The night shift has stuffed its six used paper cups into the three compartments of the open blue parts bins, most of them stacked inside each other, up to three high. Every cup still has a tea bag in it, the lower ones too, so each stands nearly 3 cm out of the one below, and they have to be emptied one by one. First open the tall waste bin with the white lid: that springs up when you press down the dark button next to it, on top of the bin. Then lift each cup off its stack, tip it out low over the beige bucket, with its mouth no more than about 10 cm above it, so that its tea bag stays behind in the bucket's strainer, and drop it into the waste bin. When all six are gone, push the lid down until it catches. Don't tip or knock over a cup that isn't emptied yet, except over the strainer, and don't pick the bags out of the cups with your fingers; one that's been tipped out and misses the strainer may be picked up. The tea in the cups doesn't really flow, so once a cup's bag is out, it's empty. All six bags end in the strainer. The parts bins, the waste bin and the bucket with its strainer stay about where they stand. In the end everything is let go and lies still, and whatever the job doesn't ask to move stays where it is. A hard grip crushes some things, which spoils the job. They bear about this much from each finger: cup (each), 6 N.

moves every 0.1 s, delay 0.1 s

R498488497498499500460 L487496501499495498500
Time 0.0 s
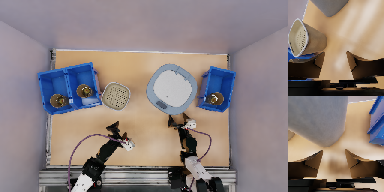C588 R554721234483532593598511514084 L477708215554556563550539423083

R497475493497498499460 L474493502499489496500
R495461491496498499460 L463489503499484494500
R494452492497497498460 L455483504499480492500
R493460489492497498460 L454479506500479490500
R495473484487497497475 L454480505499479490500
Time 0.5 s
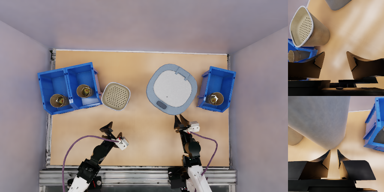C588 R553703233482529594598510516000 L465706216547554570563536431083

R495479481485497496500 L453484503499479490500
R495477481485497496500 L453486503498479491500
R495473481486496495500 L453487502499479491500
R496469482488497495500 L454486502499479490500
R496467482489497495500 L454487501500479490500
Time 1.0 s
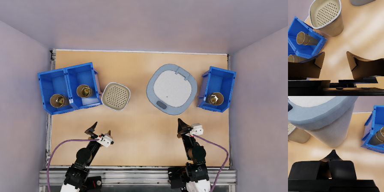C588 R551690228479540590598510518000 L448700218533550580581529449083

R496466481490496496500 L454487502500479490500
R497465481490497496500 L455486502500480490500
R497463481491497495500 L455487502500480490500
R495462483491496495500 L455486501501480490500
R494462485491496495500 L456483502502480490500
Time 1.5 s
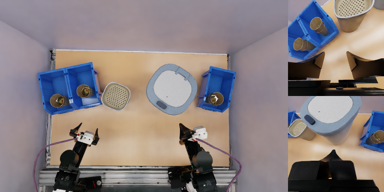C588 R548673224476547585597509522000 L429697219517548586594520471083

R493465491489496494500 L456482503503480490500
R490469495487496493500 L456480504504481490500
R485475503485495492500 L456478505505481491500
R483478509485495492500 L456474506507481491500
R481486516485495491500 L457469508508481491500
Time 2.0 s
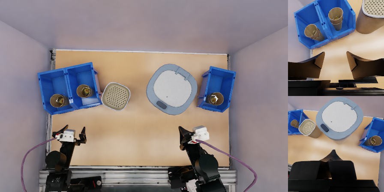C588 R541657225472557577596508528000 L412696218499548588599511495083

R481492520486495491500 L456466509509481491500
R480498523487495491500 L456468514510481492500
R481501524488495491500 L457474518509482492500
R489502515491496493500 L470481516507488494500
R491502513492497494500 L477486523507491496500
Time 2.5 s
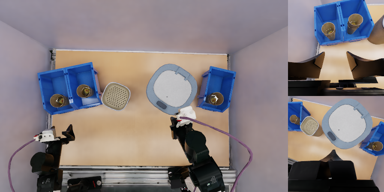C588 R531655237472570566594505534000 L396693220484546587599503517083

R493500511494497494500 L483486526509494498500
R490496515495496495500 L484485531509495499500
R492499512496497495500 L484483526509495500500
R494503508495497495500 L486480524510496500500
R496502504496498496500 L487478523510496501500
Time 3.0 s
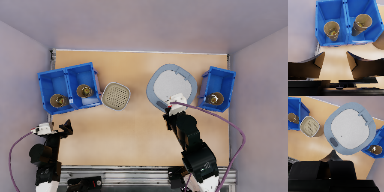C588 R527656243473575560593504537000 L393697225482547587598500520083

R496499505497498496500 L488479523510497501500
R496499505498498497500 L489481522509497501500
R497500505498498497500 L490481520509497501500
R497501505497498497500 L490480520508497501500
R497500506497498497500 L490480520508497501500
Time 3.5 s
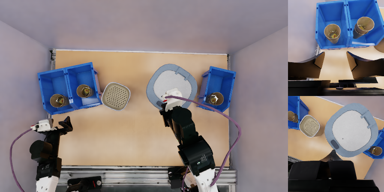C588 R525656246473578557592504538000 L392698229482546587598500520083

R497500504498498497500 L491480518508497501500
R499502500498498497500 L492480515508497501500
R500502497498498497500 L493479513508498501500
R501499497 L493479512508498500500
R501498499 L494479512507498500500
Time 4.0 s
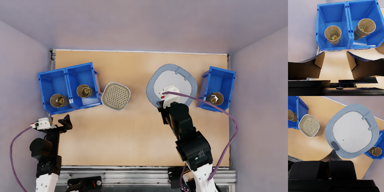C588 R524656247474579555592503539000 L391698231481545587598500521083

L494480511507498500500
L494482510506498500500
L495488506505498500500
L496495502
hold
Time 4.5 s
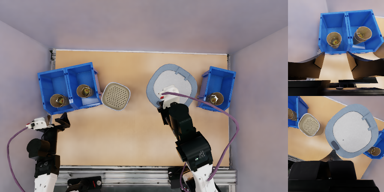C588 R524656246474580555591502540000 L390693234480539590597499522083

L500502499
L500503499
L501503499
L501503499
L501502499
L501502499
L501502499
L501502499
L501502499
L501502499
L501502499
L501502499
L501502499
L501501499
L501502499
hold
R498510503498500500500 L498503507
R497520506496500499500 L495504515
R497527506495500498500 L493507521
R497532506495500498500 L493502525
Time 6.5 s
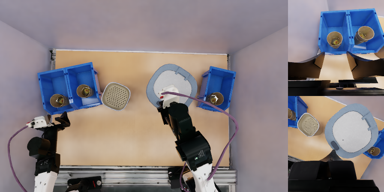C588 R524658247475581553592502540000 L389697236480543588597499523083

R498531504496500499500 L494493519504500502500
R498526502498500500500 L496486514505500502500
R499512502 L497483510506500502500
R499509501 L497483509505500502500
R500513500500500500500 L497484508505501502500
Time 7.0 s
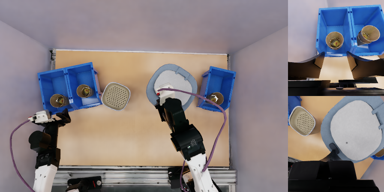C588 R523666248476583550592502540000 L388699239480543588597499523083

R500517498 L497485508505501502500
R500518498 L498487506504501502500
R501521498496500499500 L499492504
R501523498495500499500 L499497502
R501526497495500498500
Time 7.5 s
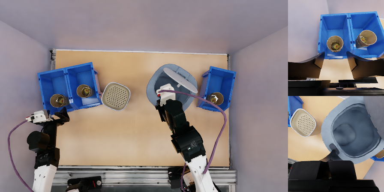C588 R523667248476581553592502540000 L387696241479539590597499523083

R501528496494500498500
R501528496494500498500
R501527497493500498500
R501527497492500497500
R501528496492500497500
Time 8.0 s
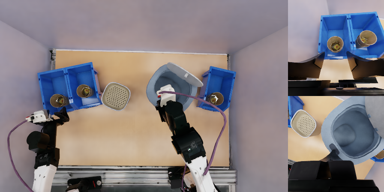C588 R523667248475580554592501540000 L387696241479539590597500523083

R501528496492500497500
R501528496492500497500
R501528497492500497500
R501528496492500497500
R501528496492500497500
R501507497494500498500
R501487498496500499500
R508475494498502500540
R516468488501504501540
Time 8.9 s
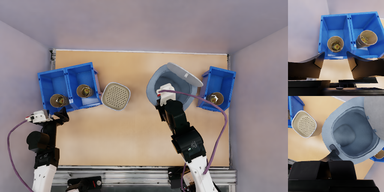C588 R522663250475580555592502540006 L387696241479539590597500523083

R530474476502506501540
R539477471504508502540
R547477469507511503540
R549476471510512504529
R546479478513512504506
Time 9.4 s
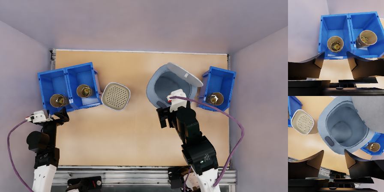C588 R535657240479579558594501533081 L387696241479539590597500523083

R543486484513512504500
R544495489512512504500
R544500493512511504500
R543502494513510503500
R541506497513509503500
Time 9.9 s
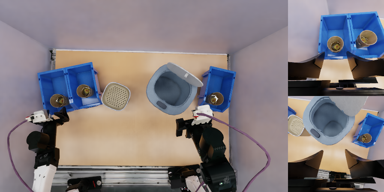C588 R553658234488572568599501517082 L387696241479539590597500523083

R537508499514507503500
R535509501514506502500
R534513504514505502500
R533514506514504501500
R532515507514503501500
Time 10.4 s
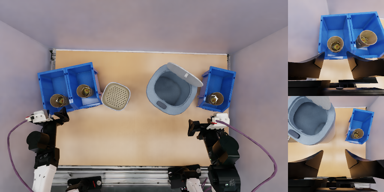C588 R569666232497565576600501503082 L387696241479539590597500523083

R532515508514503500500
R532515508515503500500
R531514507515503500500
R532514507515503499500
R532513507515503498500
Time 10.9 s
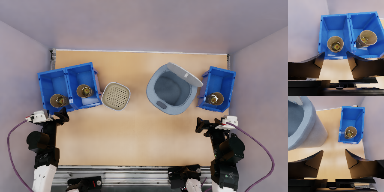C588 R584678233505559580600502493082 L387696241479539590597500523083

R532512508515503498500
R532513508515503497500
R533513510515503497500
R532514511515503497500
R527517519513501497500
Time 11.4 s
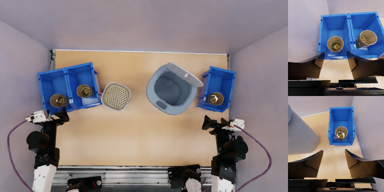C588 R597687234514550585599502483082 L387696241479539590597500523083

R521517524510500497500
R515513527509498497500
R512508524509499498500
R508503516508499498500
R506501513507499498500
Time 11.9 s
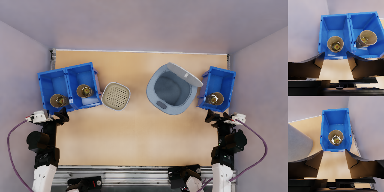C588 R604694242516546588598501482082 L387696241479539590597500523083

R504502511505499499500
R503504510504499499500
R502505509503499500500
R501502510503499500500
R501500510504499499500
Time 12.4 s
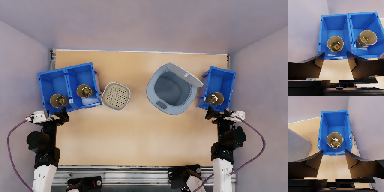C588 R605697245516545588598501482082 L387696241479539590597500523083

R501498511504499499500
R503495510504499499500
R502492508505499499500
R501490507505499499500
R501489506505499499500
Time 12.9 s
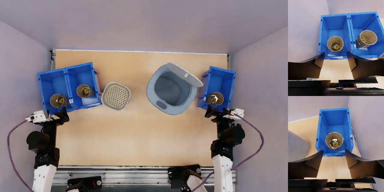C588 R606700246516545588598501482082 L387696241479539590597500523083

R500490505504499499500
R500491505504499499500
R500492504504499499500
R500494503503499500500
R499496502
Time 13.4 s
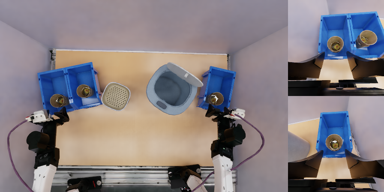C588 R606698247516542589598500482082 L387696241479539590597500523083

R498499501
R497500500
R498500500
hold
hold
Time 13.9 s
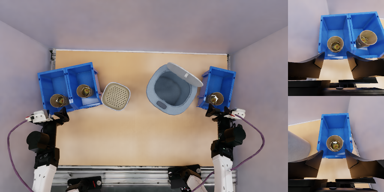C588 R606697248515541590598501483082 L387696241479539590597500523083

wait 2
R501505506500501500500
R502510513
R504514519
R505515520
R506509515500503499500
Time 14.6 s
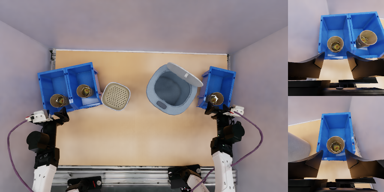C588 R606701252513543589599503484082 L387696241479539590597500523083

R507504513501503498500
R507501512502503498500
R507502511501503498500
R507505510500503498500
R506504506500503498500
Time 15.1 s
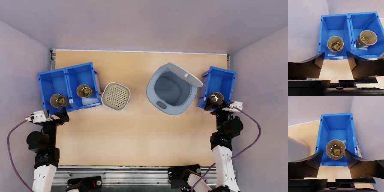C588 R606703257513542590599503484082 L387696241479539590597500523083

R506504506500503498500
R506505506500503499500
R506506508500503499500
R505505506500503499500
R505503503500503498500
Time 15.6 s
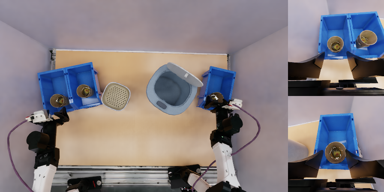C588 R607705259513542590599503484082 L387696241479539590597500523083

R504501501500503498500
R505500501500503498500
R504501500500503498500
R504501500
R504501500
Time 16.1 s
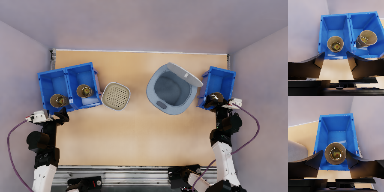C588 R607704260515541590598502483082 L387696241479539590597500523083

R503502500
R502503499
R501502499
hold
hold
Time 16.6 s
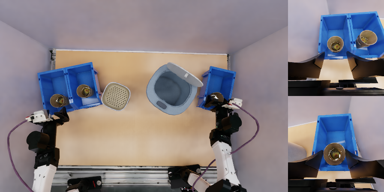C588 R608705260517541590598501481082 L387696241479539590597500523083

hold
R499500499500499500495
R499500500500499500495
R499500500500499500495
R499501500500499500494
R499501499500499500495
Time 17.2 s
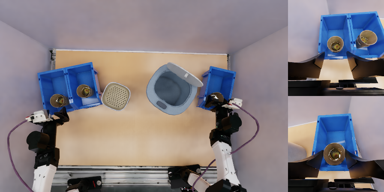C588 R608705260517541590598501481076 L387696241479539590597500523083

hold
hold
hold
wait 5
R499501500499500501509
R499501500499500501509
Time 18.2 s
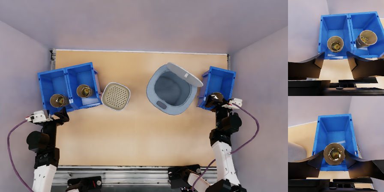C588 R608705260516541590598501482075 L387696241479539590597500523083

R500501500499500501508
hold
hold
hold
R500501500499501500495
R500501500499501500495
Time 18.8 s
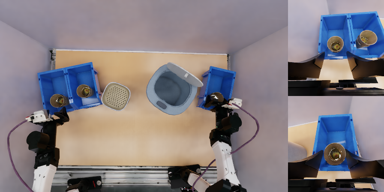C588 R608705260516541590598501482082 L387696241479539590597500523083

R501501499499501500495
R502500499500501500494
R502499500500501500495
hold
hold
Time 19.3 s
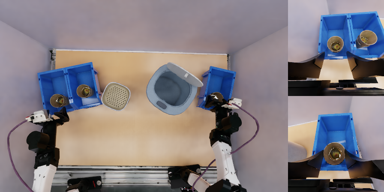C588 R608705260516542589598501482074 L387696241479539590597500523083

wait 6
R501492500
R501485500
R500470500
R499456500
R499439500
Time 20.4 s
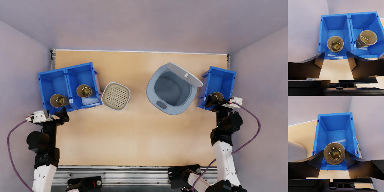C588 R608703260515545588598502482074 L387696241479539590597500523083

R500427499504500498500
R499444498504500498500
R498468496
R497492494
R498501494
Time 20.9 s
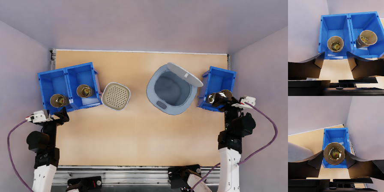C588 R608686261516541590598501482074 L387696241479539590597500523083

R499497496
R499495498
R499494499
R499494499
R499494499
R500495499
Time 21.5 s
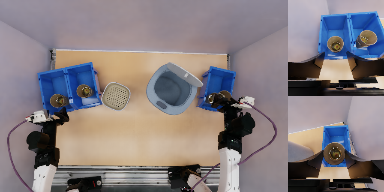C588 R608686260516542589598502482074 L387696241479539590597500523083

R500497499
hold
R500502500
hold
hold
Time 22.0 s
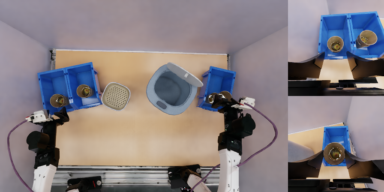C588 R608685259516542589598501482074 L387696241479539590597500523083

hold
hold
hold
hold
hold
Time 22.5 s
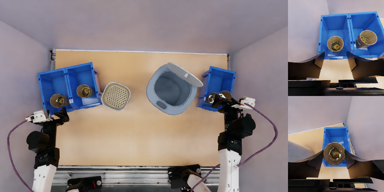C588 R608685260516541590598501482074 L387696241479539590597500523083

hold
R498486499
R497471498
R490461491
R484452485
R473462476
R467476470
R465492468497501502500
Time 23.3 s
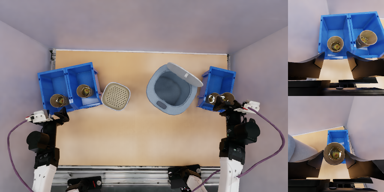C588 R601670255516536592599499483074 L387696241479539590597500523083

R466506465494502503500
R467512466493503504500
R468511467494503504500
R467508468495503503500
R467506469495503503500
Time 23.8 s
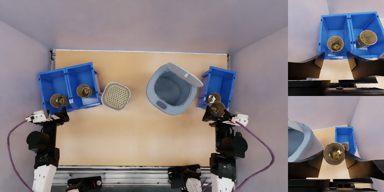C588 R586668243513537592599500486074 L387696241479539590597500523083

R468506470495503502500
R468507471494504502500
R468509471494504502500
R469509472493505502500
R469510474493505501500
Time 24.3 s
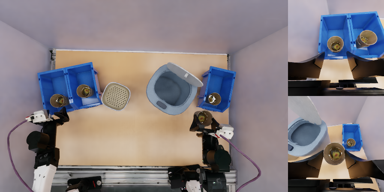C588 R569664233509536593599501490074 L387696241479539590597500523083

R470509475493506501500
R471509477494506500500
R471506480494506500500
R471502482495506499500
R471498485496506499500
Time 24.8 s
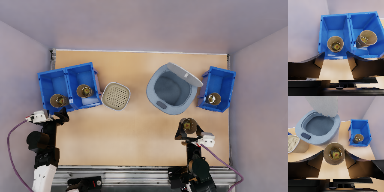C588 R552666225505539592600501494074 L387696241479539590597500523083

R470493491497506499500
R469493496497506499500
R469495498497505498500
R468495502497504498500
R468495506498503498500
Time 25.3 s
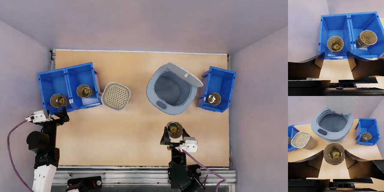C588 R534662222501540592600502498074 L387696241479539590597500523083

R468493510498503498500
R467494514498502497500
R466494517498500497500
R466495518498500497500
R466498521498499497500
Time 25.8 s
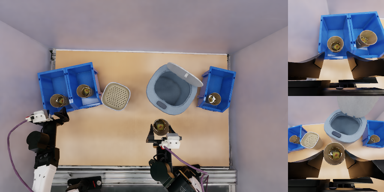C588 R519659227498540592600502501074 L387696241479539590597500523083

R464499523499498497500
R465500524499498498500
R463501527500496498500
R461501529500495498500
R461501530500494499500
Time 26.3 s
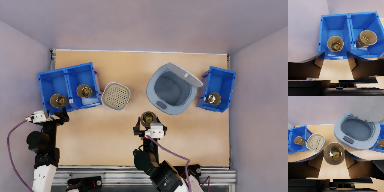C588 R505659236495541591600501505074 L387696241479539590597500523083

R461505532499493498500
R462507533499492498500
R463509533499492498500
R466512535499492498500
R470514538500493498500
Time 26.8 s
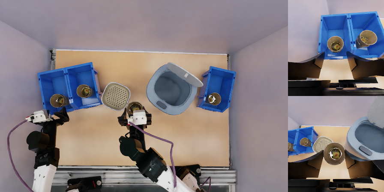C588 R490662247487541590599501514074 L387696241479539590597500523083

R473514540500493498500
R475515539500493497500
R477513535500493496500
R483511529500494495500
R488508521501493488500
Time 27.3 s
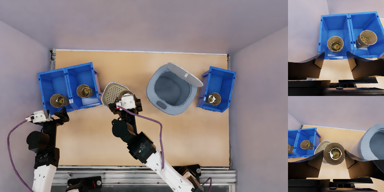C588 R481667259482542589598499521074 L387696241479539590597500523083

R492506515501493481500
R495505511502493475500
R497508508501493470500
R500514505499493466500
R502517503498494464500
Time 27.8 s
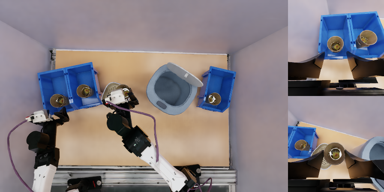C588 R477666264482540590594479528074 L387696241479539590597500523083

R502519502498493463500
R505521501498494463500
R506521501497494465500
R507521501497495467500
R507518501497496471500
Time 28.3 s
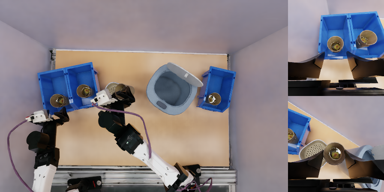C588 R475670264488545589578449536074 L387696241479539590597500523083

R507518501497496472500
R506518501497496472500
R505517500497496474500
R506515500499488459500
R506513499500479444500
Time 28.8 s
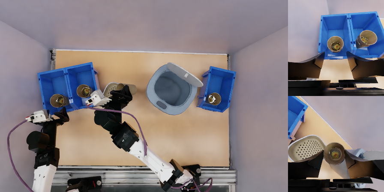C588 R475674265493547588559431542074 L387696241479539590597500523083

R506510499502471430500
R506512499502467423500
R506507500502472435500
R506493501504478450500
R505478502506484465500
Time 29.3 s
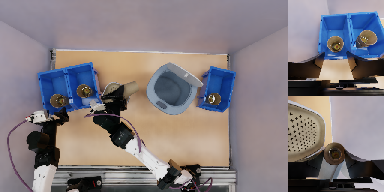C588 R476685264498552585480416550074 L387696241479539590597500523083

R505475501506487471500
R506475499506488474500
R507477498505489475500
R507479498505489475500
R506480498505490476500
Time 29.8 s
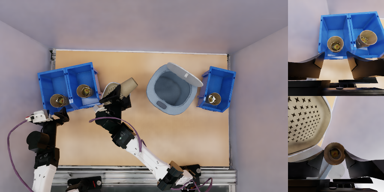C588 R477683264497549587448425541074 L387696241479539590597500523083

R506481498504490475500
R506482498504490475500
R506482498504490475500
R507483498504490475500
R507482498504493482500
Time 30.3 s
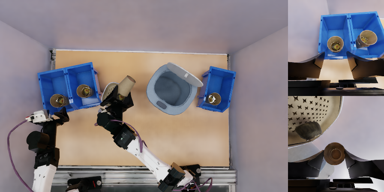C588 R477683264497548588425441530074 L387696241479539590597500523083

R507483499503496488500
R507483498503499493500
R507485498502501496500
R507486498502501497500
R508486498502502498500
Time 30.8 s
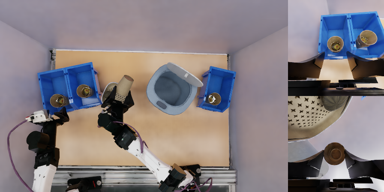C588 R477682264497547588419448525074 L387696241479539590597500523083

R508487498502502498500
R506491498
R504498499
R502505499
R500508500498500498500
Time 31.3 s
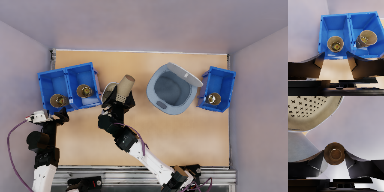C588 R479677264498544590419447525074 L387696241479539590597500523083

R500508500
R499507500
R499506500
R498505500
R498505501
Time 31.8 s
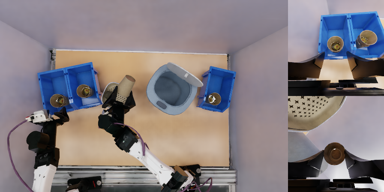C588 R479677263499545589418448525074 L387696241479539590597500523083

R499504501
R499504501
R498504501
R498504500
R498504500
R499504501
R499504501
R499503501
R498503500
R498504500498510521500
R498503500498521542500
R499502501497531561500
R500499500497536572500
R501498497497539577500
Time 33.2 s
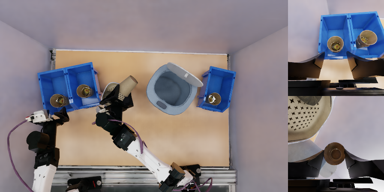C588 R478678265499547588453422541074 L387696241479539590597500523083

R502500496496540579500
R501488493499531563500
R499477489501521546500
R501465488504513533500
R503454488507509526500
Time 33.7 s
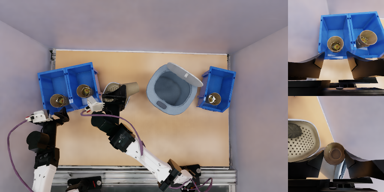C588 R476674264497547588526415546074 L387696241479539590597500523083

R510444487510508526500
R516430485513507527500
R526421484516507531500
R522429489515506527500
R524433491516505529500
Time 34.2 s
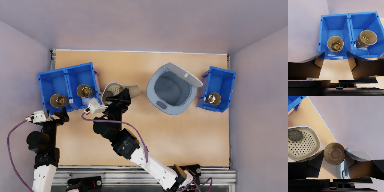C588 R480662259493540591545420539074 L387696241479539590597500523083

R527443495516504530500
R537452496516504531500
R544451499517503534500
R546445500519502538500
R545445499519499539500
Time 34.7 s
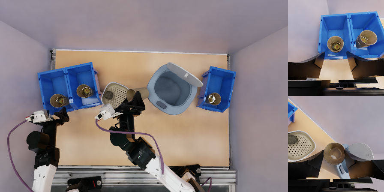C588 R493655257490528596566430527074 L387696241479539590597500523083

R542449499519497539500
R541456499518495537500
R539461499518494536500
R538464498517492534500
R538463497517491534500
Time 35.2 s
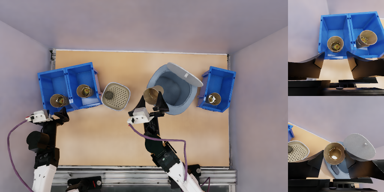C588 R513649258486512598586453518074 L387696241479539590597500523083

R537461496517490533500
R537461494518489533500
R536462493518488532500
R535465491517487531500
R532468490516486528500
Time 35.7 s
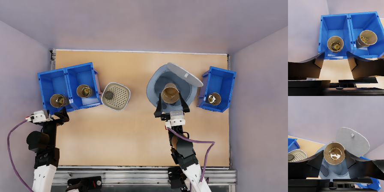C588 R533647259482497598597481517074 L387696241479539590597500523083

R530471488516486525500
R513481495514488519500
R498491502512489513500
R488489503511491508509
R488490502508492505509
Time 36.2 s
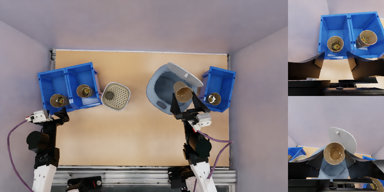C588 R542647260478484596598498522075 L387696241479539590597500523083

R491489499506494503507
R493488496505495503500
R494491497504496502500
R494492497504496502500
R503488487501498501500
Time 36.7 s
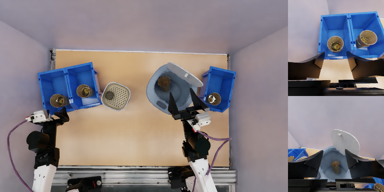C588 R541645260476480595597499525082 L387696241479539590597500523083

R513484476497501500500
R515485475496502500500
R526493473493505499500
R533511476488508498500
R538531480482509497500
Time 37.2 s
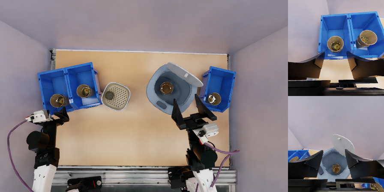C588 R546637252477478595597500523082 L387696241479539590597500523083

R540540481480510497500
R540540480480510497500
R539538479481509498500
R538539480481509498500
R538540481482508499500
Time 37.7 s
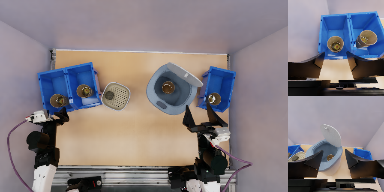C588 R561646245489496599599500511082 L387696241479539590597500523083

R536541482483508499500
R535544485483507500500
R533544487485506500500
R531543489486505500500
R530544489487505500500
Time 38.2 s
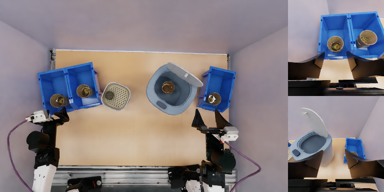C588 R575660242500512599600502500082 L387696241479539590597500523083

R529542489488505500500
R528542489489504499500
R528543489488504499500
R529544489488504499500
R528543490488504499500
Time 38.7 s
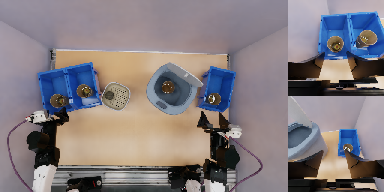C588 R586673238507524597600503492082 L387696241479539590597500523083

R528544490488505499500
R528543490489504499500
R528541490490504499500
R528540497491504499500
R525536505493503498500
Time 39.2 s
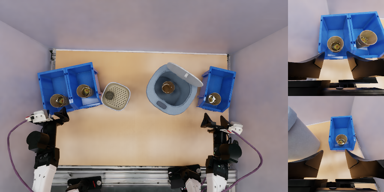C588 R597690235514537592599504483082 L387696241479539590597500523083

R522532511495502497500
R516520508497501497500
R513511511500500496500
R510504514501500496500
R509505516501500496500
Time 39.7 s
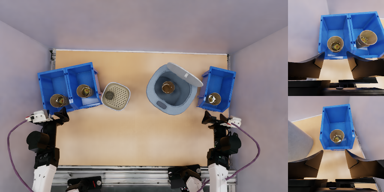C588 R602700239515543589598504481082 L387696241479539590597500523083

R508504516501500496500
R508497516502500496500
R510492516504501495500
R509491516504501495500
R508492516503501495500
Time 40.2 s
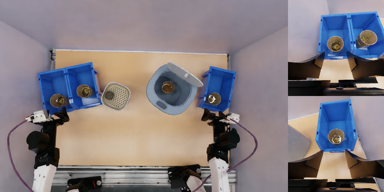C588 R603705242514544589598505482082 L387696241479539590597500523083

R508493515502501496500
R508492514502501496500
R509491510502501496500
R508491508502501496500
R507491506502501496500
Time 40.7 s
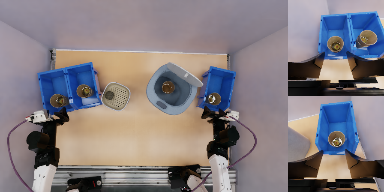C588 R603706244514543589598505483082 L387696241479539590597500523083

R507491506502501496500
R507492506501501496500
R507492506501502496500
R506493505501501497500
R504496502
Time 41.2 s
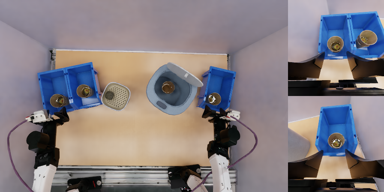C588 R604703246515541590598503482082 L387696241479539590597500523083

R502499500
hold
hold
hold
hold
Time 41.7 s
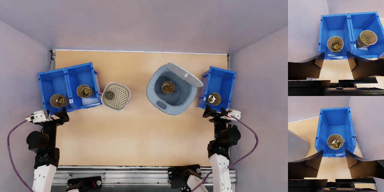C588 R605703246516541590598502482082 L387696241479539590597500523083

R502506508
R504511516
R506514523
R505513523
R503506520
R503501517503500499500
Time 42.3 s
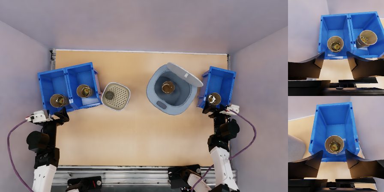C588 R607710253515544588598502482082 L387696241479539590597500523083

R502499514503501499500
R502500512
R501501510
R501500507
R501500507
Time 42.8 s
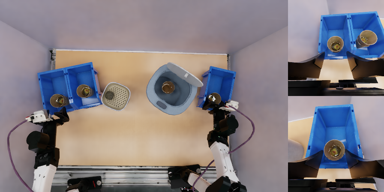C588 R608711257516543589598501482082 L387696241479539590597500523083

R501500508
R501502510
R500502507
R499500504
R499498501
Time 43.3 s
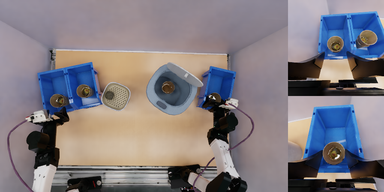C588 R608712259516543589598501481082 L387696241479539590597500523083

R499497501
R499497501
R499497501
R499497501
R499498501
hold
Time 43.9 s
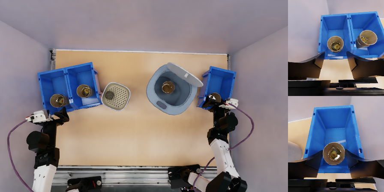C588 R608712259517542589598501482082 L387696241479539590597500523083

hold
hold
hold
R500499500500500500495
R500499500500500500495
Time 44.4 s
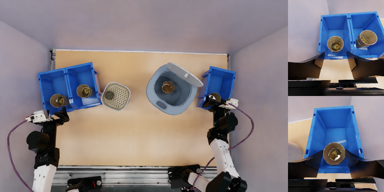C588 R608712259516542589598501481082 L387696241479539590597500523083

R500500500500500500491
R500500500500500500494
R500499500500500500495
hold
hold
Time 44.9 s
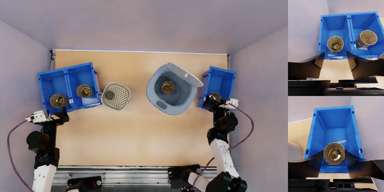C588 R608712259516542589598501481075 L387696241479539590597500523083

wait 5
R500493500
R500486500
R500471500
R499457499
R499441499
R499435498
R498457496
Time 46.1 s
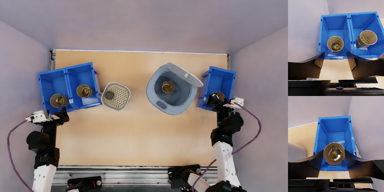C588 R609696261517539590598501481075 L387696241479539590597500523083

R497483494497500501500
R497505492495500502500
R497513493494499502500
R498509495496499501500
R499505497
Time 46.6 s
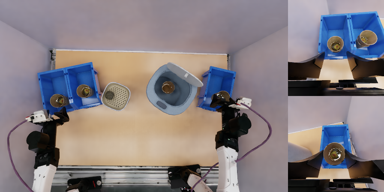C588 R608691260517541590598501481075 L387696241479539590597500523083

R499503498
R500502499
hold
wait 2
R499484500
R499468500
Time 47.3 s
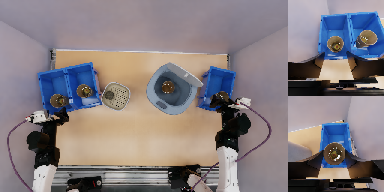C588 R608692260516542589598502481075 L387696241479539590597500523083

R496450497
R493433495
R482442484503497499500
R472460475501496500500
R466481470498495501500
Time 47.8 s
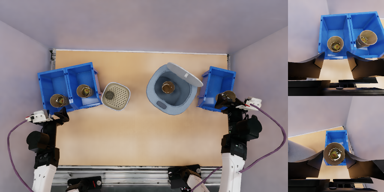C588 R605672257516538591598501483075 L387696241479539590597500523083

R462496469496495502500
R462506468495495502500
R462509468495495502500
R463506468496496501500
R464502470497496501500
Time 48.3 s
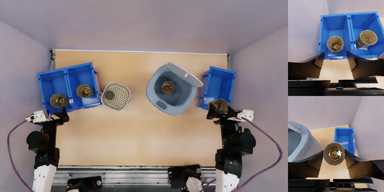C588 R590668246507539592600501492075 L387696241479539590597500523083

R465502471497497501500
R465504472497497502500
R465507472496498502500
R466508473496499502500
R465507474496499502500
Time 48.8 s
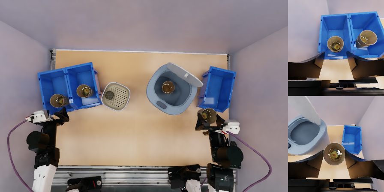C588 R573664236498538592600499502075 L387696241479539590597500523083

R466507476496500502500
R467507477496500502500
R467508479496501502500
R467509481495502501500
R467509483495502501500
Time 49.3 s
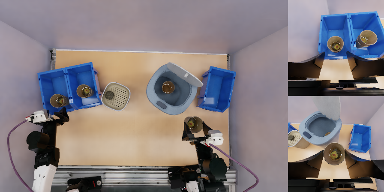C588 R556662227490538592599500511075 L387696241479539590597500523083

R467508487496503500500
R468504490497503501500
R468500493498504501500
R467498499499504501500
R465496505499505501500
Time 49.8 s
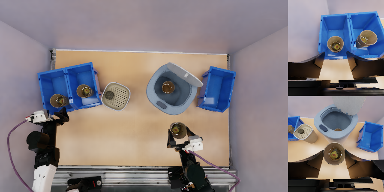C588 R538663221483541590598500519075 L387696241479539590597500523083

R465496508500505501500
R465496513500505501500
R466495518501505501500
R465494522502505502500
R464494525502504502500
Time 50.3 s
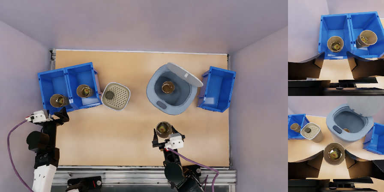C588 R522664224481544588598498522075 L387696241479539590597500523083

R462493527503504503500
R462492528503504503500
R462492530504503504500
R462494531503503504500
R464496531503503504500
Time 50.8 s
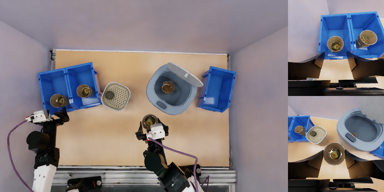C588 R507664232480544587597498523075 L387696241479539590597500523083

R463497533503503503500
R464499534503503503500
R465499535503503503500
R467501537503503503500
R468503538503503503500
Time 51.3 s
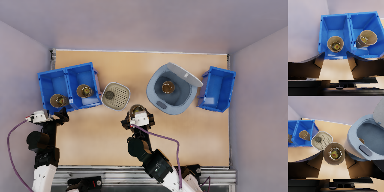C588 R492665244479544587597498524075 L387696241479539590597500523083

R469504538503503502500
R472505538502502500500
R475506537502501498500
R484504527502501498500
R492506519502499489500
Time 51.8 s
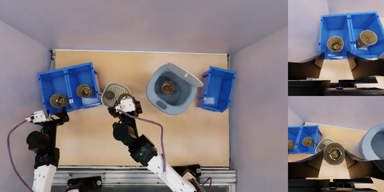C588 R480667256478542588597499525075 L387696241479539590597500523083

R497507513501498481500
R497505513502496475500
R498508510501496470500
R501514508500496467500
R501516505499495465500
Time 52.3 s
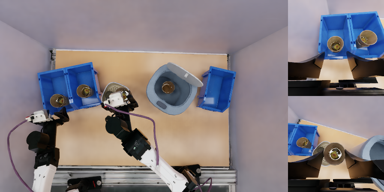C588 R476666261481543589593478530075 L387696241479539590597500523083

R502519504499494465500
R504520504499494465500
R505521504498495466500
R505520503498496469500
R505518502498496473500
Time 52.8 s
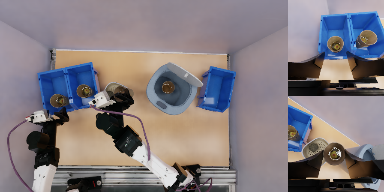C588 R474670262488547587577449539075 L387696241479539590597500523083

R506518501498496474500
R506516502499496476500
R505515503499497476500
R505514502499498481500
R505512502501489466500
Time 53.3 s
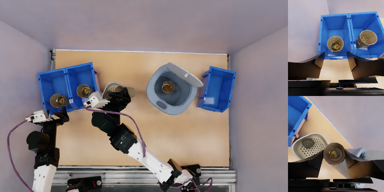C588 R473674262492551586560434544075 L387696241479539590597500523083

R506510500502479449500
R506509500504471434500
R505507500504466427500
R505499501505471439500
R506485503506477454500
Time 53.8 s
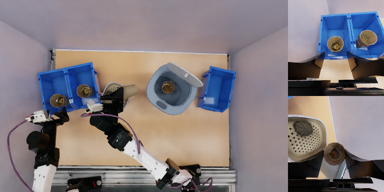C588 R474685261498555583490417555075 L387696241479539590597500523083

R506474504508483467500
R507468503509486474500
R508469501508488476500
R508473500508489477500
R508477500507489477500
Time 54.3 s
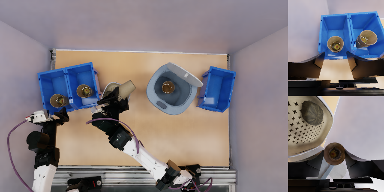C588 R474684262497553585451426545075 L387696241479539590597500523083

R508480500506489476500
R508481500506489476500
R507479500506489477500
R507479499506489477500
R507479500506489477500
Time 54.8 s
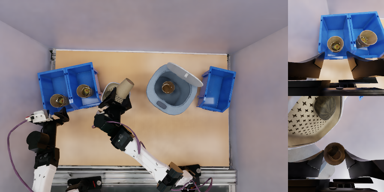C588 R475684261497552585425442533075 L387696241479539590597500523083

R507479500506493483500
R507481499505497489500
R507482499505500495500
R508483499504501497500
R509484499504502499500
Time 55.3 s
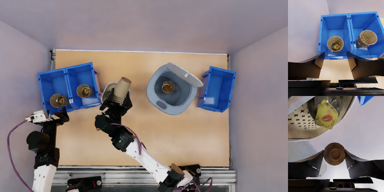C588 R475683261497551586415453525075 L387696241479539590597500523083

R509484499504503499500
R508485499504503500500
R506489499503502500500
R504495500
hold
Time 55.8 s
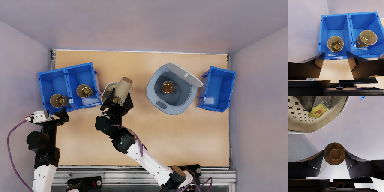C588 R477678261499547588416452524075 L387696241479539590597500523083

R499505500
R499506501
R499506501
R499505500
R499505500
R499505500
R499505500
R499505500
R499504501
R499504501
R499504501
R499503501
R499503500
R499503501
R499503501
R499503500498511521500
R499503500498523542500
R498502500497533561500
R499503499496538570500
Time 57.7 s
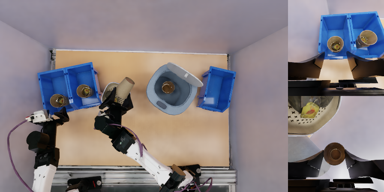C588 R476677262499547588435432535075 L387696241479539590597500523083

R502506497495541574500
R503508495494542576500
R503496491498532562500
R504482489502522547500
R507469488506515535500
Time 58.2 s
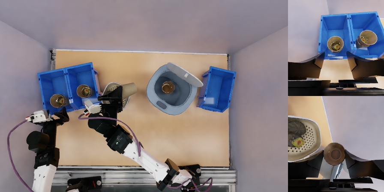C588 R474676262497549587517414548075 L387696241479539590597500523083

R511452487510511531500
R516434487514509532500
R521421488517509534500
R517431492516507529500
R520437495515506529500
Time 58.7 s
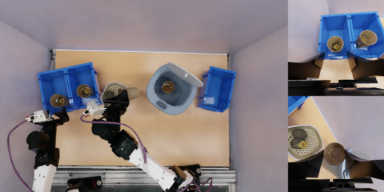C588 R477664258492541591544419540075 L387696241479539590597500523083

R525446497514506528500
R534453498513505529500
R539449499515504531500
R541445499516502533500
R540443499517500535500
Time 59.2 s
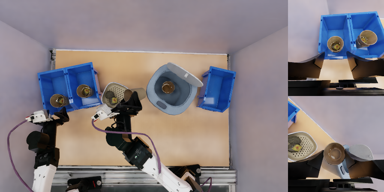C588 R490654257490528595564428528075 L387696241479539590597500523083

R539447500517498535500
R539454501516496534500
R538460502515495534500
R537463502515493534500
R536466501516491534500
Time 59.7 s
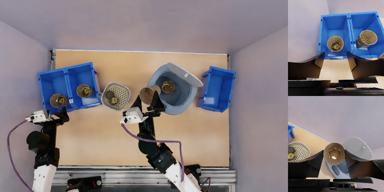C588 R509644259487512598585450517075 L387696241479539590597500523083

R535467501516490535500
R534470502517488535500
R532472502517487535500
R528479503517485534500
R524483503517484533500
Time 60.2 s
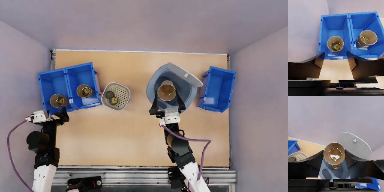C588 R528644262483496598597480516075 L387696241479539590597500523083

R509489507515486526500
R496494510513488519500
R486489506511490512509
R487493504508492507509
R489494499505493504507
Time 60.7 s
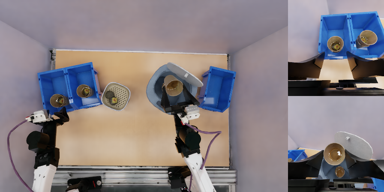C588 R532645266478482596597498522082 L387696241479539590597500523083

R492494498504494503500
R492498499502495503500
R493500499501496502500
R499493492
R505486484498499500500
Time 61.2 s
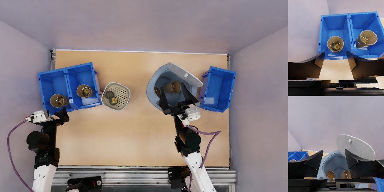C588 R531642265475478594597499526082 L387696241479539590597500523083

R518485476494502499500
R531483468491506499500
R538485467490508498500
R542496469487509498500
R542510473483510497500
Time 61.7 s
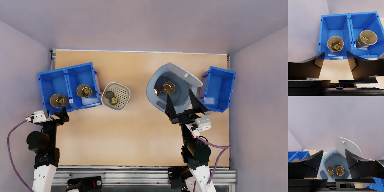C588 R540633256478481596598500522082 L387696241479539590597500523083

R541518476481510497500
R542518475480510497500
R543514472481510498500
R542508471483510498500
R539502470485509499500
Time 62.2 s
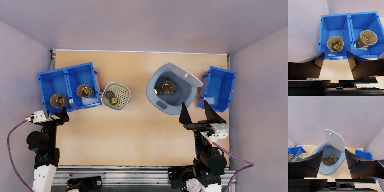C588 R556638248491501600600500509082 L387696241479539590597500523083

R534498471487508500500
R530498473488506500500
R524499476489505500500
R517500481491503500500
R513499483492502500500
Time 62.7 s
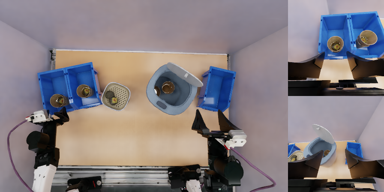C588 R567638241500513599600501500082 L387696241479539590597500523083

R511497484494502500500
R511494485495502500500
R510492485497502500500
R509490486498502500500
R509490486498502500500
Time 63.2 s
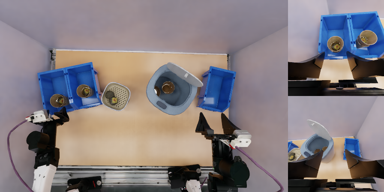C588 R571640239502520598600501498082 L387696241479539590597500523083

R509489486498502500500
R508489488
R505489489
R502490491
R501489491
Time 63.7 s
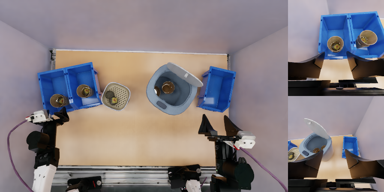C588 R573641237503523597600501496082 L387696241479539590597500523083

R501488492
R501487492
R502488493
R501492495
R501499498
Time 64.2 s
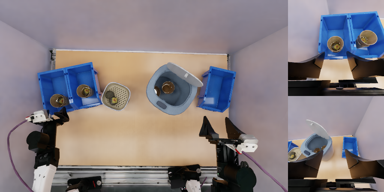C588 R573637235503520598600501496082 L387696241479539590597500523083

R501504501
R501504502
R501503502
R500503502
R500503502
R500502502
R500502502
R500502502
R500502502
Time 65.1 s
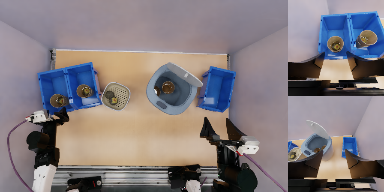C588 R574637235504522598600501496082 L387696241479539590597500523083

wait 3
L499504508
L497509516
L495513523
L494510527
L495501525503500501500
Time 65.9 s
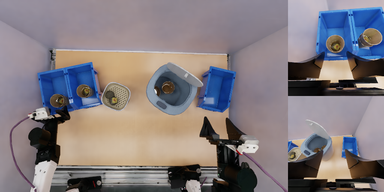C588 R574637235503522598600501496082 L386703244480543588597499523083

L496494523505500501500
L496492521505500501500
L497494519505500501500
L497496518504500501500
L499495514503500501500
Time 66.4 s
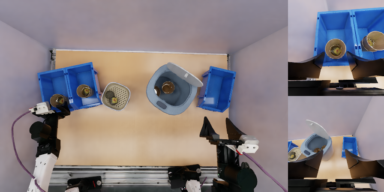C588 R574637235503522598600501496082 L385704249479542588597499523083

L498494515503500501500
L498494515504500501500
L497496516503500501500
L498497513
L499495511
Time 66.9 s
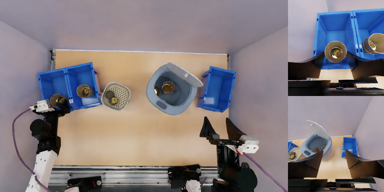C588 R574637235504521598600501496082 L384705252479542588597499523083

L499493509503500500500
L499492508503500500500
L499494507
L500497504
hold
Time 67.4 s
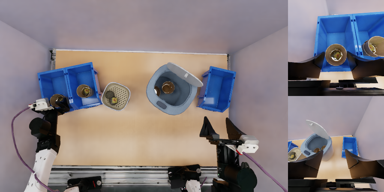C588 R574637235504521598600501496082 L384703254479540589597499523083

hold
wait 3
L501500500500499500495
L501500500500499500495
L500500500500499500491
L500500499500499500493
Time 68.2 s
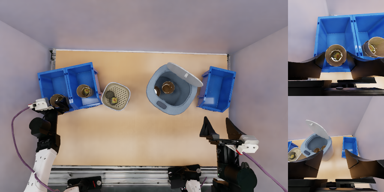C588 R574637235504521598600501496082 L384703254479540589597499523077

L500500500500500500495
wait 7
L500493500
L500486500
L500471500
L500457499
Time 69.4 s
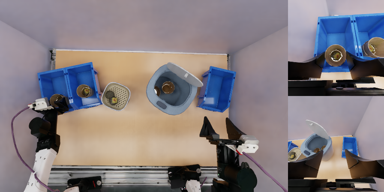C588 R574637235504521598600501496082 L383703254479540589597499523075

L500442498
L501429496
L502442495
L502462493
L503486491
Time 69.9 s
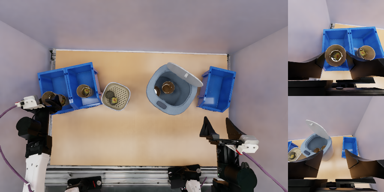C588 R574637235504521598600501496082 L383684256478537590597499524075

L504499491497500499500
L503497493
L503494494
L503493495
L502492496
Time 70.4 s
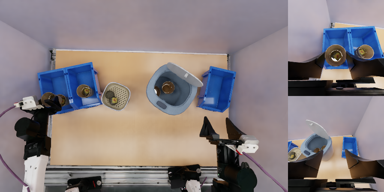C588 R574637235504521598600501496082 L383686254479541589597499524075

L501492498
L500496499
hold
L500504500
L500504500
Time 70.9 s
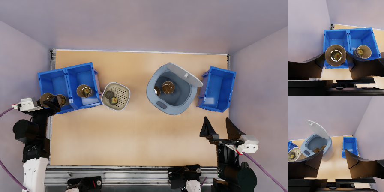C588 R574637235504521598600501496082 L383683254479539590597499524075

L500504500
L500504500
L500504500
L500504500
L500504500
L500503500
L500503500
L500502500
L500502500
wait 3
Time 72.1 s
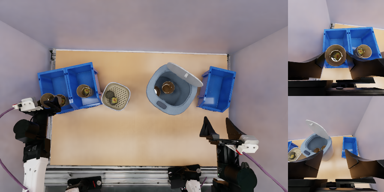C588 R574637235504521598600501496082 L384684254479539589597499524075

hold
L503485501500501500500
L505470501
L517461503499505500500
L528452505500509500500
L540460504500512500500
L547472501498515500500
L549482498497516500500
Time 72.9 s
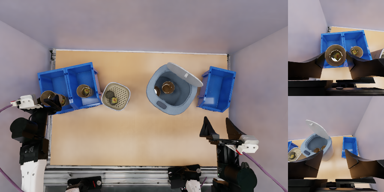C588 R574637235504521598600501496082 L393675256486541590599499516075

L550482499497517501500
L550480501499517501500
L549478502500518502500
L550479502500518502500
L550482502499518502500
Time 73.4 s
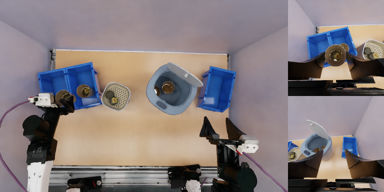C588 R574637235504521598600501496082 L412672257503544590600498498075

L549485503499518502500
L550490504498519502500
L549495505496519502500
L549499505495518502500
L550498504496518502500
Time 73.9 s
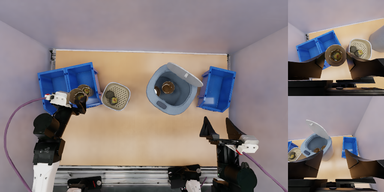C588 R574637235503521598600501496082 L430668260519545587598498479075

L550497502496519502500
L549496502497519502500
L549496502495518498500
L550498502493516494500
L550499501491515491500
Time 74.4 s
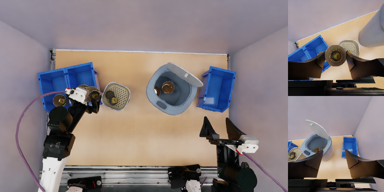C588 R574637235503521598600501496082 L448667262536547581592496462075

L547502499488512486500
L544503497484509481500
L540504496481507478500
L539503496479506476500
L538505494477505476500
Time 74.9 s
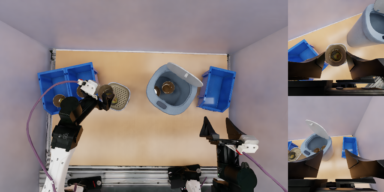C588 R574637235503521598600501496082 L463668265551549571586474456075

L537507492476505476500
L528505491481505482500
L524507490482505483500
L521506490483505485500
L521504492484505485500
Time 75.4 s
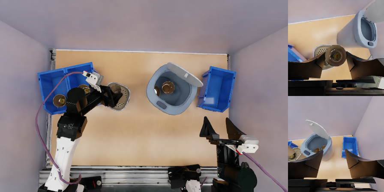C588 R574637235503521598600501496082 L471672265562550560577448463075

L517502493487505489500
L514502493488504490500
L513501492488504491500
L514501492488504491500
L514502493488505491500
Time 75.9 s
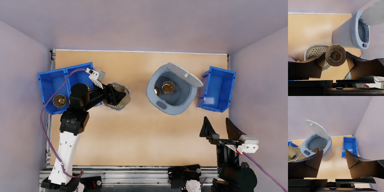C588 R574637235503521598600501496082 L475674266568549554571437469075

L514505492487505492500
L512504492488505493500
L510502491474493483500
L508500490459482473500
L506499490446472465500
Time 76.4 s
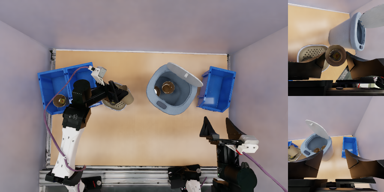C588 R574637235503521598600501496082 L478676266571550549563424485075

L504499491440467461500
L502490493450471466500
L499477495463477472500
L497463498476482477500
L496459497482485479500
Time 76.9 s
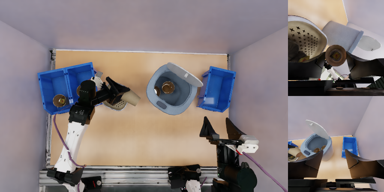C588 R574637235503521598600501496082 L480686264571555543530420552075

L496464495483487481500
L496470494482488482500
L496475495482488483500
L495477495481488483500
L495477495481488483500
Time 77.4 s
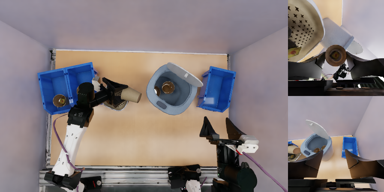C588 R574637235503522598600501496082 L481684263572553544506431573075

L496475495482488483500
L496474495483488483500
L496474495483488483500
L496474495488492487500
L497475495493496491500
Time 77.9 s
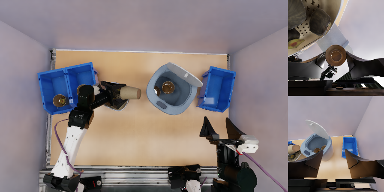C588 R574637235503522598600501496082 L480683263572552545484450585075

L497477495498499494500
L498478494500501495500
L498478493501502496500
L498479493501502496500
L497480493501502497500
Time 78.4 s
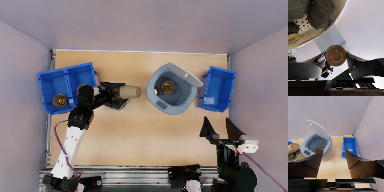C588 R574637235503522598600501496082 L481681263573551545480453586075

L497485495
L497493497
L498502499
L499505500
L500505501
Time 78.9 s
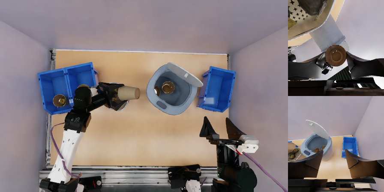C588 R574637235503522598600501496082 L480676261575549545480452586075

L500504501
L500503502
L501502502
L501502503
L501502503
L500502503
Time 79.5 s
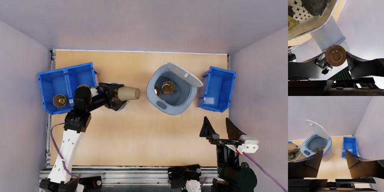C588 R574637235503522598600501496082 L480676261575549544480453586075

L500504502
L500506501
L500506501
L500506501
L500506501
L500506501
L500506501
L500505501
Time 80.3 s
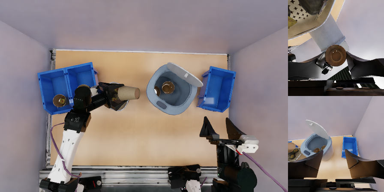C588 R574637235503522598600501496082 L480677261575549544480453586075

L500502500
hold
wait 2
L500501500518511511500
L500501500536523522500
L500500501552533531500
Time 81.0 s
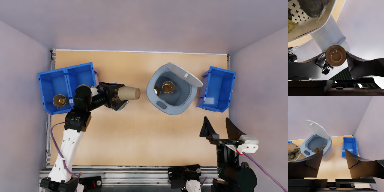C588 R574637235503522598600501496082 L480677262575549544489444582075

L499499500561538536500
L497500496564540539500
L497503494565542540500
L498489494554531531500
L501476494543522521500
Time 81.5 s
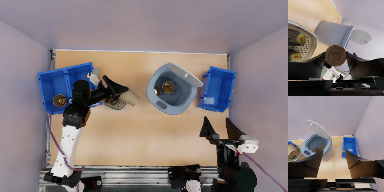C588 R574637235503522598600501496082 L479674264575547546544412518075

L504464493534513512500
L507449493532508507500
L513435492533506504500
L518422489536505502500
L523420487537504502500
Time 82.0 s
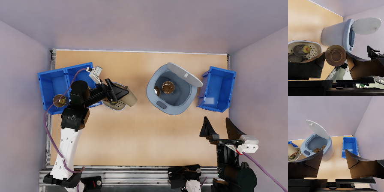C588 R574637235503522598600501496082 L480667264575542551554417488075

L525425487537502502500
L529434488536500503500
L531442489534499503500
L536449492535497504500
L539452493536496504500
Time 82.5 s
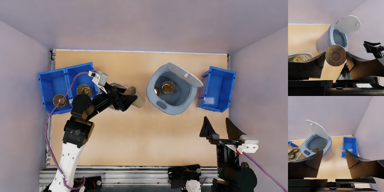C588 R574637235503522598600501496082 L492650261576526559556428459075

L540456494537495504500
L541456495538494504500
L540457496539492504500
L539456497540490503500
L538459498539489503500
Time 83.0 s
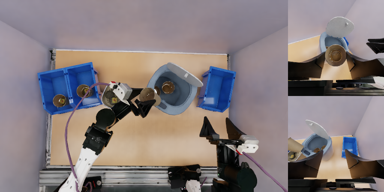C588 R574637235503522598600501496082 L511646258574511566562451438075

L538463500538488503500
L538469503537487504500
L539480506534486505500
L527488508525488504500
L523486508523488503500
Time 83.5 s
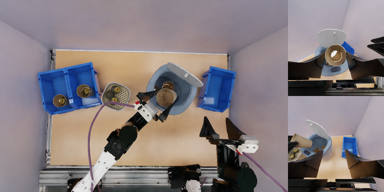C588 R574637235503522598600501496082 L529643257570493571569481430075

L516476506522489500500
L516467504523490498500
L511468503519491497500
L511476500515494497500
L508482501511495497500
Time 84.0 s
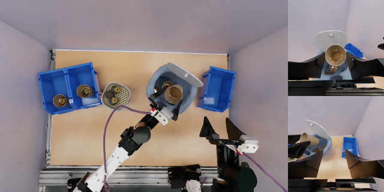C588 R574637235503522598600501496082 L535643259565484574575495434075

L505484502509496496500
L503486503507496496500
L504485501507497496500
L504485501507497496500
L505484500507497496500
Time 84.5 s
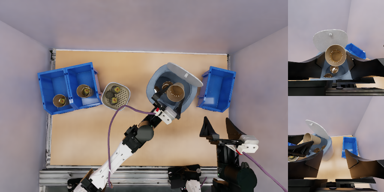C588 R574637235503522598600501496082 L537646261564483575576498435075

L504483499506498495500
L503481497506498495508
L502479496506498495508
L502478495506498495507
L502480495505498496500
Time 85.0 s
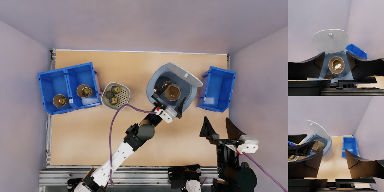C588 R574637235503522598600501496082 L537646262563481575576499435082

L502483495504498497500
L502486495504499497500
L502492497
L500498500
L498501502
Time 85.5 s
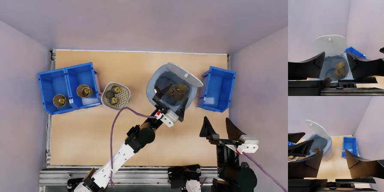C588 R574637235503522598600501496082 L538641260562475575577499436082

L499503502
L499503502
L499503501
L499503501
L499503501
L500503501
L500503500
L501503500
L500503500
L501503500
L501503500
L501503500
L501503500
L501503500
L501503500
L500503500
L500502500
L500502500
L500503500
L500503500
L500503500
L500502500
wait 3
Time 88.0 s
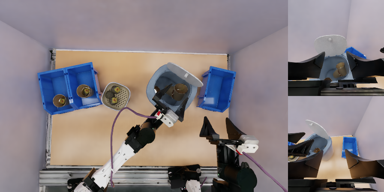C588 R574637235503522598600501496082 L538642260562476575577499436082

L488494494499498501500
L475489487498497502500
L470482484498496501500
L459465481502494498500
L451454483505492495500
L445464486504490496500
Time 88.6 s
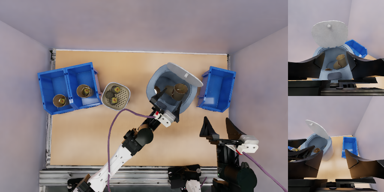C588 R574637235503522598600501496082 L532651255562489578578499438082

L443473492504489497500
L443480495503488497500
L445484495503489498500
L446483494503489498500
L446480493503489497500
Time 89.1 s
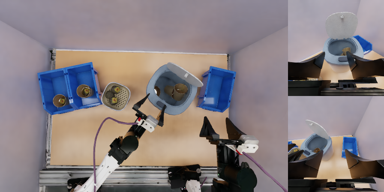C588 R574638235503522598600501496082 L514656252554496584584500446082

L446479492504489497500
L446480492504489497500
L447483493503489497500
L448485493503489497500
L448487493502489497500
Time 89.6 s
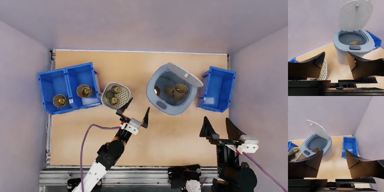C588 R574638235503522598600501496082 L496660248544502590590500456082

L448489493502489497500
L449489493502489498500
L449490493501489498500
L450492493501489498500
L451495493500489498500
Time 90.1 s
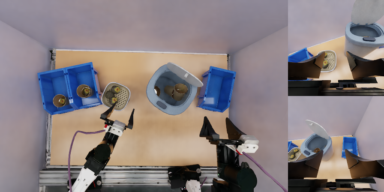C588 R574638235503522598600501496082 L479664245534506594594501466082

L450500492499489498500
L450502492498490498500
L451503492497490498500
L451503492497490498500
L453503491497490498500
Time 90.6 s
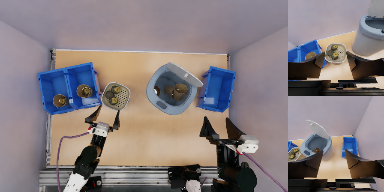C588 R574638235503522598600501496082 L461669242522512597597502478082

L454505490497491498500
L455507490496491498500
L455507490497491497500
L456507490497492497500
L457508490497492497500
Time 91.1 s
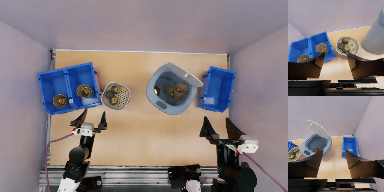C588 R574638235503522598600501496082 L442675239509519598600502491082

L458508490496493497500
L460508491497493497500
L460508490496493497500
L460509490496494497500
L461509490497494497500
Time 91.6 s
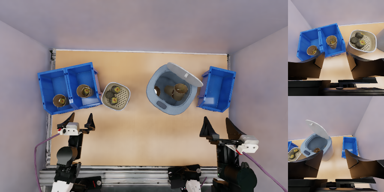C588 R574638235503522598600501496082 L425682235497526596600502502082

L460509490497494497500
L461510490497494497500
L462509491497494497500
L462508491497494498500
L462509491497494498500
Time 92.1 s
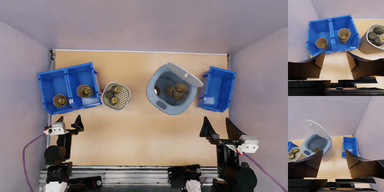C588 R574638235503522598600501496082 L407689231487533593599501514082

L462509491497495498500
L462513499497495498500
L465517506497496499500
L470520512497498499500
L480510513
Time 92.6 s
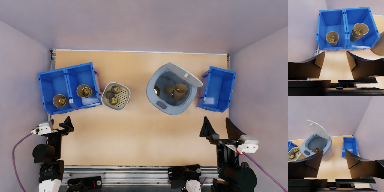C588 R574638235503522598600501496082 L392698228479543588597499524082

L486497520504501501500
L491487526508502503500
L492486530508502503500
L492485529508501503500
L492481527509501503500
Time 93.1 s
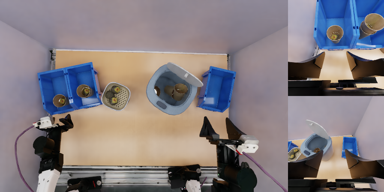C588 R574638235503522598600501496082 L389706232479547586597499524082

L493479525510501503500
L493479524509501503500
L493481524508501503500
L493481524508501503500
L494481522508501503500
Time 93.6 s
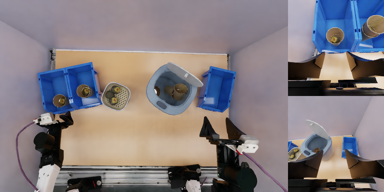C588 R574638235503522598600501496082 L388707235479546586597499524082

L495480519508501502500
L495478517508501502500
L495477516508501502500
L495477516508501502500
L496478515508501502500
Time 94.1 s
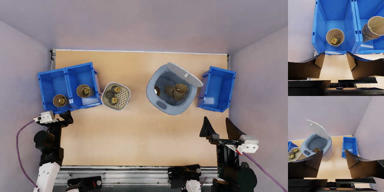C588 R574638235503522598600501496082 L388707237479545587597499524082

L496480513507501502500
L497487508505501502500
L498496503
hold
L499503499
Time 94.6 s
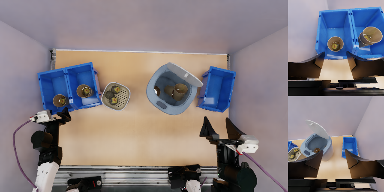C588 R574638235503522598600501496082 L387701241479538590597499523082

L500503498
L500502498
L500502498
L501502498
L501502498
L501502498
L501502498
L501502498
L501502498
L500502498
L500502498
L500502498
L500502498
L501502499
L501502498
L498507507
L497512516
L495516523
L494513528
L494499529504500501500
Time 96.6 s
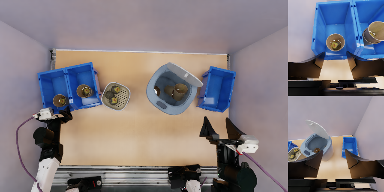C588 R574638235503522598600501496082 L386710243480545587597499523082

L494490528507500502500
L495487526507499502500
L496490523506499501500
L496492521505500501500
L497491518505500501500
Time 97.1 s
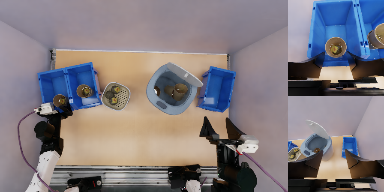C588 R574638235503522598600501496082 L385712248480543588597499523082

L498491518505500501500
L497491519505499501500
L497492520505499501500
L497492518505500501500
L499491515505500501500
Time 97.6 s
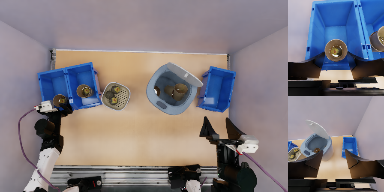C588 R574638235503522598600501496082 L384713250480543588597499523082

L499489513505500501500
L499488513505499501500
L499488513505499501500
L499488513505500501500
L499489511504500501500
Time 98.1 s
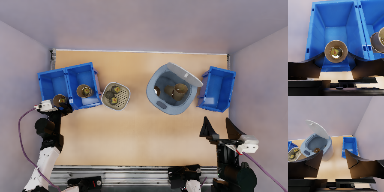C588 R574638235503522598600501496082 L384712252479542589597499523082

L499493506
L500498502
hold
L500502500
L500502499
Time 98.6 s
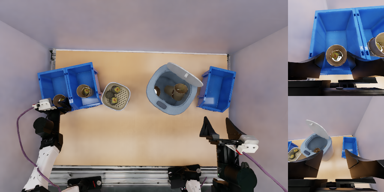C588 R574638235503522598600501496082 L383710254479539590597499523082

hold
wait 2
L500501499500499500495
L500501499500499500495
L500501499500500500491
L501501500500500500495
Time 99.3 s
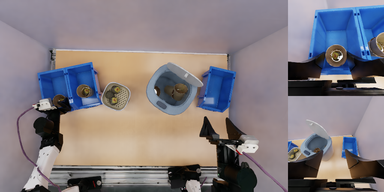C588 R574638235503522598600501496082 L383710254479539590597500523076

hold
hold
hold
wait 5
L500500499500500499509
L500500499500500499509
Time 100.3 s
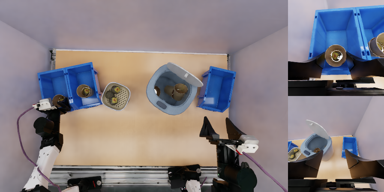C588 R574638235503522598600501496082 L383710254478539589597500524075

L501501499500500499507
hold
hold
L501502499
L500502499499500500495
L500502499499500500495
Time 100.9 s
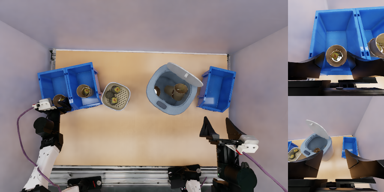C588 R574638235503522598600501496082 L383710254478539590597499524081

L501502499499500500491
L500502499499500500494
L500502499
L500502499
hold
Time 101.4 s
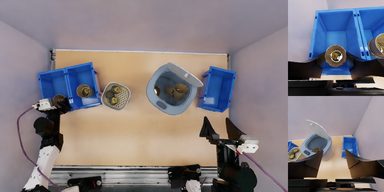C588 R574638235503522598600501496082 L383710254478539590597499524074

L500502499
hold
L500502499
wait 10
L500494499
L500487499
L500472499
L500458499
L500440499
L499423503504500501500
L499427506508500502500
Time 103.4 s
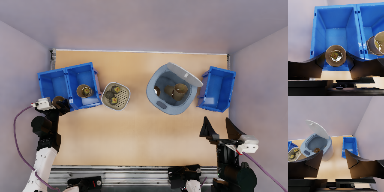C588 R574638235503522598600501496082 L383705252479547586597499524074

L499442507509500502500
L500463504507501502500
L500475504505501501500
L499473506507501502500
L499470508509501502500
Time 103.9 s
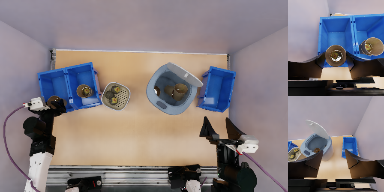C588 R574638235503522598600501496082 L383698252479547586597499524074

L499469509509501502500
L499471508509500502500
L499475506508500502500
L499484504506500502500
L500494503
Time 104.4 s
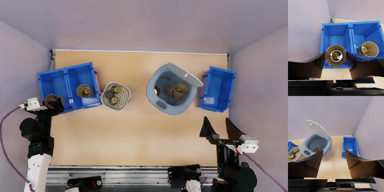C588 R574638235503522598600501496082 L383690253478540589597499524074

L500502501
L500505500
L501506499
L501506499
L501506499
L500507499
L500506499
L500506499
L500506499
L500506499
L500506499
L500506499
L500506499
L500506499
L500490499
L500474499
L506456499498502499500
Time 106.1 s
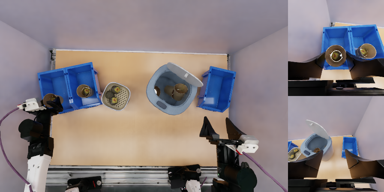C588 R574638235503522598600501496082 L383689254478540589597499524074

L513438501499504500500
L527442500500509500500
L541455496498513499500
L548471492496515499500
L551481492495517499500
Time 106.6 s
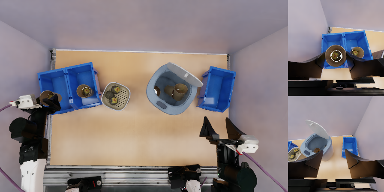C588 R574638235503522598600501496082 L392675257486540590599499516074

L551482493496517500500
L550480493498517500500
L550477494499518501500
L550476495500518501500
L549475495500518501500
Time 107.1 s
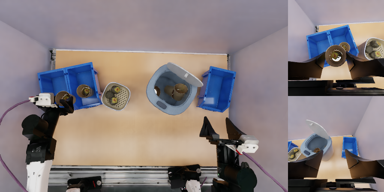C588 R574638235503522598600501496082 L411675257504546589600499496074

L549477496500518501500
L550480496499518501500
L549485497498518501500
L550490497496518501500
L550496498495518501500
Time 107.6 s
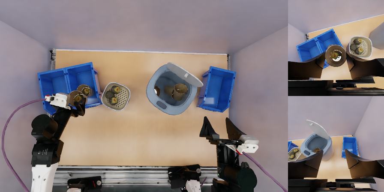C588 R574638235503522598600501496082 L430668257522545586597500476074

L549498497494518501500
L549498496494518501500
L548496495495518500500
L548496495493516496500
L549497494491515491500
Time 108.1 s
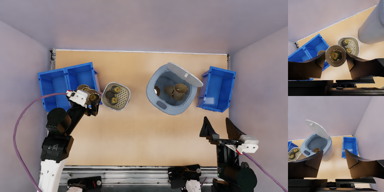C588 R574638235503522598600501496082 L448667259538549578590499457074

L546499494487511485500
L543501493483508480500
L540502491479505477500
L539501491477504476500
L538503490475503476500
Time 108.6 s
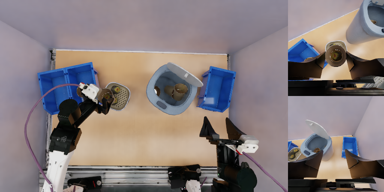C588 R574638235503522598600501496082 L463669261554551567584476451074

L537504488474503476500
L527503487479503482500
L523504486479503483500
L520503487480503485500
L520501489481503485500
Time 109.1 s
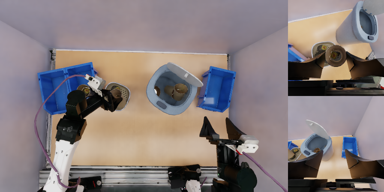C588 R574638235503522598600501496082 L472672260565552556576451458074

L516500490485502489500
L514502488485502490500
L513500488486502491500
L513498489487503491500
L513499490487503491500
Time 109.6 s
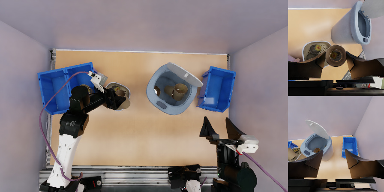C588 R574638235503522598600501496082 L475675261570552550571439465074

L513501489486503491500
L512501489487503492500
L510499489472491483500
L508496489457479475500
L506495489444469467500
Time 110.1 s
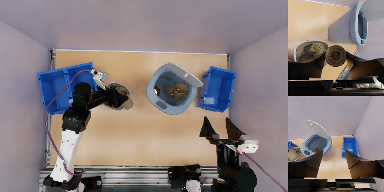C588 R574638235503522598600501496082 L478676260573552545565426481074

L504497490436464464500
L502497491445469468500
L499483494458474474500
L496473496470479478500
L495467496476482480500
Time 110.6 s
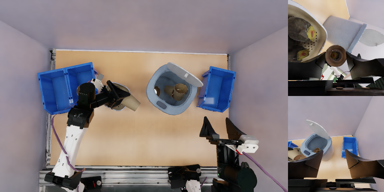C588 R574638235503522598600501496082 L481685258573556539535420549074

L495468494478484482500
L495469494479485482500
L495471493479485483500
L495473493478485483500
L495473493478485483500
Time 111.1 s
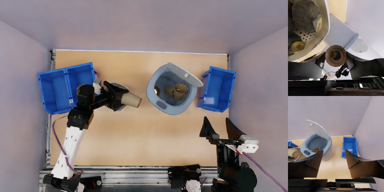C588 R574638235503522598600501496082 L481684258573555539511433573074

L495473494479485483500
L495474493479485483500
L495474493479485484500
L495474494485490487500
L496474494491494490500
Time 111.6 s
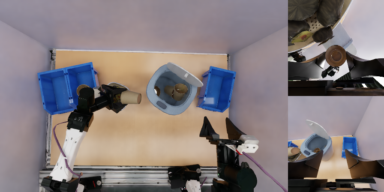C588 R574638235503522598600501496082 L481684257574555540488452587074

L496476493495497493500
L496478492497499494500
L496479491498500495500
L496479491499500496500
L496480491500501496500
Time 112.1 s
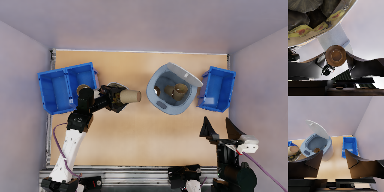C588 R574638235503522598600501496082 L481681257575553540484456588074

L496486494
L497496497
L499506499
L500511500497500501500
L501511500497500502500
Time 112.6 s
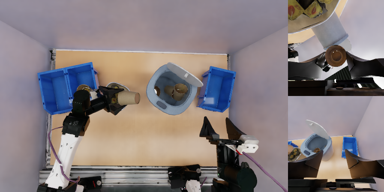C588 R574638235503522598600501496082 L480675256577549541483454587074

L501510501497500501500
L501508501
L501506502
L501506502
L501506502
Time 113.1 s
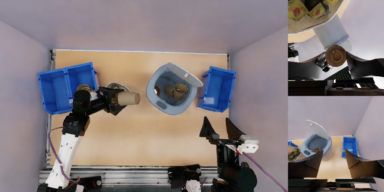C588 R574638235503522598600501496082 L480676255577551540483456588074

L501505503
L501505502
L501503502
hold
L500497501
L501496501
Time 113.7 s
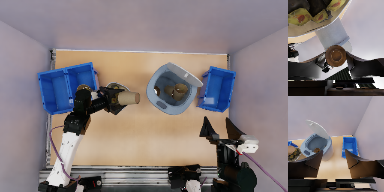C588 R574638235503522598600501496082 L480678256576551539483458589074

L500496501
L500496501
L500496501520512510500
L500497501538523520500
L500497500554534528500
L499502498562539533500
L497506496565542536500
L497509495566543538500
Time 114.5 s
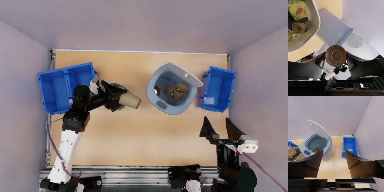C588 R574638235503522598600501496082 L480675258577550541525418552074

L500496493556533529500
L504483490546522519500
L510470488537513511500
L515455487536508506500
L517438489538505503500
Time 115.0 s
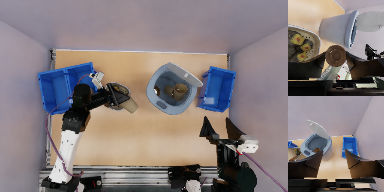C588 R574638235503522598600501496082 L482674256577548542553415500074

L518429492541503501500
L518431495540501501500
L519438498539499502500
L522444501537498503500
L523447503537496503500
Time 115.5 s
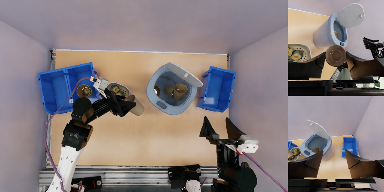C588 R574638235503522598600501496082 L490654254579530554553423466074

L524450504537495503500
L524448505538494503500
L524450507538492503500
L525452508538491504500
L525456511538490504500
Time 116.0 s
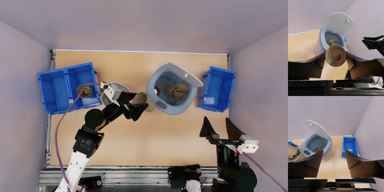C588 R574638235503522598600501496082 L503645255577515562557441443074

L526462514538489504500
L527468518538487504500
L529477522536486505500
L530484524535485505500
L529484524535484505500
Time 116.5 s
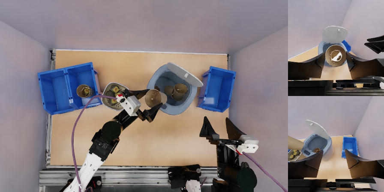C588 R574638235503522598600501496082 L517640257573498569565469431074

L527482524534484504500
L525479523534484503500
L518484522527486501500
L512491521521489499500
L502490515514491498509
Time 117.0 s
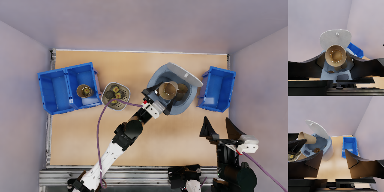C588 R574638235503522598600501496082 L530646264567485573573494432074

L496484510511493497509
L493477504509494496507
L493475502508495496500
L494479501507495496500
L494483501505495497500
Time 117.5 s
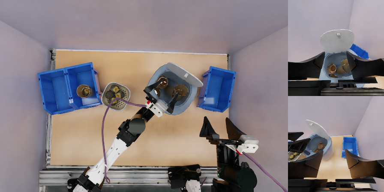C588 R574638235503522598600501496082 L530645267565481574575498434082

L483481494503494499500
L472481486500493500500
L469482482499494501500
L461483481498492502500
L456486484499491501500
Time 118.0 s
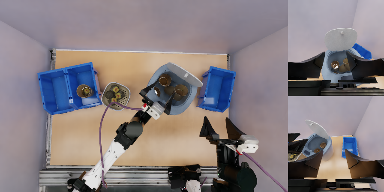C588 R574638235503522598600501496082 L524643264560482578579499439082

L453502486496489503500
L451515489494488504500
L448520493493487504500
L446520494493486504500
L445517493494486503500
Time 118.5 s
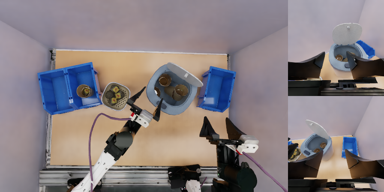C588 R574638235503522598600501496082 L509649259550491586586499449082

L446515491494486503500
L447515490494487503500
L447516491494487503500
L446519491493487503500
L446523490492487503500
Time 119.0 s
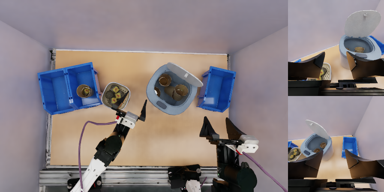C588 R574638235503522598600501496082 L493654256537498593593500463082

L447526489491486503500
L448527488490486502500
L448529488489487502500
L447531488488487502500
L447533487487487501500
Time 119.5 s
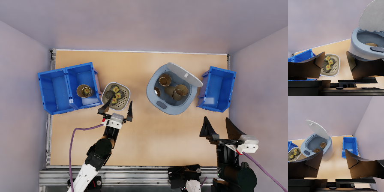C588 R574638235503522598600501496082 L476660253522505597597501477082

L448534486487487500500
L449535485487487500500
L449536484487487500500
L449536484487486499500
L449536483487486499500
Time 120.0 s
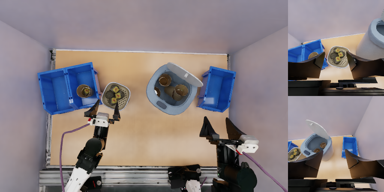C588 R574638235503522598600501496082 L459668250508515599600501492082

L450536483487486498500
L450537482486487498500
L450537482486487498500
L450538481486487498500
L451538480487486498500
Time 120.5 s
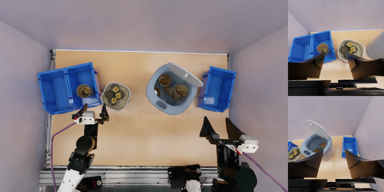C588 R574638235503522598600501496082 L442676247493525596600501507082

L453540487487487497500
L456542493488488497500
L460540498489490497500
L472539497490493497500
L484541502490496498500
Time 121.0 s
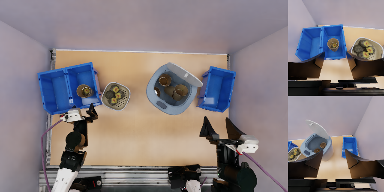C588 R574638235503522598600501496082 L426683247479532592598501521082

L492538505492499498500
L494535508493500497500
L494527510495500497500
L495517510498500497500
L497510510500500497500
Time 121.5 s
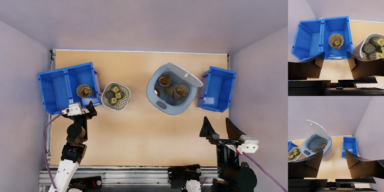C588 R574638235503522598600501496082 L423693249478539589597503523082

L498506511501500497500
L497507510500500497500
L496508510500500497500
L497508508499500497500
L497507506499500497500
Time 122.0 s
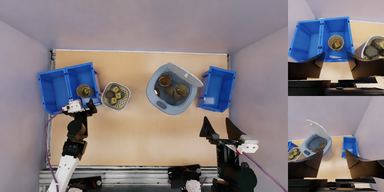C588 R574638235503522598600501496082 L423694253478538590597502523082

L498506504
L498505502
L498506501
L498506501
L499506501
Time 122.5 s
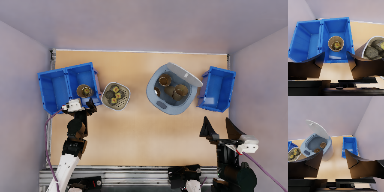C588 R574638235503522598600501496082 L423694253478538590597502523082

L499506501
L500504500
L501502500
hold
hold
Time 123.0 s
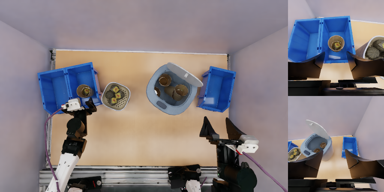C588 R574638235503522598600501496082 L422696254479539589597500523082

hold
hold
L498504509
L497508519
L495512525
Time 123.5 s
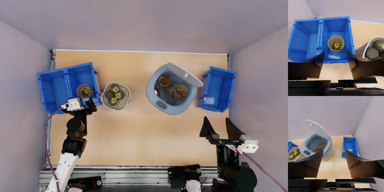C588 R574638235503522598600501496082 L422696256478539589597500524082

L495515523
L497511517
L498506515
L499501514
L499501513
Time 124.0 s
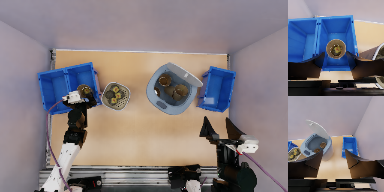C588 R574638235503522598600501496082 L420702263478541589597499524082

L498502511
L499502507
L499502507
L499502507
L499502509
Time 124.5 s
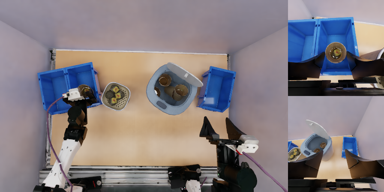C588 R574638235503522598600501496082 L420703266478540589597499524082

L499502507
L499501504
L499499502
L499498502
L499498502
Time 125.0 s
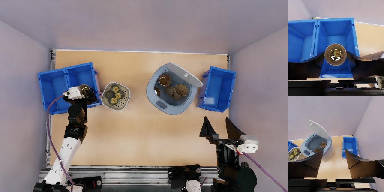C588 R574638235503522598600501496082 L419704267478540589597498524082

L500498502
L500498501
hold
hold
hold
hold
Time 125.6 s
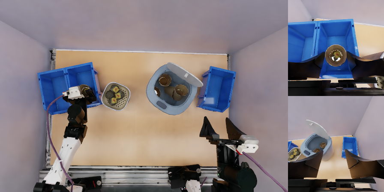C588 R574638235503522598600501496082 L419703268478539589597500524082

hold
L500501500500500500495
L501501500500500500495
L501501500500500500491
L500502499500500500494
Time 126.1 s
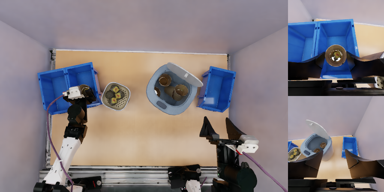C588 R574638235503522598600501496082 L419703268478539589597500524076

L500501499
hold
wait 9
L500502499
L500502499
hold
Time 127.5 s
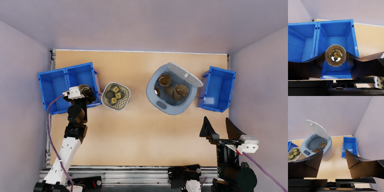C588 R574638235503522598600501496082 L419703268478539590597500524074

hold
L500494499
L500487499
L500473499
L500458499
L500440500
L500424500
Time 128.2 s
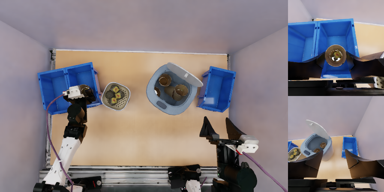C588 R574638235503522598600501496082 L419702268479542588597501523074

L500430500503500499500
L500446498503500499500
L500468495
L500483494
L500483496
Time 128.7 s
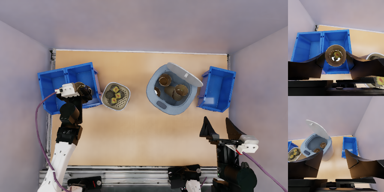C588 R574638235503522598600501496082 L419689268479541588597501523074

L501480498
L501477500504500499500
L501477501505500499500
L501480501505500499500
L501489501503500500500
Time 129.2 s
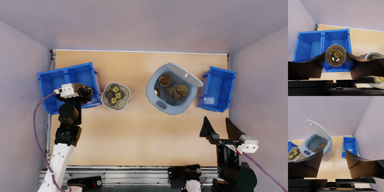C588 R574638235503522598600501496082 L419684268479540589597500523074

L501498501
L501505502
L501506501
L500506501
L500506501
L500506501
L500506501
L500505501
L499505501
L499505501
L499505501
L500505501
L500505501
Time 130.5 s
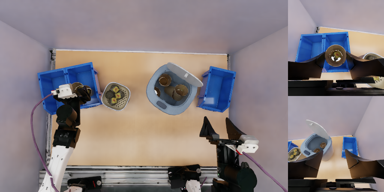C588 R574638235503522598600501496082 L419683268479539590597500523074

L500504500
L500503500
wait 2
L501487499499501500500
L503473498499502500500
L512462496497508499500
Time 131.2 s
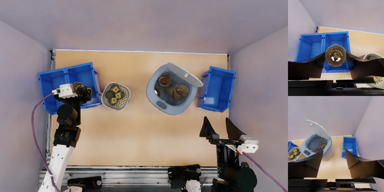C588 R574638235503522598600501496082 L419682268479540589597500523074

L520456493496515499500
L530466487494522499500
L536478482491526500500
L540485478490529501500
L542482477491531501500
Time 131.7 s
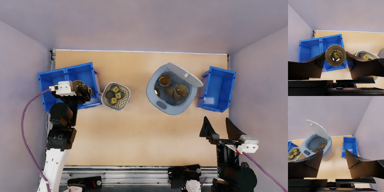C588 R574638235503522598600501496082 L426674268495545589600500506074

L545478477493532501500
L547479477494532501500
L547481476493533501500
L547485476492533502500
L547490477491533502500
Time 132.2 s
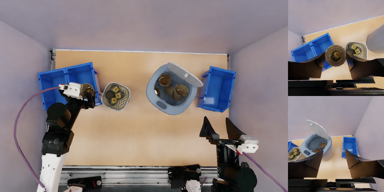C588 R574638235503522598600501496082 L440666264523549584596500473074

L547498477489533502500
L550506473486530498500
L551508470483527493500
L549508469480520487500
L547506470478514483500
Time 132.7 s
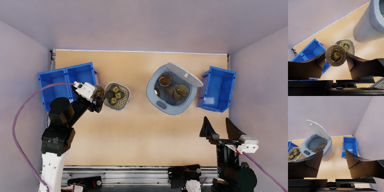C588 R574638235503522598600501496082 L455664262547555569585495447074

L544506470476509480500
L542506470474505479500
L540508471472504478500
L539509472471503479500
L534511474471502480500
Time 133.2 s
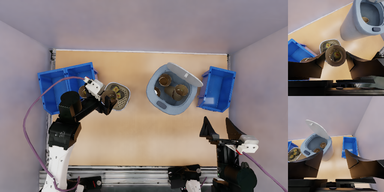C588 R574638235503522598600501496082 L468668258561558554578467447074

L530512474473502483500
L526510475475502485500
L519503478481503488500
L517499480484503489500
L516498480486503490500
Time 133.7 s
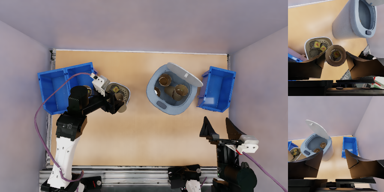C588 R574638235503522598600501496082 L474674256568559543574447458074

L516499480486503491500
L516502481485503491500
L516504481484504492500
L516505481484504492500
L513501481470491485500
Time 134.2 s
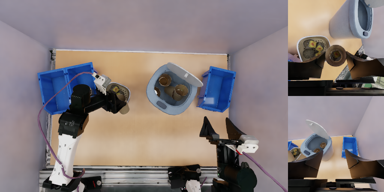C588 R574638235503522598600501496082 L476676255571559539571439463074

L511498480455477478500
L509495481442466472500
L507497483435460469500
L505488485446465473500
L502476488459472477500
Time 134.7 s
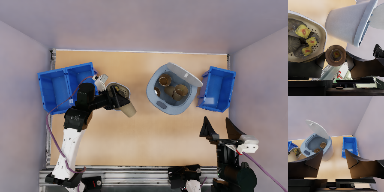C588 R574638235503522598600501496082 L479685252571563530556423529074

L501465490472478481500
L501460489478482483500
L501464487479485484500
L500470487479486485500
L499476487478486485500
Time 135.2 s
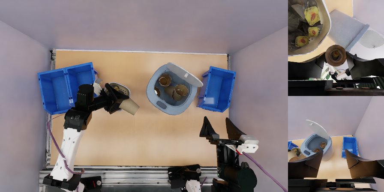C588 R574638235503522598600501496082 L480682252572561532534428561074

L498478487477486485500
L498477487478486485500
L498474487479486485500
L499473487479486485500
L499472487479486485500
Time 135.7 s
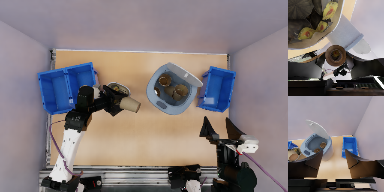C588 R574638235503522598600501496082 L480684251572562532514443581074

L499473488479487485500
L499475487479487486500
L499477487479487486500
L499478486478487486500
L499478486483491488500
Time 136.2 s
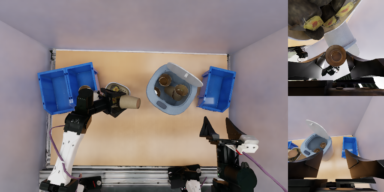C588 R574638235503522598600501496082 L480683251572561532493461592074

L500478487489495490500
L500479487493498492500
L500480485495500494500
L500480485496501494500
L500480484497502495500
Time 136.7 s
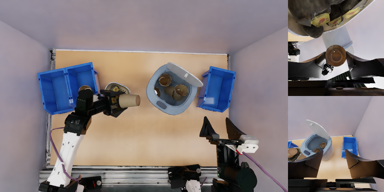C588 R574638235503522598600501496082 L480682252573560532485468594074

L500481485497502495500
L500487489497502497500
L499498493496501498500
L499507498496500500500
L498509501
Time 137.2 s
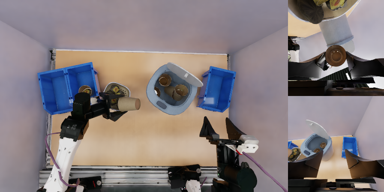C588 R574638235503522598600501496082 L480675247577557530485469594074

L499508502
L499508502
L500507502
L500506502
L500505503
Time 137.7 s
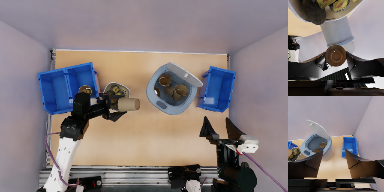C588 R574638235503522598600501496082 L480676247576557530485471594074

L500504503
L500504503
L500504503
L500504503
L500504503
L500503502
L500501502
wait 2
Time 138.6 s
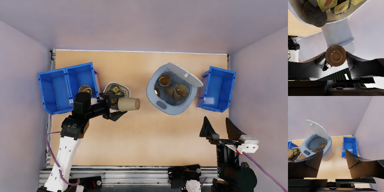C588 R574638235503522598600501496082 L480677247576558529485472595074

hold
L500499501520513508500
L500499501538527515500
L500498501554539521500
L499496500562546525500
L497496495565549527500
L497497492567551528500
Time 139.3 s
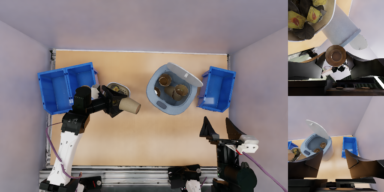C588 R574638235503522598600501496082 L480677251576557531527429565074

L502487492556538521500
L508475494545527513500
L514463497537517506500
L519449500535512501500
L524438503537509499500
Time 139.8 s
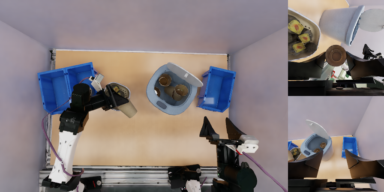C588 R574638235503522598600501496082 L481674253577554535553416512074

L525429503539507498500
L524421503541505498500
L517427500534503498500
L516425500535502497500
L517427501536501498500
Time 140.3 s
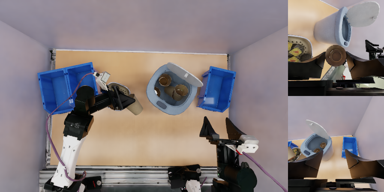C588 R574638235503522598600501496082 L488662256579542544553416485074

L520427503539501499500
L524429503541500500500
L525429503541499501500
L526433505542497501500
L526437506543496501500
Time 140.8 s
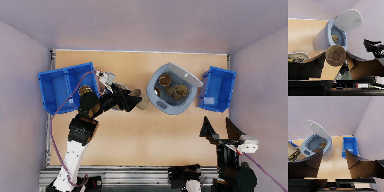C588 R574638235503522598600501496082 L496652260578529555555427460074

L527442506543495502500
L528450505542494502500
L529456503540492503500
L529458502540491503500
L529455501541489503500
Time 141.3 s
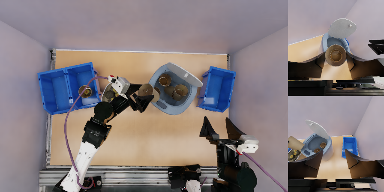C588 R574638235503522598600501496082 L509648264575512565561449439074

L529454500541489503500
L528456500540487504500
L528461501538486504500
L528472504536485505500
L530486507533485506500
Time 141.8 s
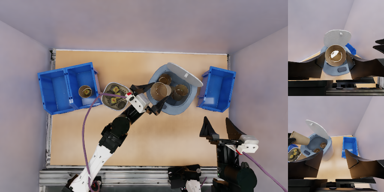C588 R574638235503522598600501496082 L521639262569489571569480430074

L525501512524487505500
L519505515518490503500
L507490511514492499508
L500472504513494496508
L496460498512496495507
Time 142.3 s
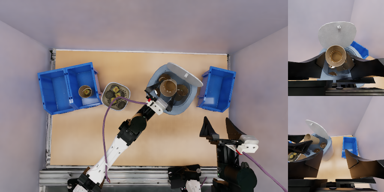C588 R574638235503522598600501496082 L530652267565486575575496434081

L496459496510497495500
L497466496508497496500
L498471495507498497500
L486470489505497497500
L475471481503497499500
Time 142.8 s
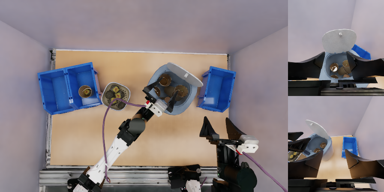C588 R574638235503522598600501496082 L529645268562479575577498436082

L474475479
L466480480501496500500
L462489483501495500500
L458511486498494502500
L454522491496492503500
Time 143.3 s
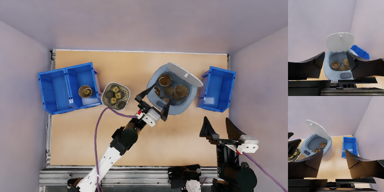C588 R574638235503522598600501496082 L520642259560480577579499439082

L450523494495491503500
L450519493496490502500
L450515490496490502500
L450512488496490502500
L451513488496490502500
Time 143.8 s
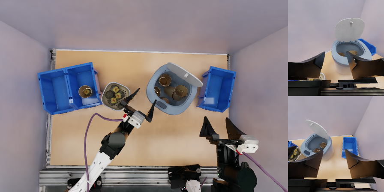C588 R574638235503522598600501496082 L503651256552488585585499448082

L450516489495489503500
L450520490494488503500
L451523490493488504500
L450525490492488504500
L449526489491487504500
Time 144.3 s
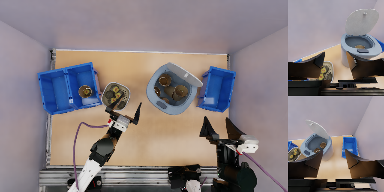C588 R574638235503522598600501496082 L487656253541494591591499459082

L449529489490487504500
L449532488488486504500
L450535488487486504500
L450537487486486504500
L449538486485486503500
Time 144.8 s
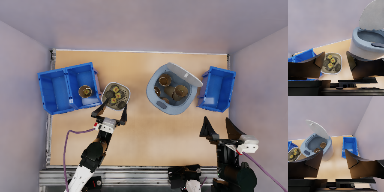C588 R574638235503522598600501496082 L470661249526502597597500474082

L449539486484485502500
L449540485484485501500
L450542485484485501500
L450544484483485500500
L451544484483485500500
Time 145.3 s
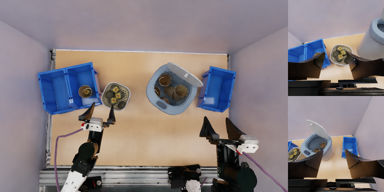C588 R574638235503522598600501496082 L453669246509513599600501491082

L452545484484485499500
L452546484484484499500
L453547484484484498500
L455549486484485498500
L457551486484485497500
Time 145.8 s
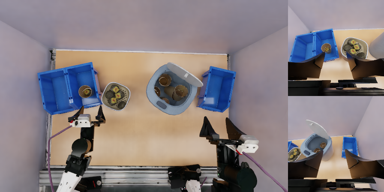C588 R574638235503522598600501496082 L437679244492525596600501508082

L459553487485485497500
L467554498487488497500
L476554508488492498500
L483554514489495498500
L489543515492496498500
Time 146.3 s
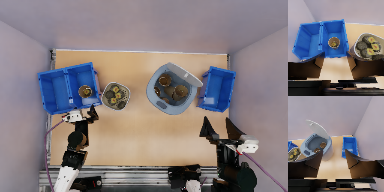C588 R574638235503522598600501496082 L426693246480537591598502521082

L494523512497498497500
L497509514501499496500
L497505514502499496500
L497508514501499496500
L497512512499500496500
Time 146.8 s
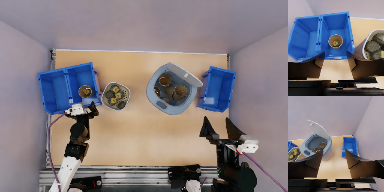C588 R574638235503522598600501496082 L424698250478537590597503523082

L498513510499500496500
L498512510499500497500
L498511510499500497500
L499511509499501497500
L499510506499501497500
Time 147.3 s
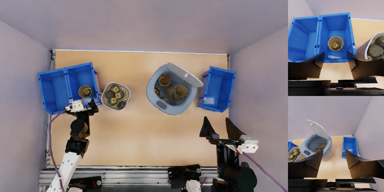C588 R574638235503522598600501496082 L423700253478538590597502523082

L499509503498501497500
L500508502498501497500
L500508502498500497500
L499509501498500497500
L499510500498500498500
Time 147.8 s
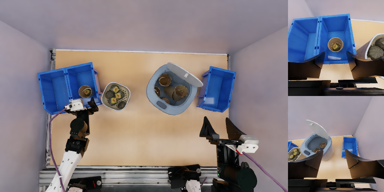C588 R574638235503522598600501496082 L423700254478537590597502523082

L499510500498500498500
L500507500
L500504499
L500502499
hold
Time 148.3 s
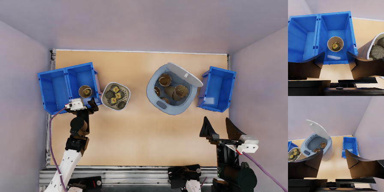C588 R574638235503522598600501496082 L423702254479539590597500523082

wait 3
L498506507
L496511515
L495515522
L495512525
L498504522
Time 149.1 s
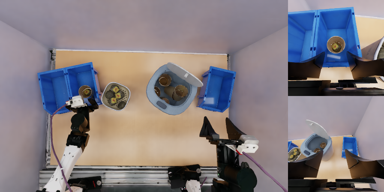C588 R574638235503522598600501496082 L421709258478542588597501524082

L499497520503501500495
L500495518503501500495
L499496516503501501500
L499499513
L499499509
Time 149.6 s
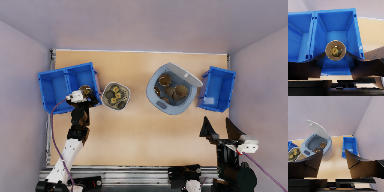C588 R574638235503522598600501496082 L420710264478541589597500524078

L499498510
L499496511
L499496513
L499497510
L500498507
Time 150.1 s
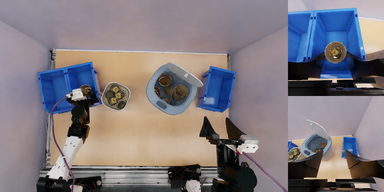C588 R574638235503522598600501496082 L420711266478541589597499524077

L500496505
L500494505
L500494505
L500494505
L500495504
L500497502
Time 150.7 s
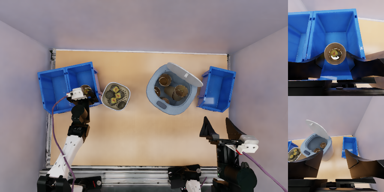C588 R574638235503522598600501496082 L420711267478540589597499524077

hold
hold
hold
hold
hold
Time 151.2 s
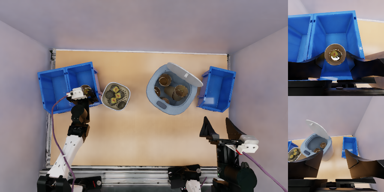C588 R574638235503522598600501496082 L420710267478539589597500523077

L500501500500500499495
L500501500500500499495
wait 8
L500494500
L500487500
L500472500
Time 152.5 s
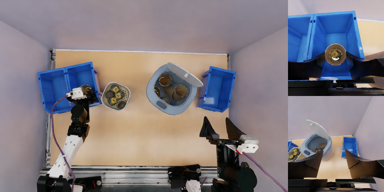C588 R574638235503522598600501496082 L420710267479539589597500523074

L500457499
L500440499
L500426498
L500434497504500499500
L500451495503500499500
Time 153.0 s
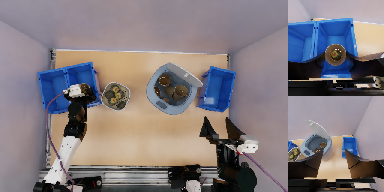C588 R574638235503522598600501496082 L420697270479540589597501523074

L500474492
L499488491
L499488493
L500484495
L500482497
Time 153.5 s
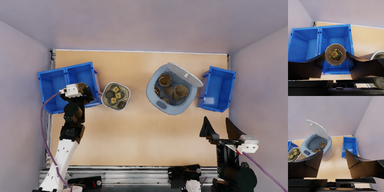C588 R574638235503522598600501496082 L420695268479542588597501523074

L500481498504500499500
L501484500504500500500
L501491501
hold
L501503502
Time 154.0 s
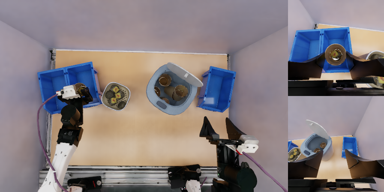C588 R574638235503522598600501496082 L420690267479540589597500523074

L501503502
L501503502
L501503502
L501503502
L501503502
L500504501
L500505501
L500505500
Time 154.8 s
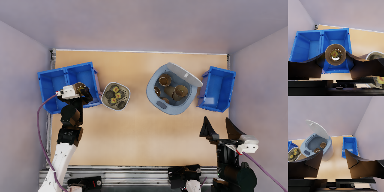C588 R574638235503522598600501496082 L420689268479538590597499523074

L500506500
L500506500
L499506500
L499505499
L499502499
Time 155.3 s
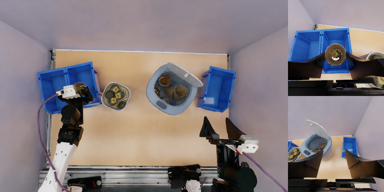C588 R574638235503522598600501496082 L420690268479539590597500523074

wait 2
L499485499
L499469499
L504451498499503500500
L509437496498507499500
L519444490496514499500
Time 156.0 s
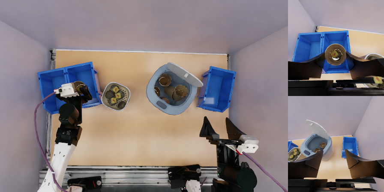C588 R574638235503522598600501496082 L420681270479538590597500523074

L529456483493522499500
L536472478491527500500
L540481477489530500500
L543484477490532501500
L545482477491533500500
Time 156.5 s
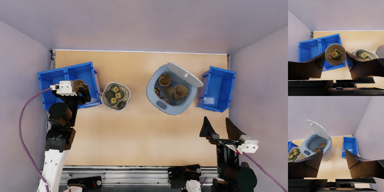C588 R574638235503522598600501496082 L428671268500545589600500500074

L547483478491534501500
L549487478491535501500
L549492479490535502500
L549501478488535502500
L551508475485533500500
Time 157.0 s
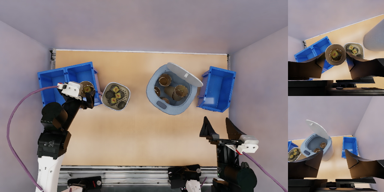C588 R574638235503522598600501496082 L442661266529549583594502466074

L554509473483532496500
L554509470480525489500
L552510469477519484500
L548513468474512480500
L546513469471508478500
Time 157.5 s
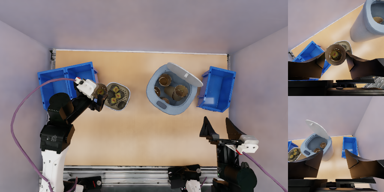C588 R574638235503522598600501496082 L458661263551556565583489445074

L544516470470505477500
L542517471469504477500
L538521471468503478500
L533519474471503481500
L529516476474503483500
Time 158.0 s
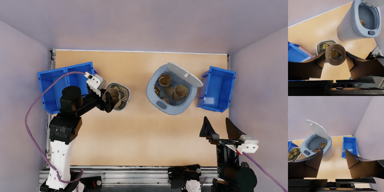C588 R574638235503522598600501496082 L469669260564559550577458452074

L522509478480503487500
L520505479483503488500
L518503480485503490500
L517504481485503490500
L517508482485504491500
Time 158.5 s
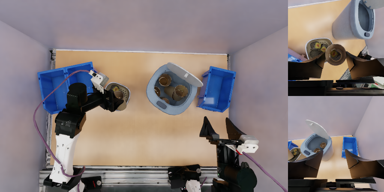C588 R574638235503522598600501496082 L473673258568559543573445459074

L517510483485504491500
L517510483485504491500
L516507482485504491500
L515503482470491484500
L513501483455478477500
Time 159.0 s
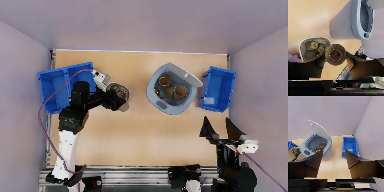C588 R574638235503522598600501496082 L476677257571559538570437467074

L511499483442466472500
L508500485434460468500
L506495485444465473500
L503479488458472477500
L502464490472478480500
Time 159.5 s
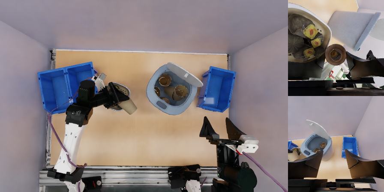C588 R574638235503522598600501496082 L478688255571564529552425541074

L502459489479482482500
L501464487479485483500
L500470488479486484500
L500476488478486484500
L499480487477486485500
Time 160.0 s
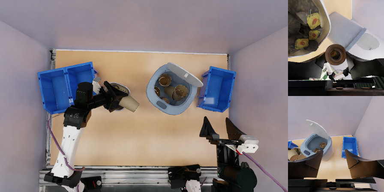C588 R574638235503522598600501496082 L479684255572562533531430565074

L499479487477486485500
L499475488478486485500
L499474488479486485500
L499475487479486485500
L499476487478486485500
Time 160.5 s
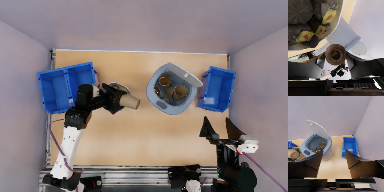C588 R574638235503522598600501496082 L479684254572562532510445583074

L499477487478486485500
L499478488478487485500
L499479487478487485500
L499480487483491487500
L500480486488495489500
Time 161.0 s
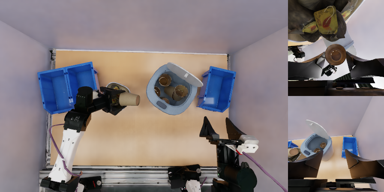C588 R574638235503522598600501496082 L479683254572561533489464593074

L500480487492498491500
L500480486495500493500
L500481485496501493500
L500481484496502494500
L500482486497502494500
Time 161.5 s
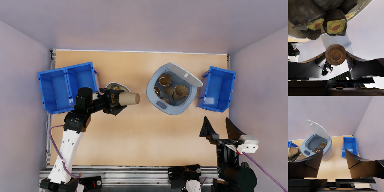C588 R574638235503522598600501496082 L479682253573560532485468594074

L500487491498502496500
L499497494497501498500
L499506497496501500500
L500509498496500501500
L500508500
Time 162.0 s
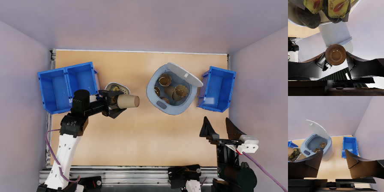C588 R574638235503522598600501496082 L479677250576557531485470594074

L500507501
L500506502
L501505502
L501505503
L500505503
L500505503
L501505502
L501505502
L500504502
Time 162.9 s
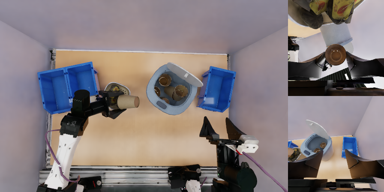C588 R574638235503522598600501496082 L479677250576558530485471595074

L500503502
L500501502
hold
hold
L500498501
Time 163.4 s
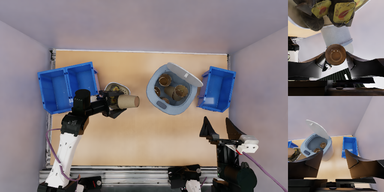C588 R574638235503522598600501496082 L479679250576558529485472595074

L500498501520514507500
L500498501538527515500
L500498501554539521500
L498499498561545525500
L497501494564548527500
L496502493566550528500
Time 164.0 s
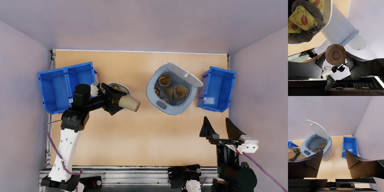C588 R574638235503522598600501496082 L480677254576557532527428564074

L501490491555538521500
L506478490544526513500
L510466489535516506500
L516451489534511501500
L521436490537508499500
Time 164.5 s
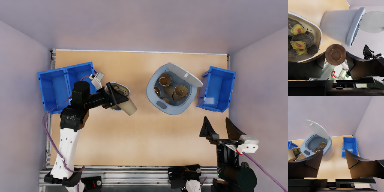C588 R574638235503522598600501496082 L480675254577555534553417513074

L523427492539506497500
L525426495541505497500
L526433498540503498500
L528441500538501499500
L530446501538499500500
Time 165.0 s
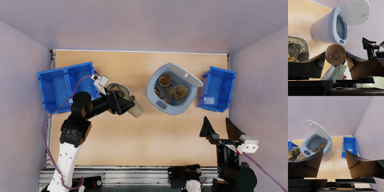C588 R574638235503522598600501496082 L489656253580538547552417478074

L532449503538498501500
L534449503539497501500
L534449505539496501500
L534451506540494501500
L532455507539493502500
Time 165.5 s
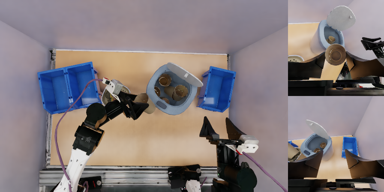C588 R574638235503522598600501496082 L504648254579523556554432451074

L530460508539491502500
L529464510538490503500
L528471512538489503500
L527475514537488504500
L527483516536487505500
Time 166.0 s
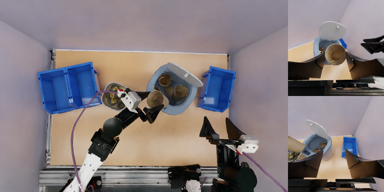C588 R574638235503522598600501496082 L517639255575503566561457433074

L526491517533486506500
L525493516532485506500
L524492515532485506500
L523488514532484505500
L518491516527487502500
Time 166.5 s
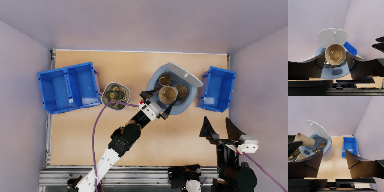C588 R574638235503522598600501496082 L530644259568490573571486431074

L513492517521490499500
L504483512516493497509
L498474506513494495509
L495467501511496495507
L494467499509496495500
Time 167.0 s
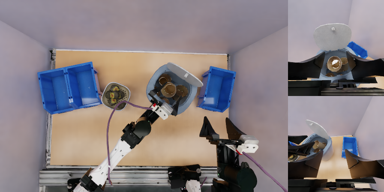C588 R574638235503522598600501496082 L534649264564484575575497434082

L495472499507497496500
L496477499506497496500
L489470492505498497500
L484467485503498498500
R493497506 L473471477499498501500
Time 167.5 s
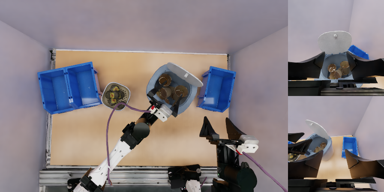C588 R574638235503522598600501496082 L533645264562478575577499436082

R486494512 L463470469496497503500
R482491516 L458472467495497504500
R481487519 L457479467494497505500
R484486518501504500500 L458493470492497507500
R486485517501505500500 L459509474489496509500
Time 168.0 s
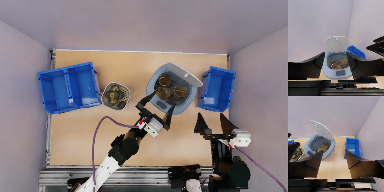C588 R566636241500522597600500500082 L521631251561480577578499438082

R486487517500505501500 L458517477487496510500
R486488517500505501500 L455518478486495510500
R486490516499505501500 L454516477487495510500
R485491516499505501500 L453514475487495509500
R485491517499505501500 L453514473487496509500
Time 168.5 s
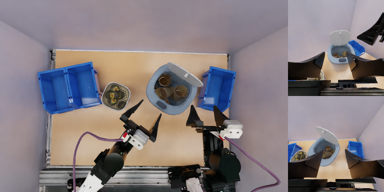C588 R557631248501521598600499499082 L507630242558492581581499442082

R486491516499505501500 L455516474486496509500
R485492516499505501500 L455518474485496510500
R485492516498504501500 L456521473484496510500
R485492516498504501500 L457525473484496510500
R484492517498504501500 L459527474484496509500
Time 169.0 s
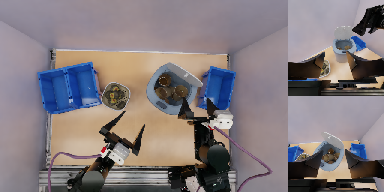C588 R549627255502521598600499498082 L491626233554502584584500446082

R484494516498504501500 L463528477485496509500
R485495515498504501500 L469528481486497508500
R491498510498504501500 L478528486487498507500
R494499508498504501500 L481528489488498506500
R496499506498504501500 L484527490489499505500
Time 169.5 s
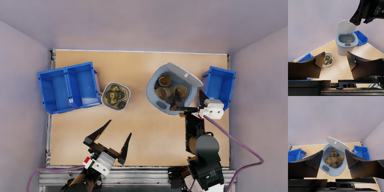C588 R542625261503522598600499497082 L482627227551511585586500449082

R495497506498503501500 L484523489490499504500
R494499506498502501500 L485519489491499504500
R495501505498502500500 L486517488492499503500
R495501505498502500500 L488518489492500503500
R495500505498503500500 L487517490492500503500
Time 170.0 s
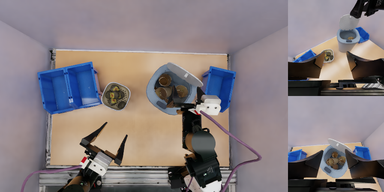C588 R539623264503522598600500497082 L478628225549516586587501450082

R496499505498503500500 L488516491493500502500
R498501503498503500500 L490516492493500502500
R501503501498502500500 L494515493494500502500
R502504499 L495515493494501502500
R502503499 L496515494494501501500
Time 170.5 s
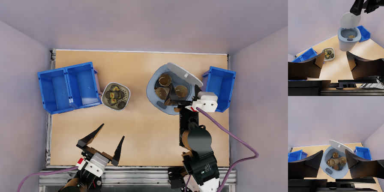C588 R537622265504522597600499496082 L476629224548518586587501451082

R502503499 L496514494494501501500
R502503499 L497513495495501501500
R502503499 L499511496496501500500
R502502500 L501509498
L502505499
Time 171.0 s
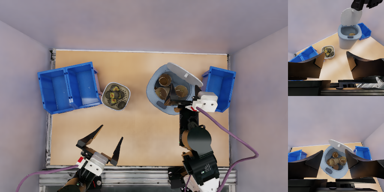C588 R538623265505523597600499495082 L475632222548523585587500451082

hold
L501498501
L500498501
L500498501
L500498501
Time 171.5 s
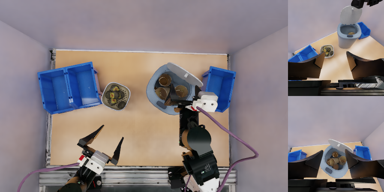C588 R538623265505523597600499495082 L475633222548523584587499451082

L500498501
L500498501
L500498501
L500498501
L500498501
L500498501
L500498501
L500498501
L500498501
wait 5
R504501514501500500460
R509502528502500500460
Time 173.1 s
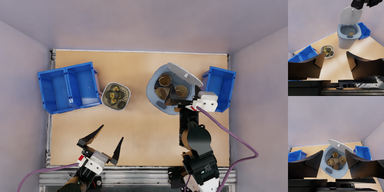C588 R538623265505523597600500495072 L475632222548523585587499451082

R511504537502500500460
R516506544503500500460
R515503544504499500460
R514498543505497499476
R511504540503497499500
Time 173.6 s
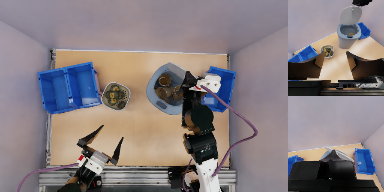C588 R543627281509523597600501491000 L475632222548523585587499451082

R509513537500496499500
R505514525499496499500
R498518511495496499500
R494519497493497500500
R486517481489497500500
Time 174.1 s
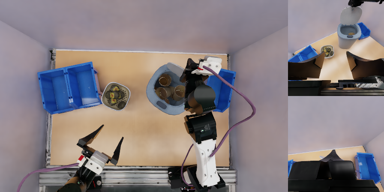C588 R546633291508524597600501492000 L475632222548523585587499451082

R480521469485497501500
R483521469484498500500
R478527461481498500500
R478530457479498501500
R479533453477499501500
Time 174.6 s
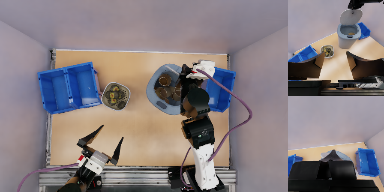C588 R539636284505534594600502494000 L475632222548523585587499451082

R482537450476500501500
R487538449475501500500
R491537450477502500500
R496536450476502500500
R499536451476502500500
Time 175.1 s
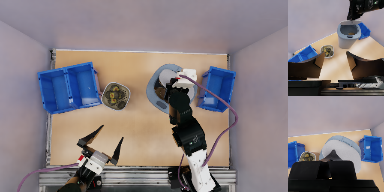C588 R530649271503557582600502496000 L475632222548523585587499451082

R501538457476502501500
R500541463476502501500
R499533471481501501500
R498534476484500501500
R497537481486499500500
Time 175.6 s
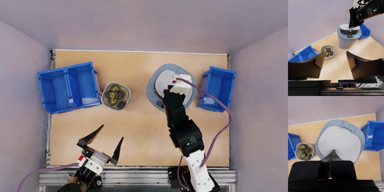C588 R531658263504571570600502492000 L475632222548523585587499451082

R497533484488499500500
R498525486491499501500
R498514488495499502500
R498516488495499502500
R499514488495499502500
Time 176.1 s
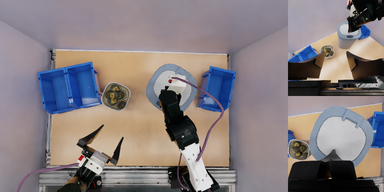C588 R530667261505577564600500492000 L475632222548523585587499451082

R499517488494499501500
R499520488493499501500
R498523487492499501500
R499526487491499501500
R498529486490499501500
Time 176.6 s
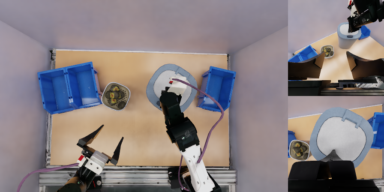C588 R530667261504575566600501492000 L475632222548523585587499451082

R498530486489499500500
R498530486489499500500
R498530486488499500500
R499530486488499500500
R498530486488499500500
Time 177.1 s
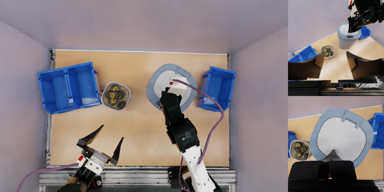C588 R530667261504575567600501492000 L475632222548522585587499451082

R498530486488499500500
R498530486488499500500
R498530486488499500500
R498530486488499500500
R498518488491499500500
R499506490493499499500
R499490491496499499540
R499475492500499499540
R499468482502499499540
R499468471502499498540
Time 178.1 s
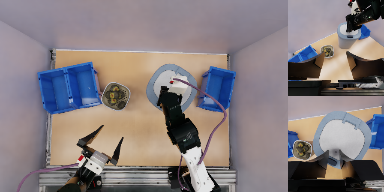C588 R529660261502573568600503493041 L475632222548522585587499451082

R502478467500500497540
R505477466500501497529
R509476474502502499506
R511479481502503499500
R511484486502503500500
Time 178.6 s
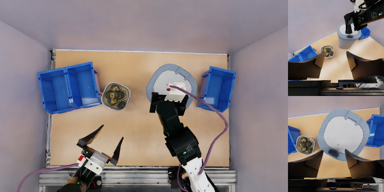C588 R527657254502574568600501495082 L475632222548522585587499451082

R509488489
R508490490
R508490490
R507490491
R506492493
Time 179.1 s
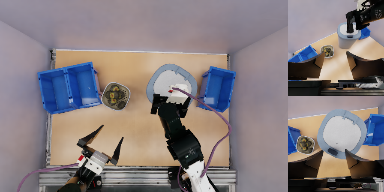C588 R528654252503573568600501494082 L475632223548522585587499451082

R503496496
hold
R499506501
R499507502
R498507502
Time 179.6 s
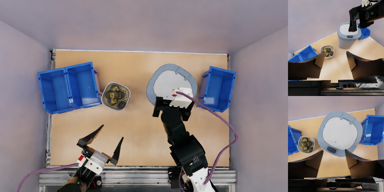C588 R529652251504572569600502493082 L475632223548522585587499451082

R498506502
R498506502
R499506502
R499505502
R498504502
R498502502
R498502502
R498502502
R499501502
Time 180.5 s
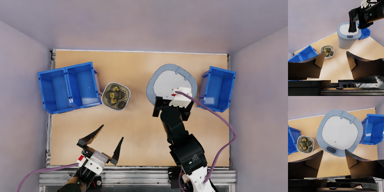C588 R529653251504573569600501493082 L475632223548522585587499451082

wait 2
R499498500
R500497500
R499497500
R500497500
R500497500
R500497500
R500497500
R499497500
R500498500
hold
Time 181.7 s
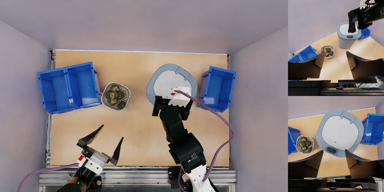C588 R529653251504573568600501493082 L475632223548522585587499451082

hold
hold
hold
hold
hold
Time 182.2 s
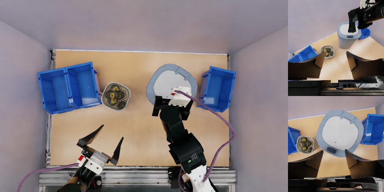C588 R529653251504573568600501493082 L475632223548522585587499451082

done
